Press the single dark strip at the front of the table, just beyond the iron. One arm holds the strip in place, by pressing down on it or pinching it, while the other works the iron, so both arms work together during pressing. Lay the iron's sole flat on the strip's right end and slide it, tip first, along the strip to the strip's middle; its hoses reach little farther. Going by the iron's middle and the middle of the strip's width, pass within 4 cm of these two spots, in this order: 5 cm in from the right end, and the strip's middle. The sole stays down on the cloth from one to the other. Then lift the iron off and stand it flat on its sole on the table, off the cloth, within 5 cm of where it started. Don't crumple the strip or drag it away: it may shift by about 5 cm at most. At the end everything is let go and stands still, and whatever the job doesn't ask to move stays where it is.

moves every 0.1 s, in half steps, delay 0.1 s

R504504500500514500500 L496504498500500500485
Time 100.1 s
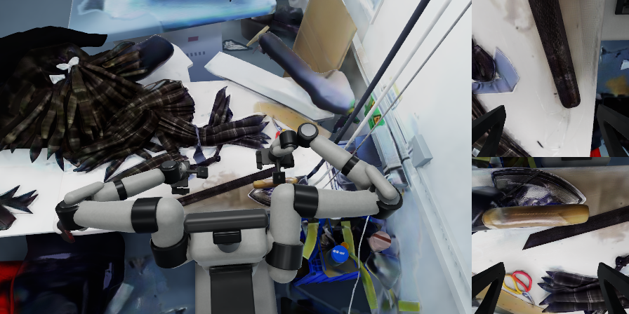C561 R537743373498600500400498495089e602682317 L448766366501600501506501400089e396680309

R510506501500528500500 L494504496500500500485
R516510497500540498500 L489512489500500500478
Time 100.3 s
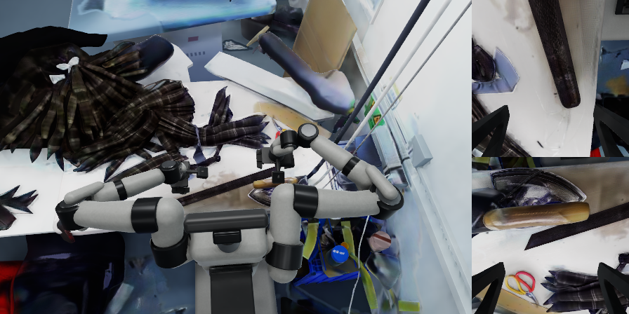C561 R537743373498600500400498502090e602680316 L448766366501600501506501400078e396680308

R522514498500548498500 L483516487500500500487
R528520496498554498500 L477522484500500500478e503478486
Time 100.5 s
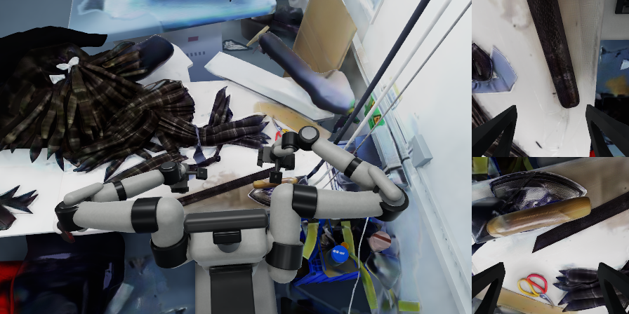C561 R539744374498600501402498518090e602675314 L447768364501600501506501400063e395680308

R534524496498558498500 L473526482500502500485e503476486
R536528495498560498500 L467526486500500500478
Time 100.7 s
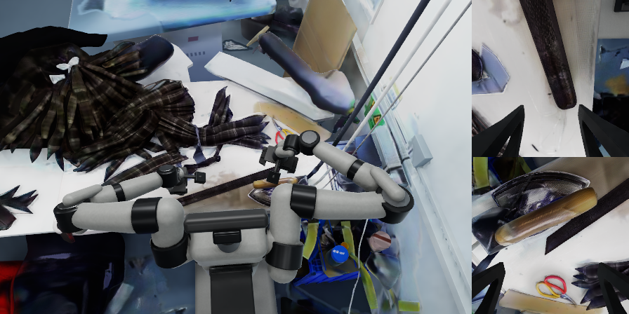C561 R542746374499600501407498538090e601670311 L444772361501600500505500400048e395679306

R539530493498562500500 L468524496504500500486
R536526503502562498500 L469536486500498502478
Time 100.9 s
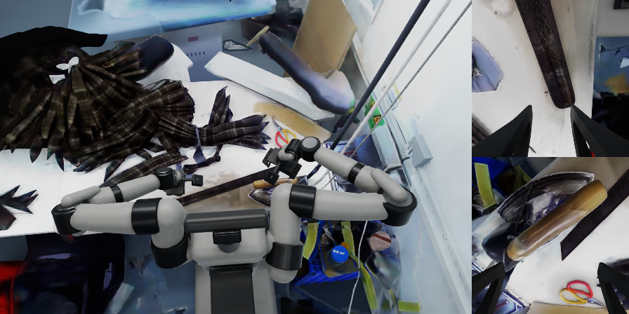C561 R545751371498600497419500558090e601666308 L442774361501600501505501400033e395677305

R535522511504562496500 L471544478498498502486
R524526504502558498500 L477540484500500500478
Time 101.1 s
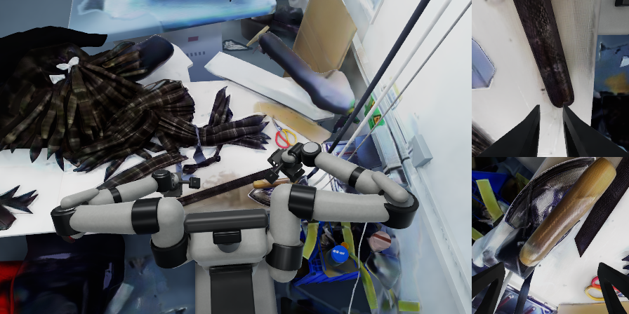C561 R550754372499600498435501576090e600665306 L439778359500600500506500400018e395678304

R516524503502556500500 L479538488500500500486e504500502
R506520504502552502500 L485534491e503500508
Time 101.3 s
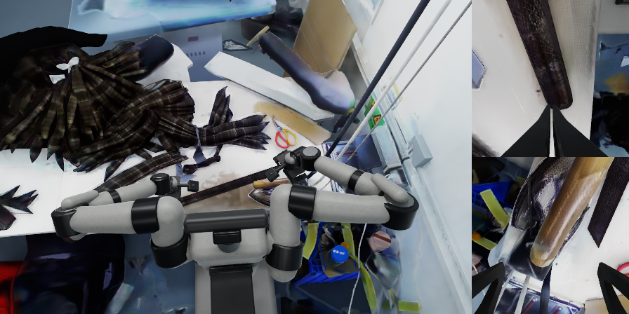C561 R554757371501600498453502588090e600666306 L436782357500600500506500400001e395679304

R502516504502548502500 L492524499
R498510504502542502500 L503508512
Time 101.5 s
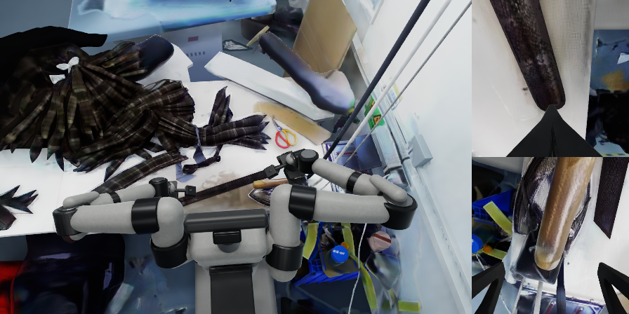C561 R555760371500600498471502596090e600667307 L434786354499600498507499400000e395679304

R496508504502536502500 L500508506
R494502506502518500500 L498506504
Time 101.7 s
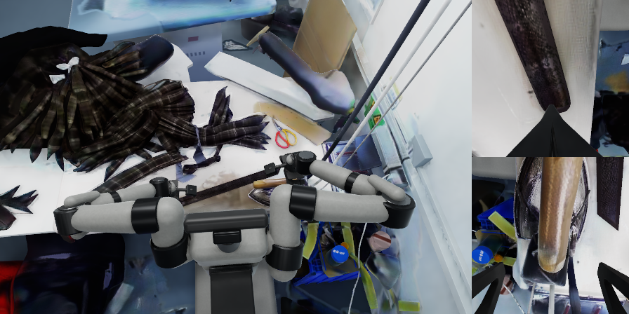C561 R556761371500600498486502599090e600669308 L434787355499600500506500400000e395680304

R492498503 L500502504
R494496502 L504498506
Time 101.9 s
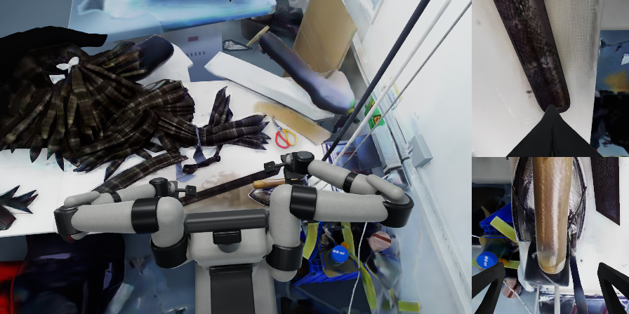C561 R555761372500600499492501600090e601670308 L434788355499600500506500400000e395680305

R496496502 L502498506
R496498502 L502498506
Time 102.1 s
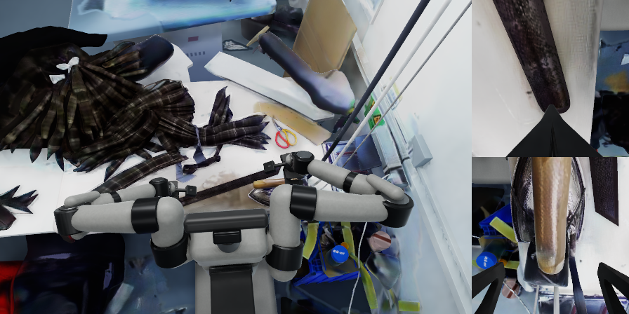C561 R555761372500600499492501600090e601670309 L434788355499600500506500400000e395680305

R496498502 L502498506
R496498502 L500500504
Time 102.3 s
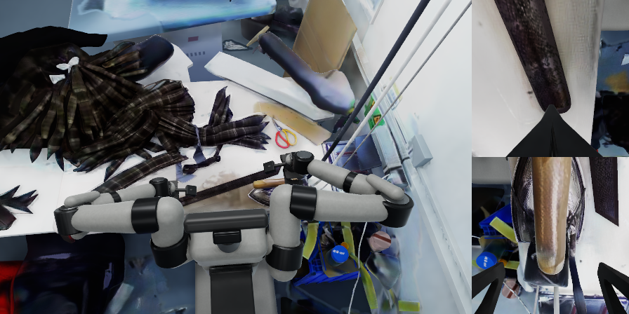C561 R555761372500600499492501600090e601670309 L434787356499600500506500400000e395680305

hold
hold
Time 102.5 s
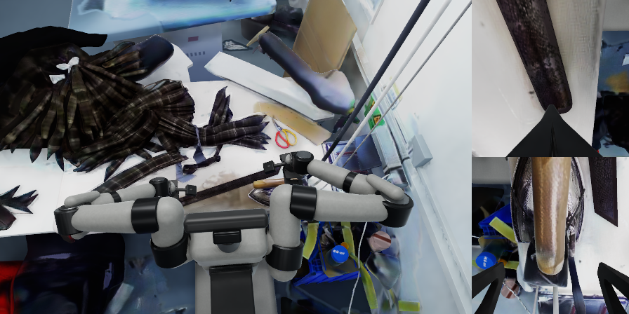C561 R555761372500600499491501600090e601670309 L434787356499600500506500400000e395680305

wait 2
R500512498 L502516502
R500526498 L504530506
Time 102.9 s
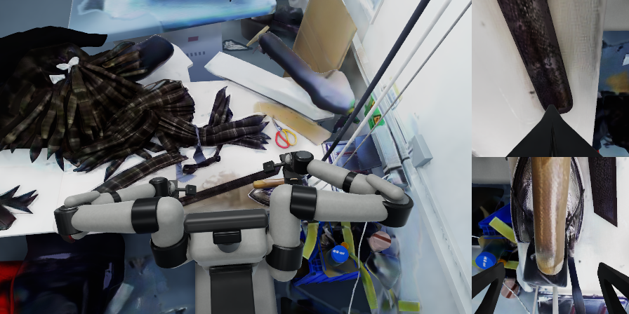C561 R555761372500600499491501600090e601671309 L434788356499600501506501400000e395681305

R502546498500502502500 L506544502
R502560496 L506548500
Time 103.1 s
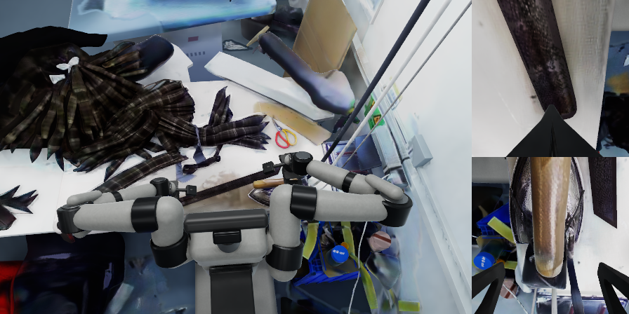C561 R554763372500600500490500600090e601672309 L434791357499600500506501400000e395683307

R504562496498504500490 L502540496
R500554498500502500490 L503526492
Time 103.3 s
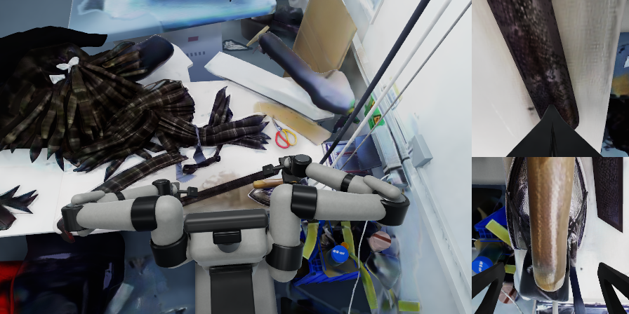C561 R555769372500600499491501600087e601676311 L434796356500600500507500400000e396686308

R500540500500502500484e491512515 L500514494
R502532498500502500489e489500513 L498512496
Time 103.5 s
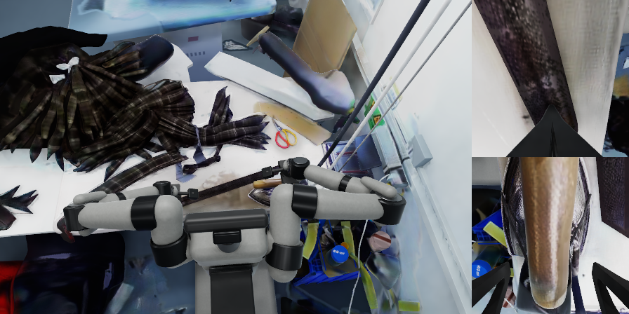C561 R555774370500600498492502600076e601679312 L435798356500600500507500400000e396688309

R501506516504498500475 L498508496
R496494524508498503481 L498508496
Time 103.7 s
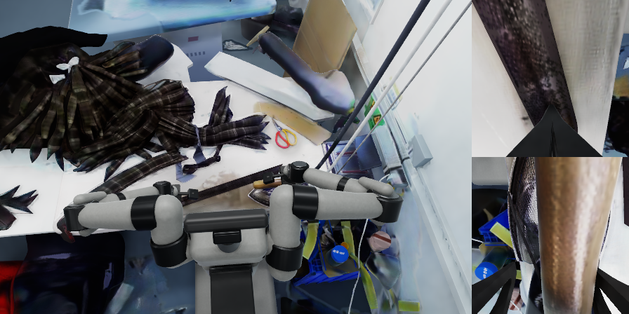C561 R555778369500600497493503600062e600679313 L435798356500600500507500400000e396688309

R500502506502500500460 L498506498
R504504504500502500460 L498506498
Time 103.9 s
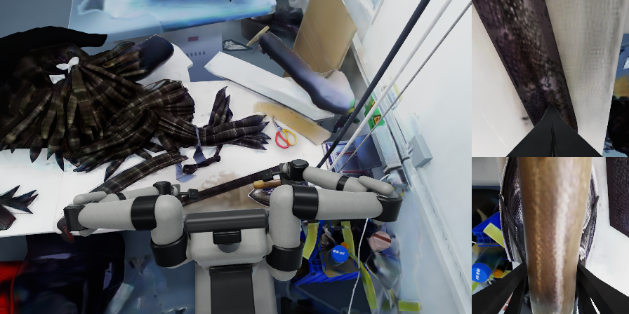C561 R554777371500600499492501600042e600679314 L435798356500600500507500400000e396688309

R502502502500502500463 L498506498
R502504502500500500463 L498506498
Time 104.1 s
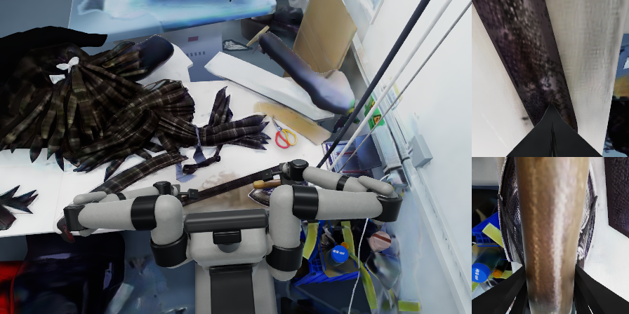C561 R554777371500600499492501600039e600679314 L435798356500600500507500400000e396688309

R504504502500500500463 L498506498
R502504502 L498506498
R502504502 L498506498
R504502502 L498508498
R504502502 L498506498
R504502502 L498508496
R504502502 L498508498
R504502502 L498506498
R504502502 L498506496
R504486502 L498506498
R504472502 L498506498
R499454510500498500490 L498506498
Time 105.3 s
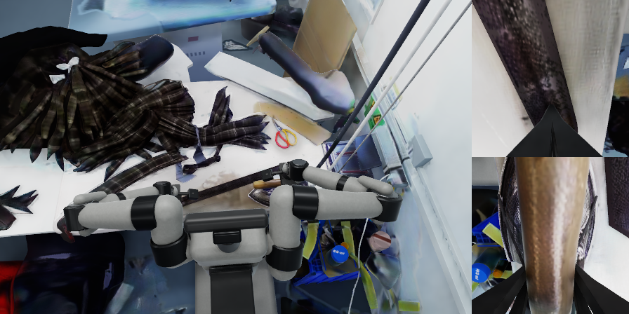C561 R554777371500600499492501600039e600679314 L435798356500600500507500400000e396688309

R498432526502494500490 L498506498
R493436574508482501490 L498506498
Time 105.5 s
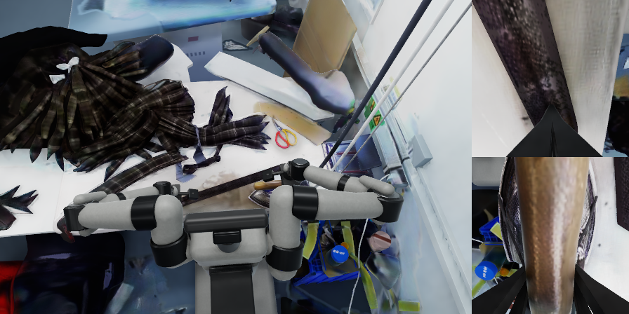C561 R555775368499600493492507599039e600678313 L435798356500600500507500400000e396688309

R490448614514474501490 L498506498
R495464632516470499490e482516551 L498508498
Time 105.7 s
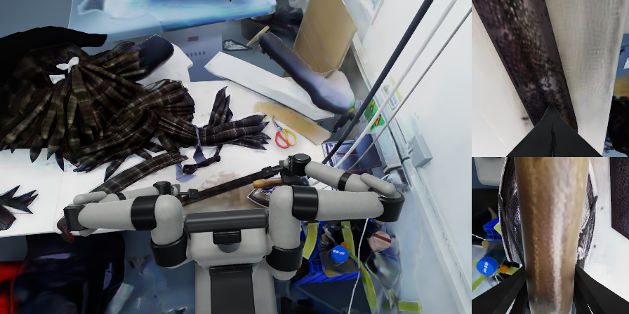C561 R554772373498600492485508599039e599677314 L435798356500600500507500400000e396688309

R491470624512468499490e480520553 L498508498
R482472611508474499490 L498506496
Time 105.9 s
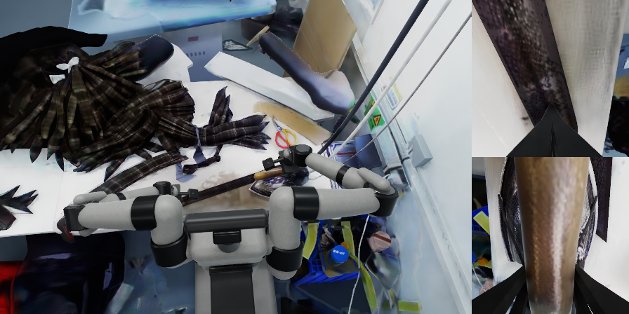C561 R555772384499600494476506597039e598680319 L435798356500600500507500400000e396688309

R476474609510482501490 L498506496
R482488583510490503490 L498506498
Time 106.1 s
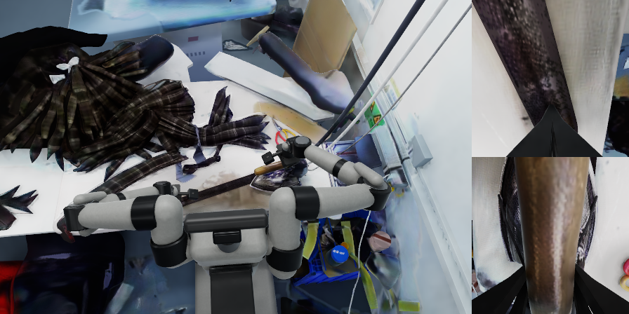C561 R554772393500600494469506595039e596684325 L435798356500600500507500400000e396688309

R490498555508496501490 L498506498
R492502530506498500490 L498506498
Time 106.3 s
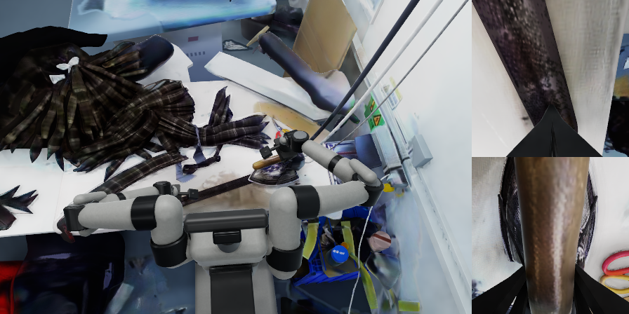C561 R552773399500600496466504594039e594688328 L435798356500600500507500400000e396688309

R496496522506500500490 L498506498
R496488522508498501490 L498506498
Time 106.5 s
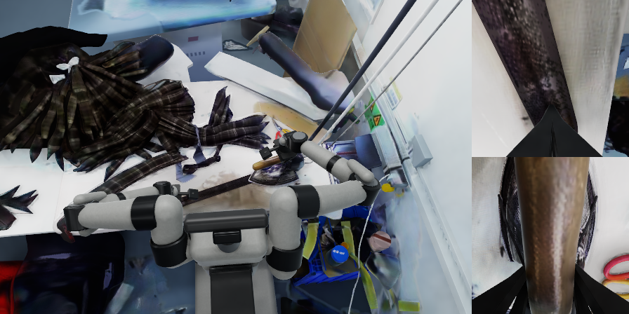C561 R553776400500600495466505594039e594689329 L435798356500600500507500400000e396688309

R496490522508498501490 L498506498
R496494522508500503490 L498506498
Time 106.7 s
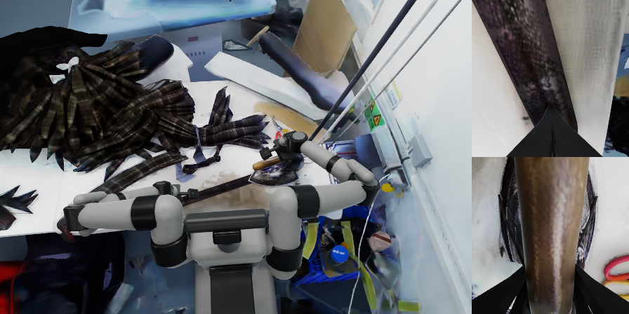C561 R553776400500600495466505594039e594690329 L435798356500600500507500400000e396688309

R495498520506500502490 L498506498
R495502518506498502490 L498506498
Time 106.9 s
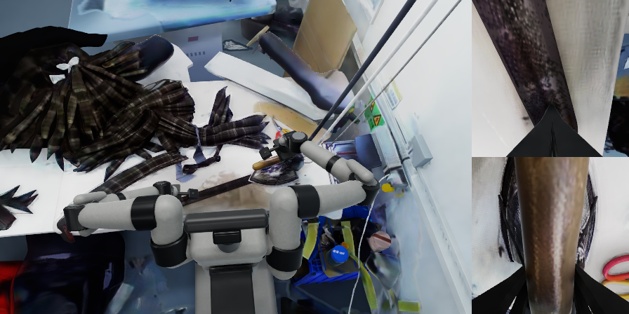C561 R553776400500600495466505594039e593690330 L435798356500600500507500400000e396688309

R495506514506498502490 L498508496
R495502514506500500490 L498508496
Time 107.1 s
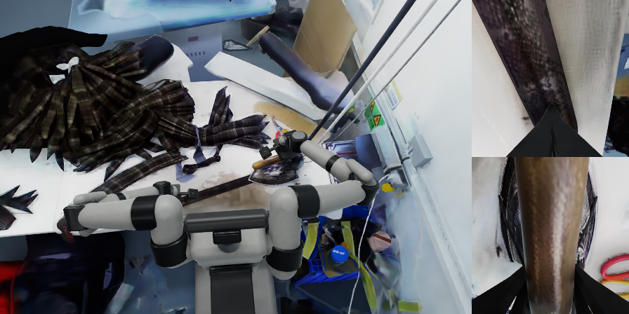C561 R553776401500600496466504594039e593690330 L435798356500600500507500400000e396688309

R495500516508500501490 L498506498
R495500514506500500490 L498506498
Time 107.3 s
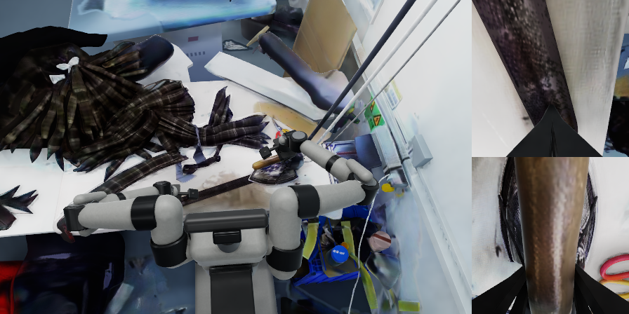C561 R552776401500600496466504594039e593690330 L435798356500600500507500400000e396688309

R495498512506500502490 L498506496
R495498512506500502490 L498506498
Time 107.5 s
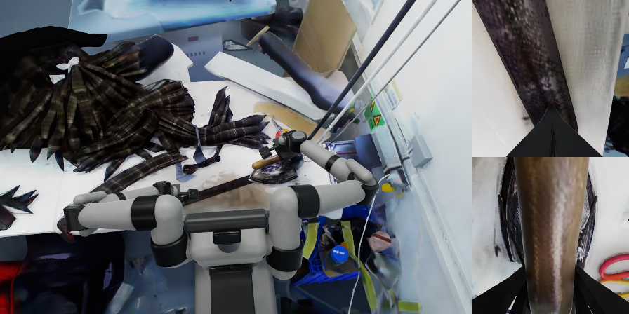C561 R552776402500600496466504594039e593690330 L435798356500600500507500400000e396688309

R495498512506500502490 L498506498
R495498512506500502490 L498506498
R495498512506500502490 L498506498
R486498505502498500490 L498506496
R476498496500498500490 L498506496
R469498490496498500490 L498506498
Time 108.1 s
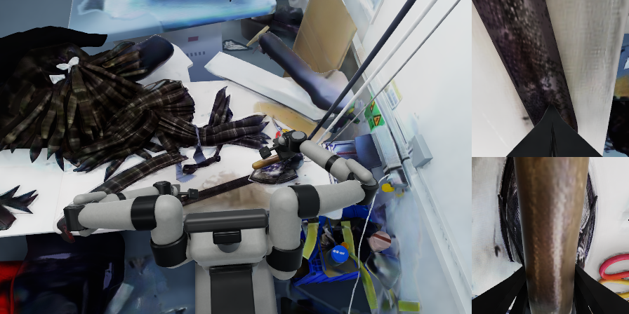C561 R552776402501600496466504594039e593691330 L435798356500600500507500400000e396688309

R463500483494496500490 L498506498
R455500479492494499490 L498506498
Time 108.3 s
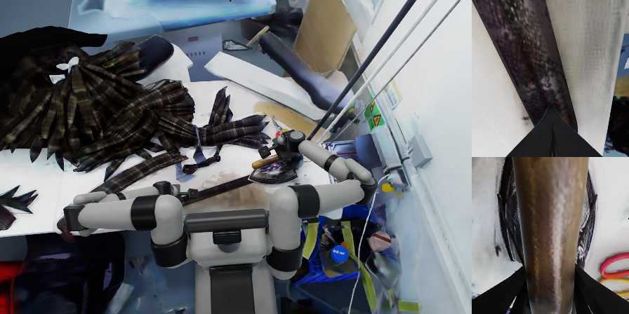C561 R552776402503600496468505594039e593691331 L435798356500600500507500400000e396688309

R454502475492494501490 L498506496
R452506473492494503490 L498506498
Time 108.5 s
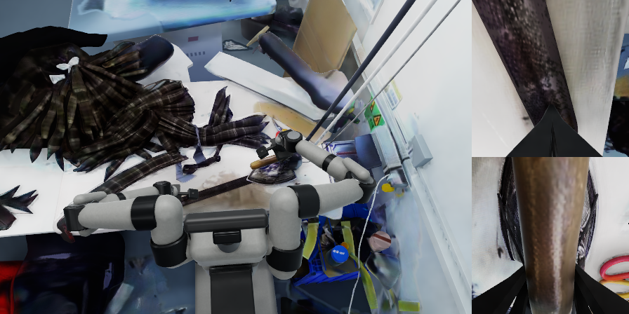C561 R550776401504600494468507594039e592691332 L435798356500600500507500400000e396688309

R454510475494494504490 L498506498
R452510475496494502490 L498506496
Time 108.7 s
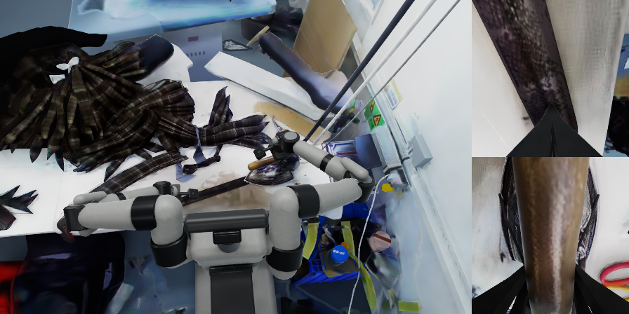C561 R547776400504600493467508594039e591692333 L435798356500600500507500400000e396688309

R450506474496494504490 L498506498
R448506472494494504490 L498506498
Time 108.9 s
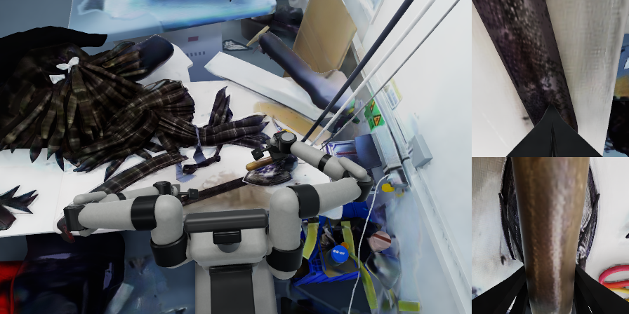C561 R545776399505600494467507594039e591692333 L435798356500600500507500400000e396688309

R458506477494494504490 L498506498
R456504475494494504490 L498506496
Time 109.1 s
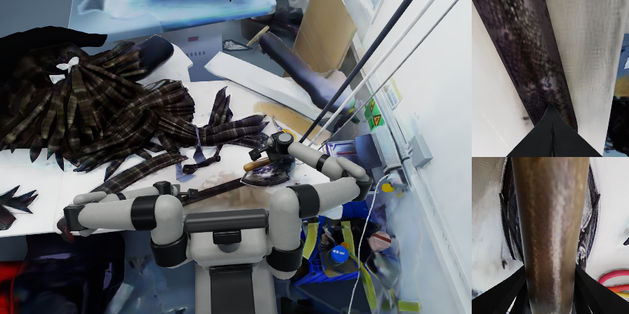C561 R542776399505600493467508594039e590693334 L435798356500600500507500400000e396688309

R454508473496494504490 L498506496
R448512470494494504490 L498506498
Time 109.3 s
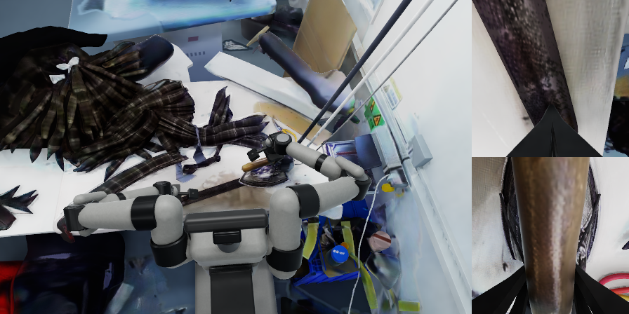C561 R541776398505600493468508594039e589693335 L435798356500600500507500400000e396688309

R446510468494494504490 L498506498
R446510466494492506490 L498506496
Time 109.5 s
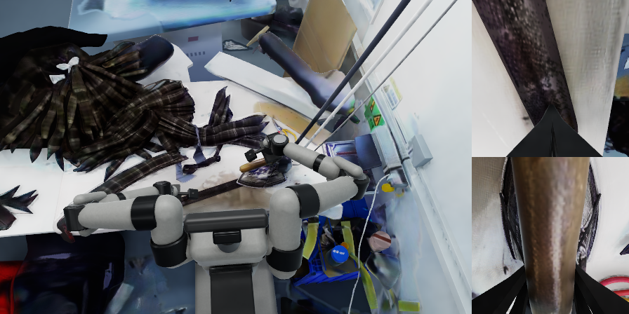C561 R538776397505600493468508594039e589694335 L435798356500600500507500400000e396688309

R454510469494492506490 L498506496
R458506469492494503490 L498506498
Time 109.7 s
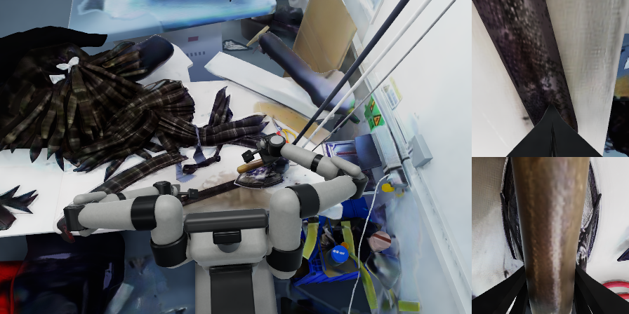C561 R535776396505600493467508594039e588694336 L435798356500600500507500400000e396688309

R456510467492494503490 L498506498
R448510464494492504490 L498506498
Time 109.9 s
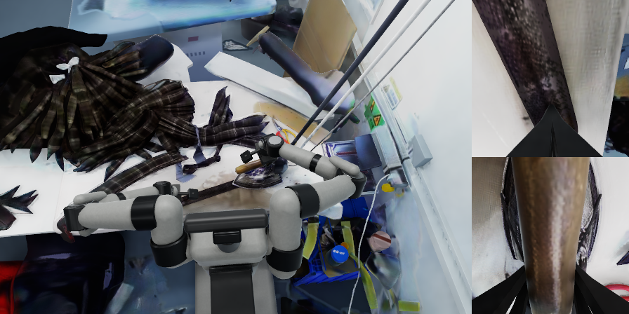C561 R534776396505600493467509594039e587695337 L435798356500600500507500400000e396688309

R447510462494492504490 L498506498
R447506462492494503490 L498506496
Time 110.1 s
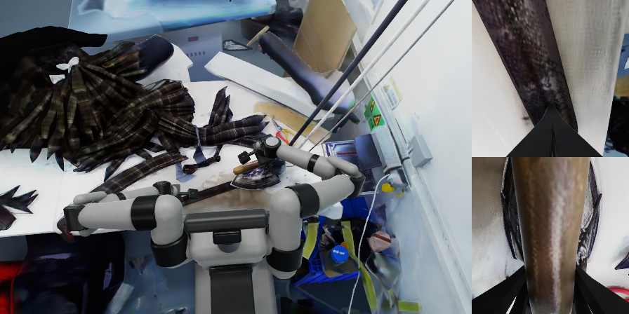C561 R531776395506600493467508594039e586695337 L435798356500600500507500400000e396688309

R456506465492494505490 L498506496
R458506467492492505490e487496511 L498506498
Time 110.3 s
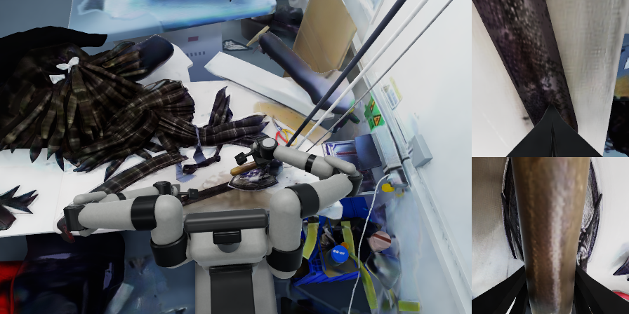C561 R528776393506600493467509594038e585696338 L435798356500600500507500400000e396688309

R456504467494494504490e485494513 L498506498
R452502467494496504490 L498506498
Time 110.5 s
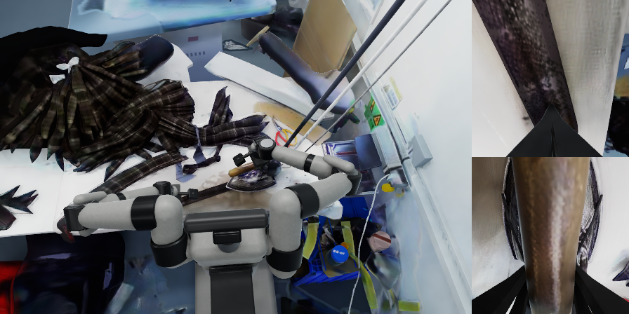C561 R526776392505600492466509594038e584695339 L435798356500600500507500400000e396688309

R450504466494494504490 L498506496
R448504466494492504490 L498506496
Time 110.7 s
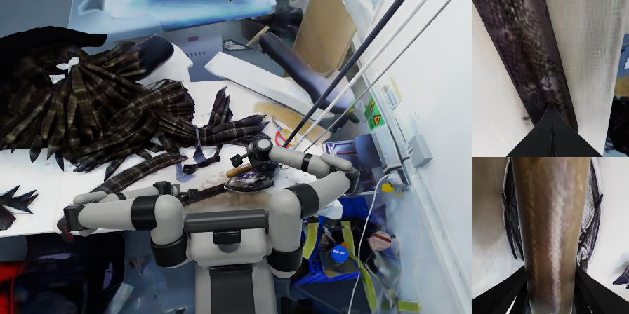C561 R523776391506600492467510594039e583695340 L435798356500600500507500400000e396688309

R460506471494492504490 L498506498
R462506471494494504490 L498506498
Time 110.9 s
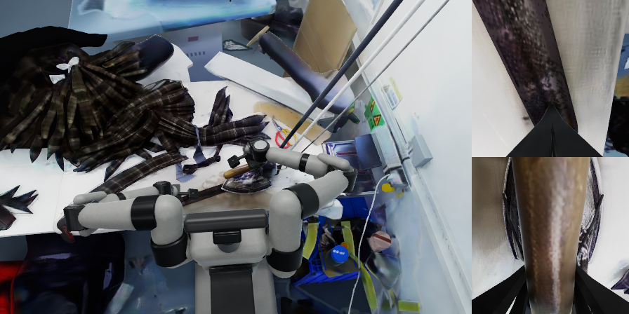C561 R521776390505600492466510593039e582695341 L435798356500600500507500400000e396688309

R460508469494496504490 L498506496
R454508467494494504490 L498506496
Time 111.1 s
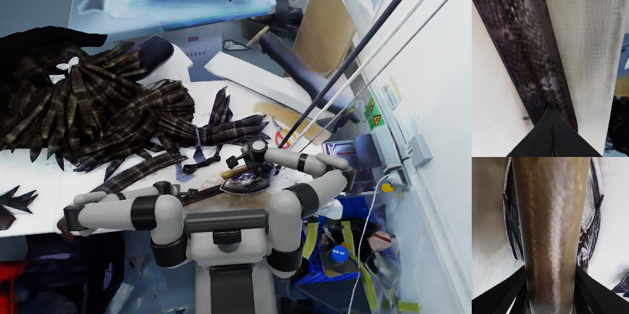C561 R519776389505599491466510594038e581696342 L435798356500600500507500400000e396688309

R448506464494492504490 L498506498
R449510462494492504490e477504516 L498506498
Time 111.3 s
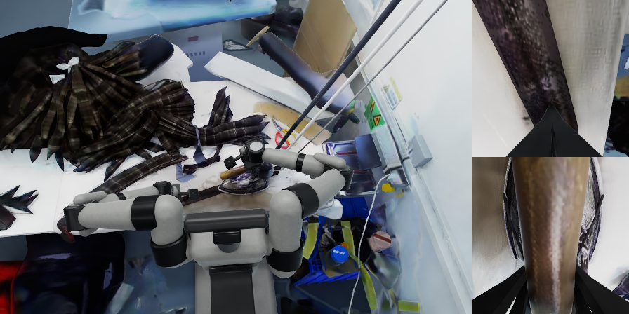C561 R516776389506599492466510594038e580696343 L435798356500600500507500400000e396688309

R460510467494492504490e483500513 L498506496
R462508467494494504490 L498506496
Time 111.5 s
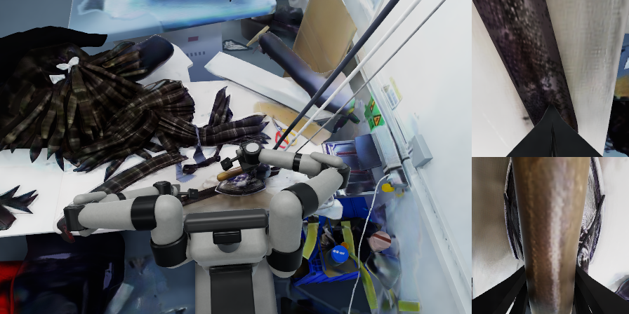C561 R513776387506599491465510593038e578696344 L435798356500600500507500400000e396688309

R462508469494496504490 L498506498
R458508467494494504490 L498506498
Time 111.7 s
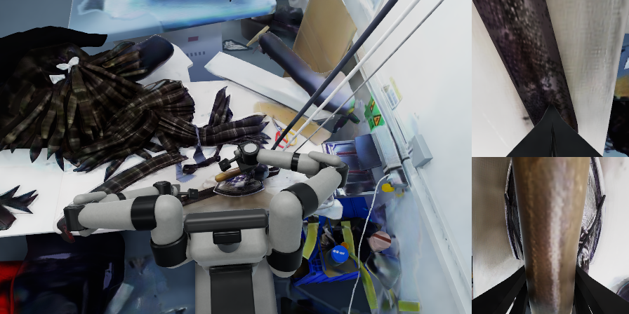C561 R512776387506599491465510593038e577696345 L435798356500600500507500400000e396688309

R458506467494494504490 L498506496
R452506465494492504490e477506512 L498506496
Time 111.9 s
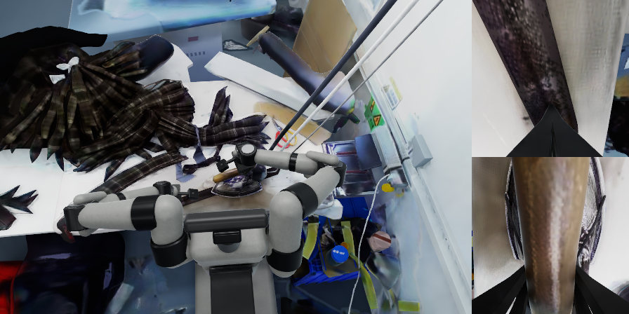C561 R510776386505599491465510593038e575697346 L435798356500600500507500400000e396688309

R456504467494492504490 L498506498
R464504469494494504490 L498506496
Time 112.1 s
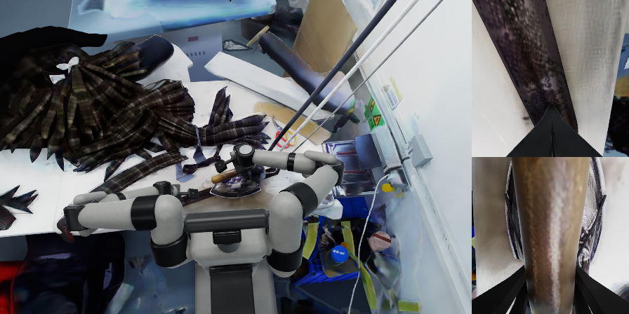C561 R507776384506599491465511593038e574697347 L435798356500600500507500400000e396688309

R472504476494496504490 L498506496
R473504478496496504490 L498506498
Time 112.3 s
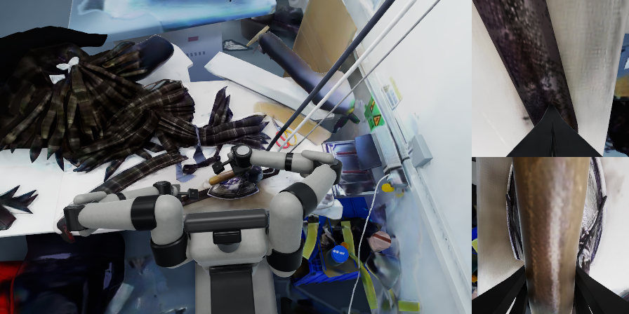C561 R505776383505599490464511593038e573697348 L435798356500600500507500400000e396688309

R471504478496496504490 L498506498
R474504476496496502490 L498506496
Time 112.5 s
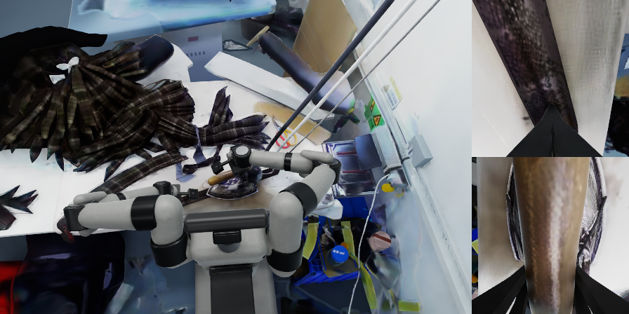C561 R504776383505599490465511593038e572697348 L435798356500600500507500400000e396688309

R476504476496494502490 L498506496
R475506478496494502490 L498506498
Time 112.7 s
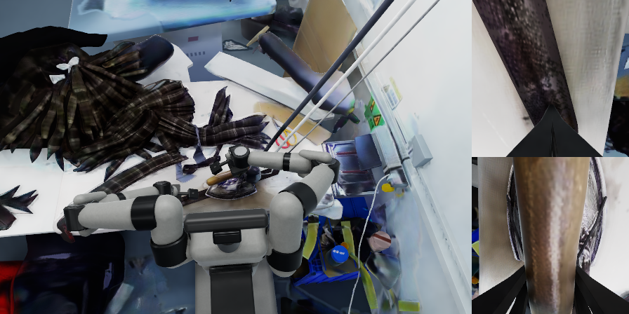C561 R503776383505599490465511593038e571698348 L435798356500600500507500400000e396688309

R477506478496496502490 L498506498
R477504478496496502490 L498506496
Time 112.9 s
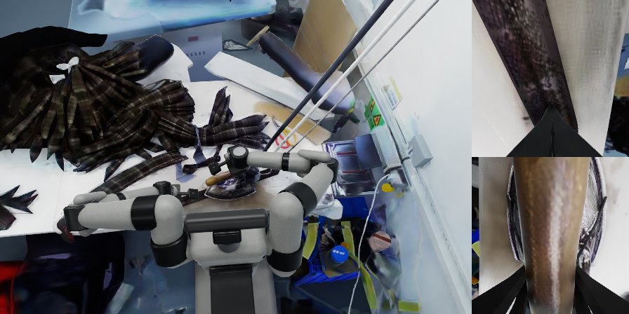C561 R502776382505599490464511593038e571698349 L435798356500600500507500400000e396688309

R477504478496494502490e487496507 L498506496
R477504478496494502490e487494507 L498506498
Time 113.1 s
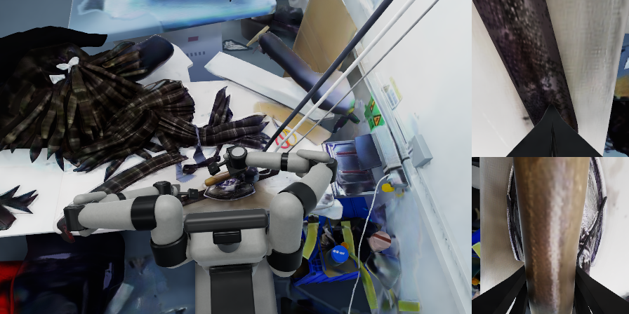C561 R501776382505599490465511593038e570698349 L435798356500600500507500400000e396688309

R478504476496494504490 L498506498
R478504476494496504490 L498506496
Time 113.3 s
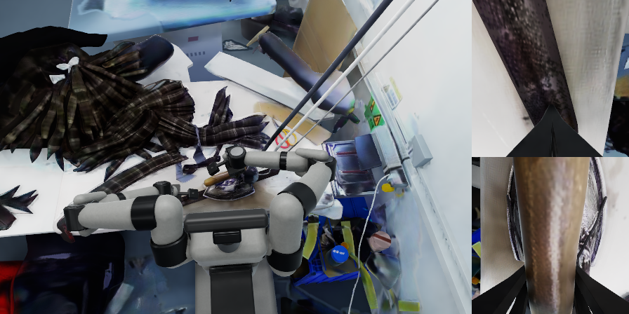C561 R500776382506599490464511593038e569697350 L435798356500600500507500400000e396688309

R476504476494496504490 L498506496
R474504476496494504490 L498506498
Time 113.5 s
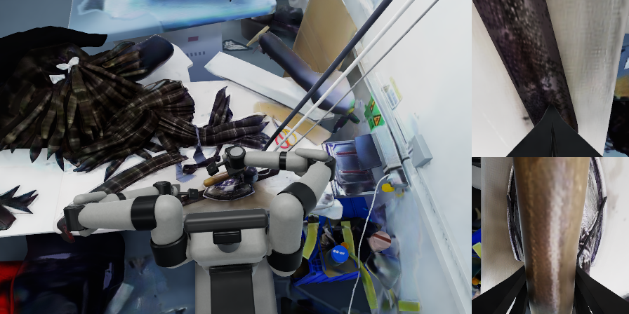C561 R500776381505599490464511593038e569697350 L435798356500600500507500400000e396688309

R477504478496494504490 L498506498
R483504479496496502490 L498506496
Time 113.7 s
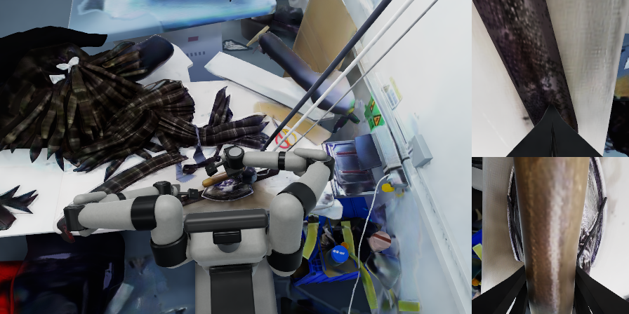C561 R498776381505599490464511593038e568697350 L435798356500600500507500400000e396688309

R485504479496496502490 L498506496
R485504481496496502490 L498506498
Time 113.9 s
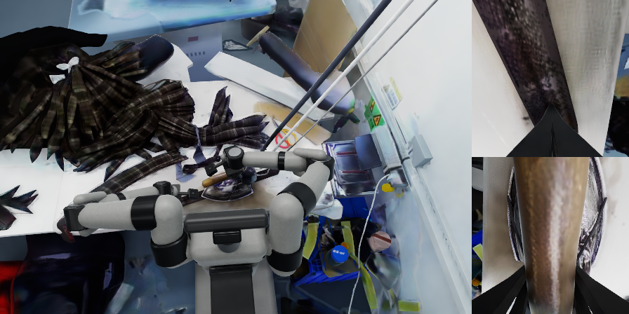C561 R498776381505599490464511593038e568697350 L435798356500600500507500400000e396688309

R487504481496494502490 L498506498
R500500500500500500490 L498506496
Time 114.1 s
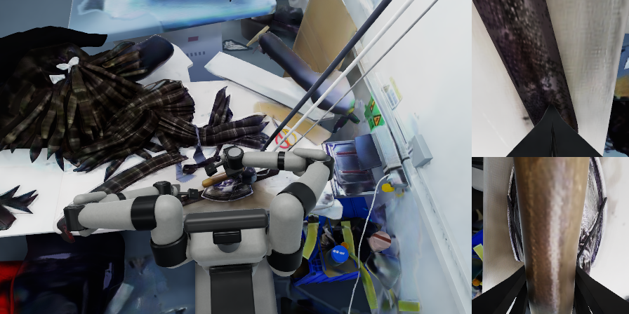C561 R498776381505599490465512593038e568697350 L435798356500600500507500400000e396688309

L498506496
L498506498
R496500496 L498506498
R496500494 L498506496
R498500496 L498506496
L498506498
L498506498
L498506496
L498506496
L498506496
L498506496
R506488496504500502490 L498506498
R512476497506500504490 L498506498
R528458494511498509490 L498506496
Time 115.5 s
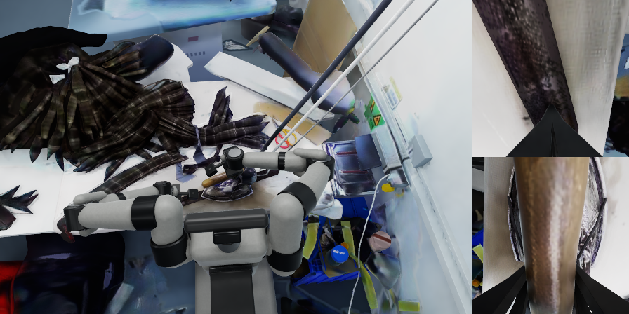C561 R498775380504599491464510593038e569696350 L435798356500600500507500400000e396688309

R548446497517500509490 L498506496
R572450503516506507490 L498506498
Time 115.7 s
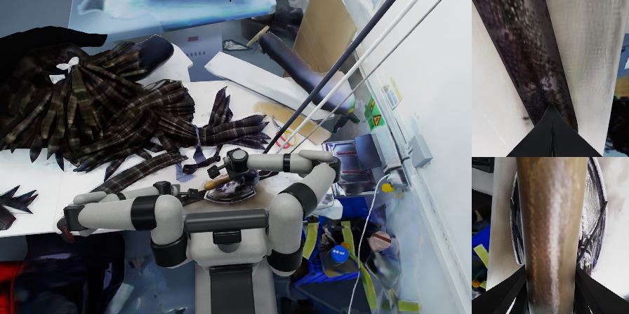C561 R502773377502600492464508593038e574694347 L435798356500600500507500400000e396688309

R589462510512512503490 L498506498
R595470515510518501490 L496486496
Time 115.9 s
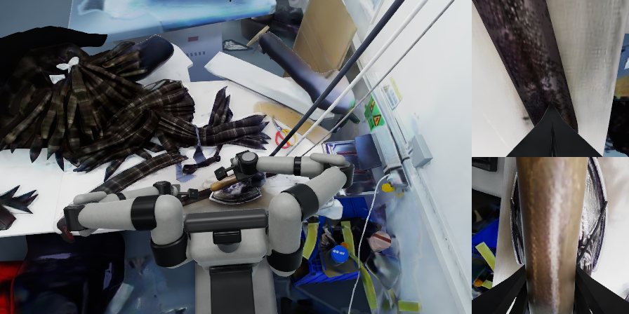C561 R510771374500600493466507594038e581691341 L435798356500600500507500400000e396688309

R599474517510524501490 L494466496
R599476515510526501490 L494440496498502500530
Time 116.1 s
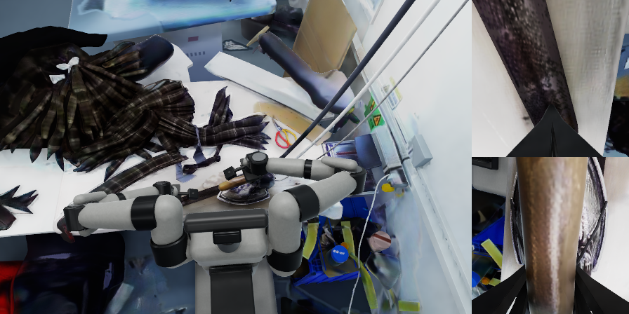C561 R519770373500600493472507596038e587688335 L434797356500600500507500400000e396687308

R597476513510526501490 L494422500500502500530
R599478511510522499490 L492416501500500500540
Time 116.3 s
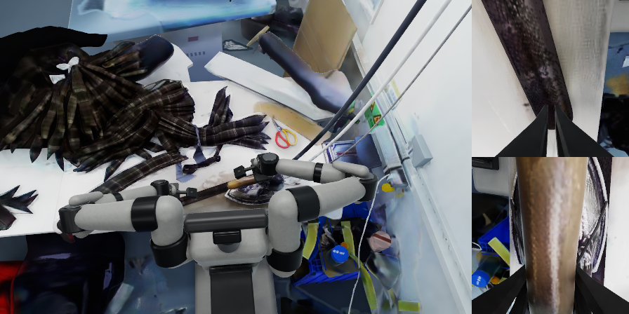C561 R529770372499600493481507598038e592685329 L434791356500600500506500400016e395683306

R601476513510518499490e525432432 L492420495498500500540
R597480515510510499490e517432435 L494432496498500500540
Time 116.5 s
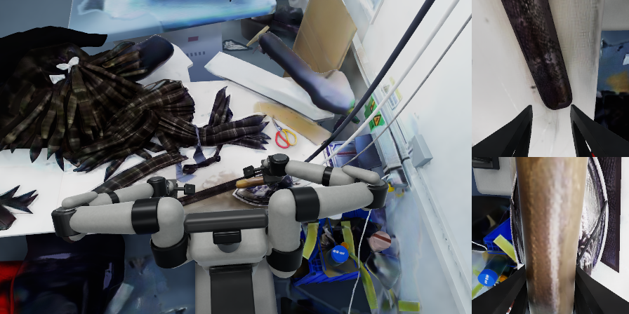C561 R538770370498600493488507599038e596681322 L433784356500600501506501400045e395677302

R595480519512504497490 L496444496500500500535
R566490529514502497490 L501470492498500500520
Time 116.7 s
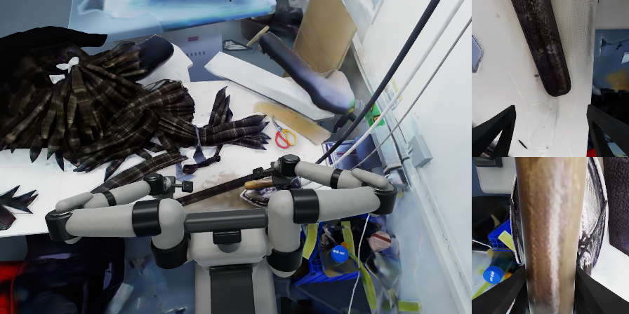C561 R547771368498600492491508599038e597675317 L432777357500600501506501400075e395673299

R542504527512502497490 L503488492498500500508
R516506523510500499490 L505498490
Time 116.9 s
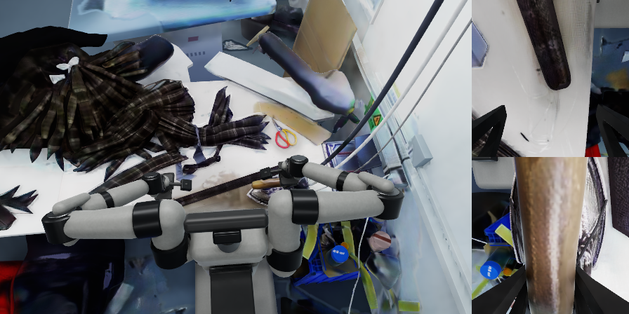C561 R553772369499600494493506600038e598673314 L431775357499600501506501400088e395671298

R503502520508498499490 L507498492
R500498522508498499490 L507498492e508488505
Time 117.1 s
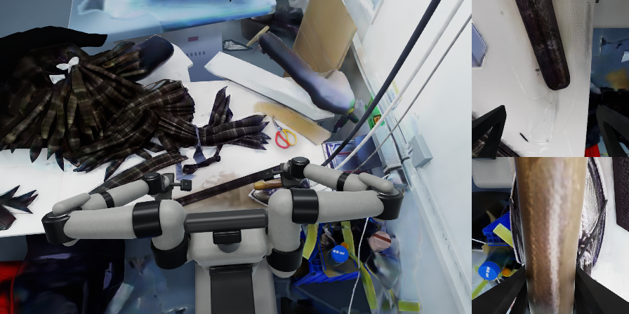C561 R554775368499600494493506600038e598674314 L431775357499600501506501400088e396671298

R502496526510498499490 L507498492e508486505
R502496526510498499490e493492508 L499496508
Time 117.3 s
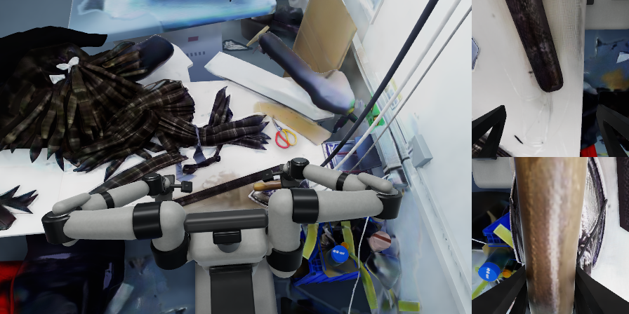C561 R554776368499600493493507600038e598675314 L432775354500600498506498400088e396670298

R502500526510498499490e493494510 L497494512
R498498526510498499490 L498502496
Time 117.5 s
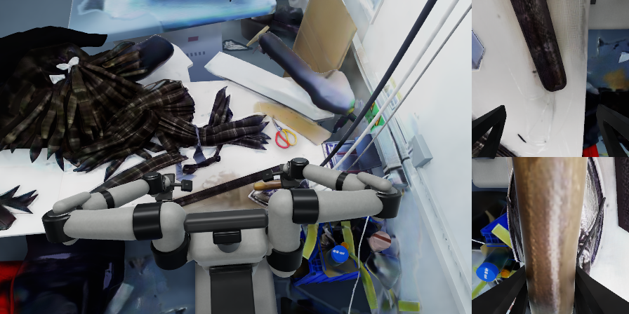C561 R554776369499600494493506600038e598675315 L432774356500600500506500400088e396670298

R499504520508498501490 L498502494
R499500516506498500490
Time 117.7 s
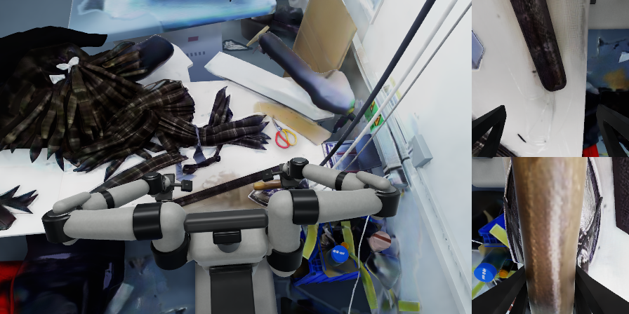C561 R554777370499600495493505600038e597675316 L432774355500600500506500400088e396670298

R499498514506498498490
R499496514
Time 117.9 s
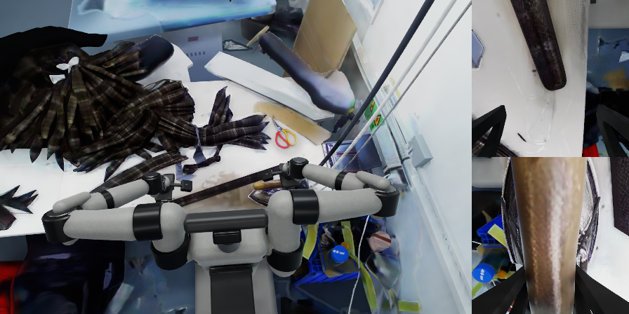C561 R554777370499600496493504600038e597675316 L432774355499600500506500400088e396669298

R499496512
R501496512
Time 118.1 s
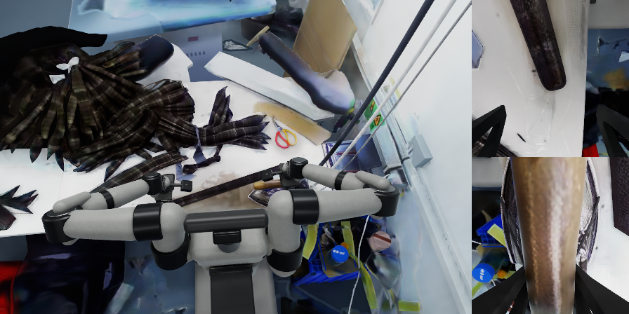C561 R554777370499600496493504600038e597675316 L432774355500600500506500400088e396669298

R501498512
R501498510
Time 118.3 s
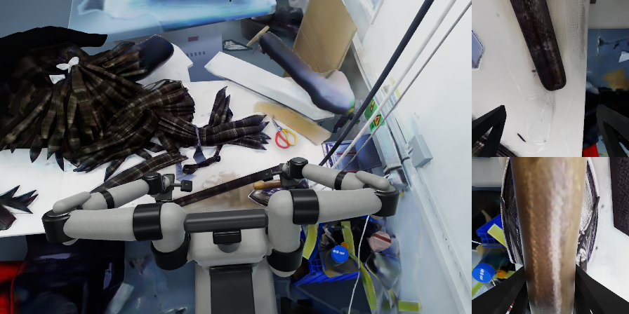C561 R554777370499600496493504600038e597675316 L432774355500600500506500400088e396669298

R501496510
R501496508504500500530
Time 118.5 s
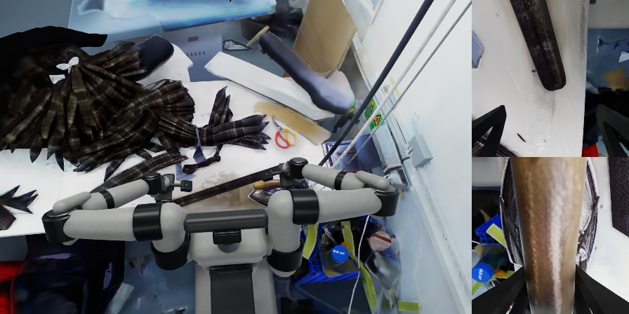C561 R554777370499600497492503600038e597675316 L432774355500600500506500400088e396669298

R502498506502500500531
R502498504500500500527
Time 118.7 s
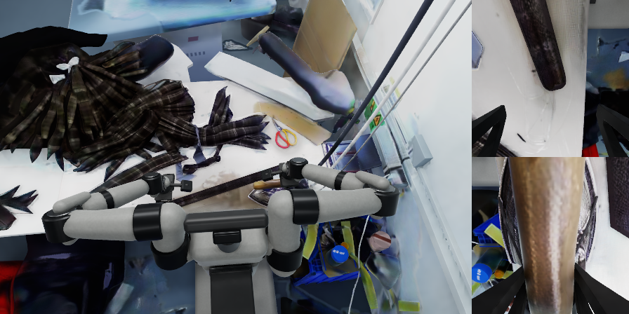C561 R554777372500600499492501600050e597675316 L432774355500600500506500400088e396669298

R501502490496500502507
R501502490
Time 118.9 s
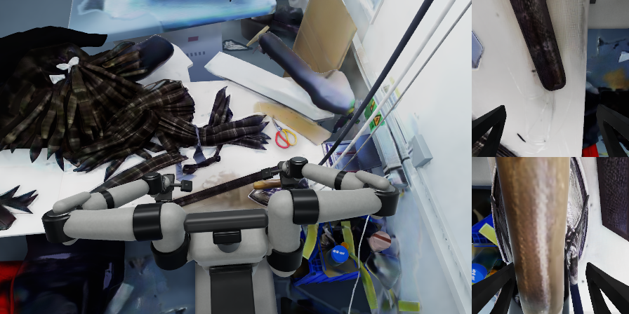C561 R554777373499600500491500600067e597675316 L432774355500600500506500400088e396669298

R503502492
R500502494
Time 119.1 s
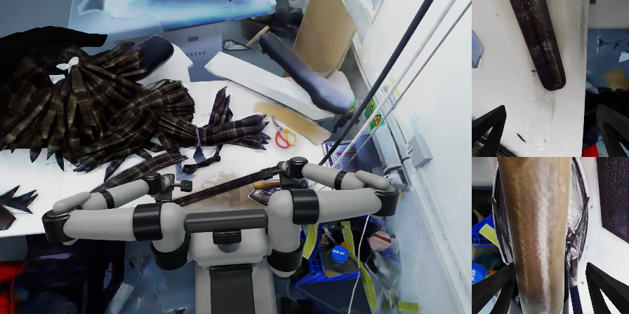C561 R554777373499600500491500600067e597675316 L432774355500600500506500400088e396669298

R500484494498502500508
R500464496498502500508
R502436502500500500520
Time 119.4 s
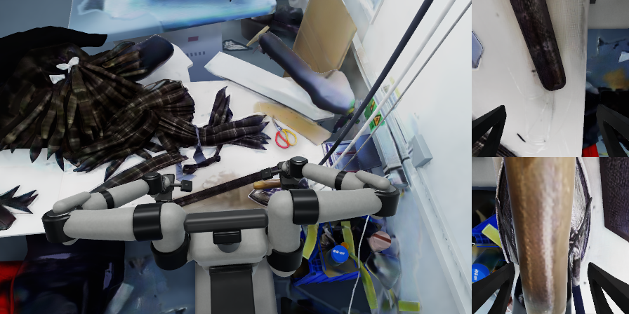C561 R553775372499600499491501600072e597674315 L432774355500600500506500400088e396669298

R504418502500500498517
R504410506502500498509
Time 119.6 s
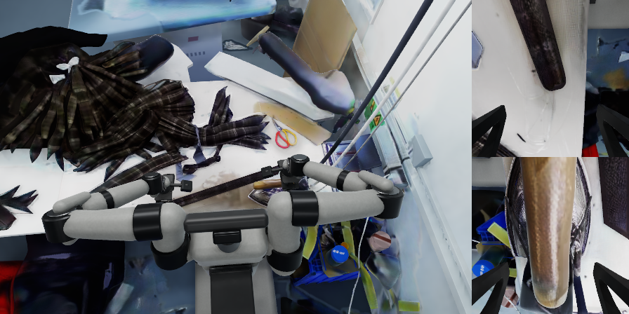C561 R554769371499600497491503600085e597671313 L432774355500600500506500400088e396669298

R502410506
R504434502
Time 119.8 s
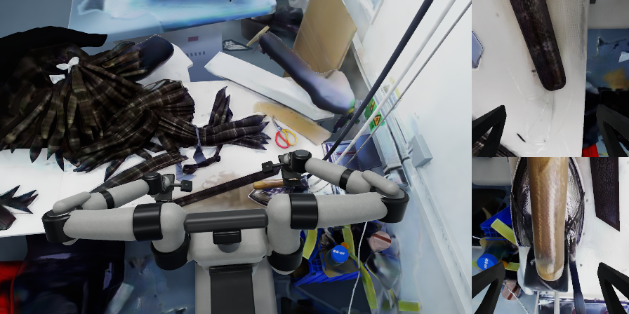C561 R554760372499600497491503600090e597666310 L432774355500600500506500400088e396669298

R504452504
R502476500
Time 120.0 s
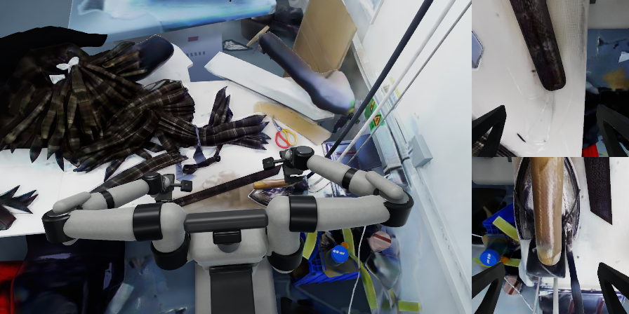C561 R554754372500600498492502600090e597664307 L432774355500600500506500400088e396669298

R500490500e494488494
R498496500
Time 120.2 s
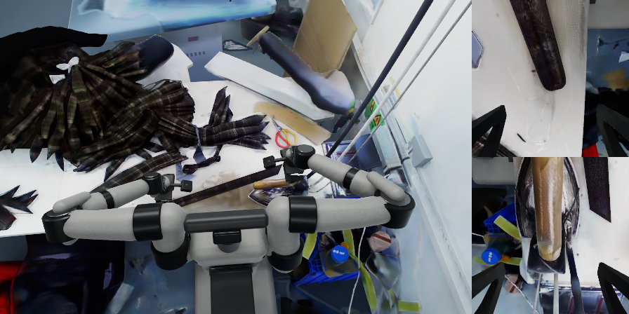C561 R554752372499600498492502600090e596662306 L432774355500600500506500400088e396669298

R500496504
R495494510
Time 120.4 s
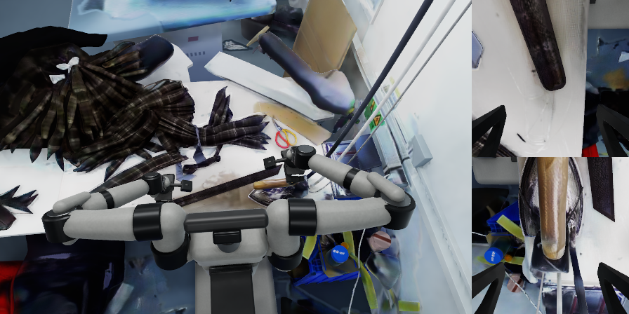C561 R554752371500600497492503600090e596662305 L432774355500600500506500400088e396669298

R500498506
hold
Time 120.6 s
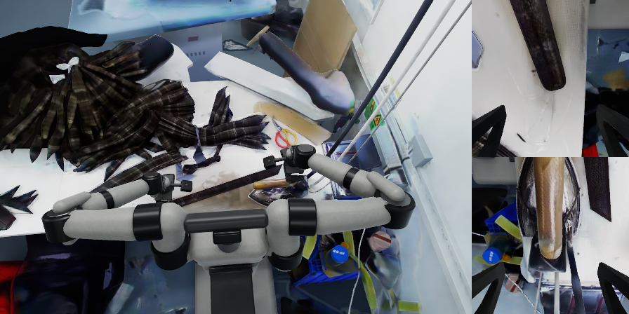C561 R554752372500600498492502600090e596662305 L432774355500600500506500400088e396669298

hold
hold
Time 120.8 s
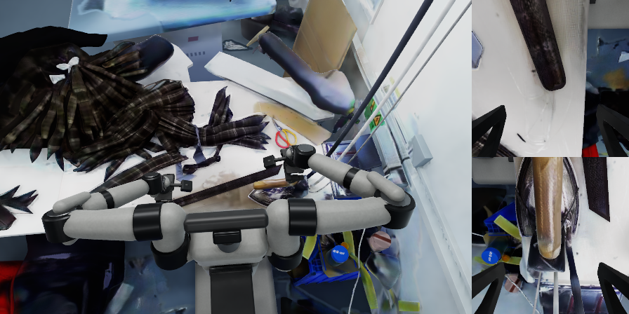C561 R554752372500600498492502600090e596662305 L432774355500600500506500400088e396669298

hold
hold
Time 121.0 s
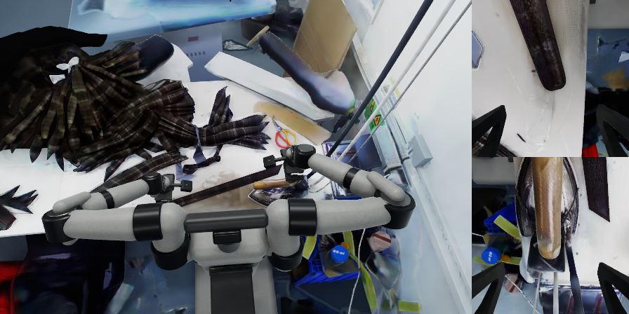C561 R554752372500600498492501600090e596662305 L432774355500600500506500400088e396669298

hold
hold
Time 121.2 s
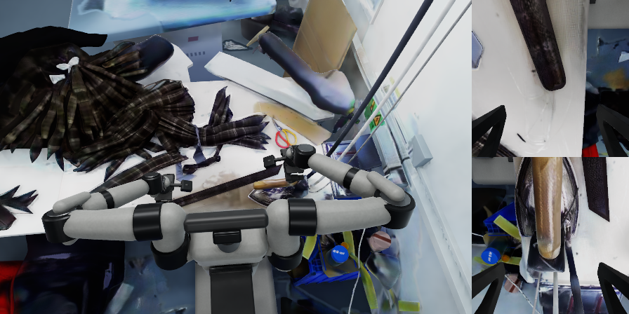C561 R554752372499600498492501600090e596662305 L432774355500600500506500400088e396669298

hold
hold
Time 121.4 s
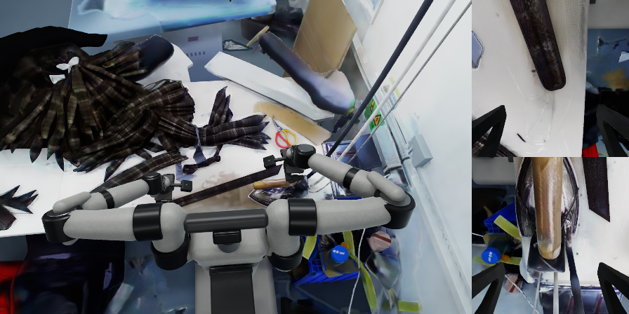C561 R554752372499600498492502600090e596662305 L432774355500600500506500400088e396669298

hold
hold
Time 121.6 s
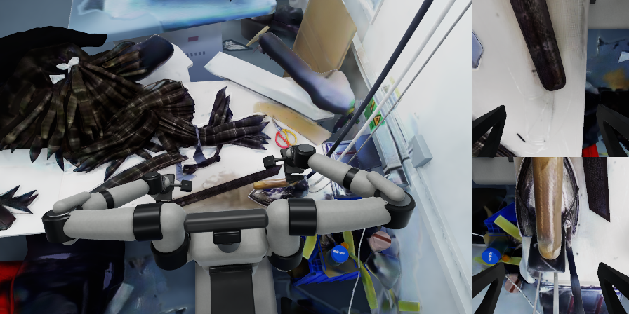C561 R554752372499600498492502600090e596662305 L432774355500600500506500400089e396669298

hold
hold
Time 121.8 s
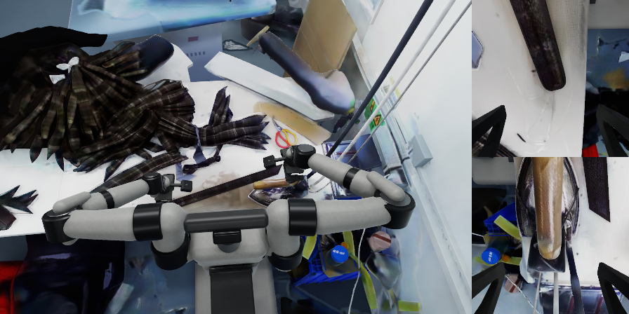C561 R554752372499600498492502600090e596662305 L432774355500600500506500400089e396669298

done
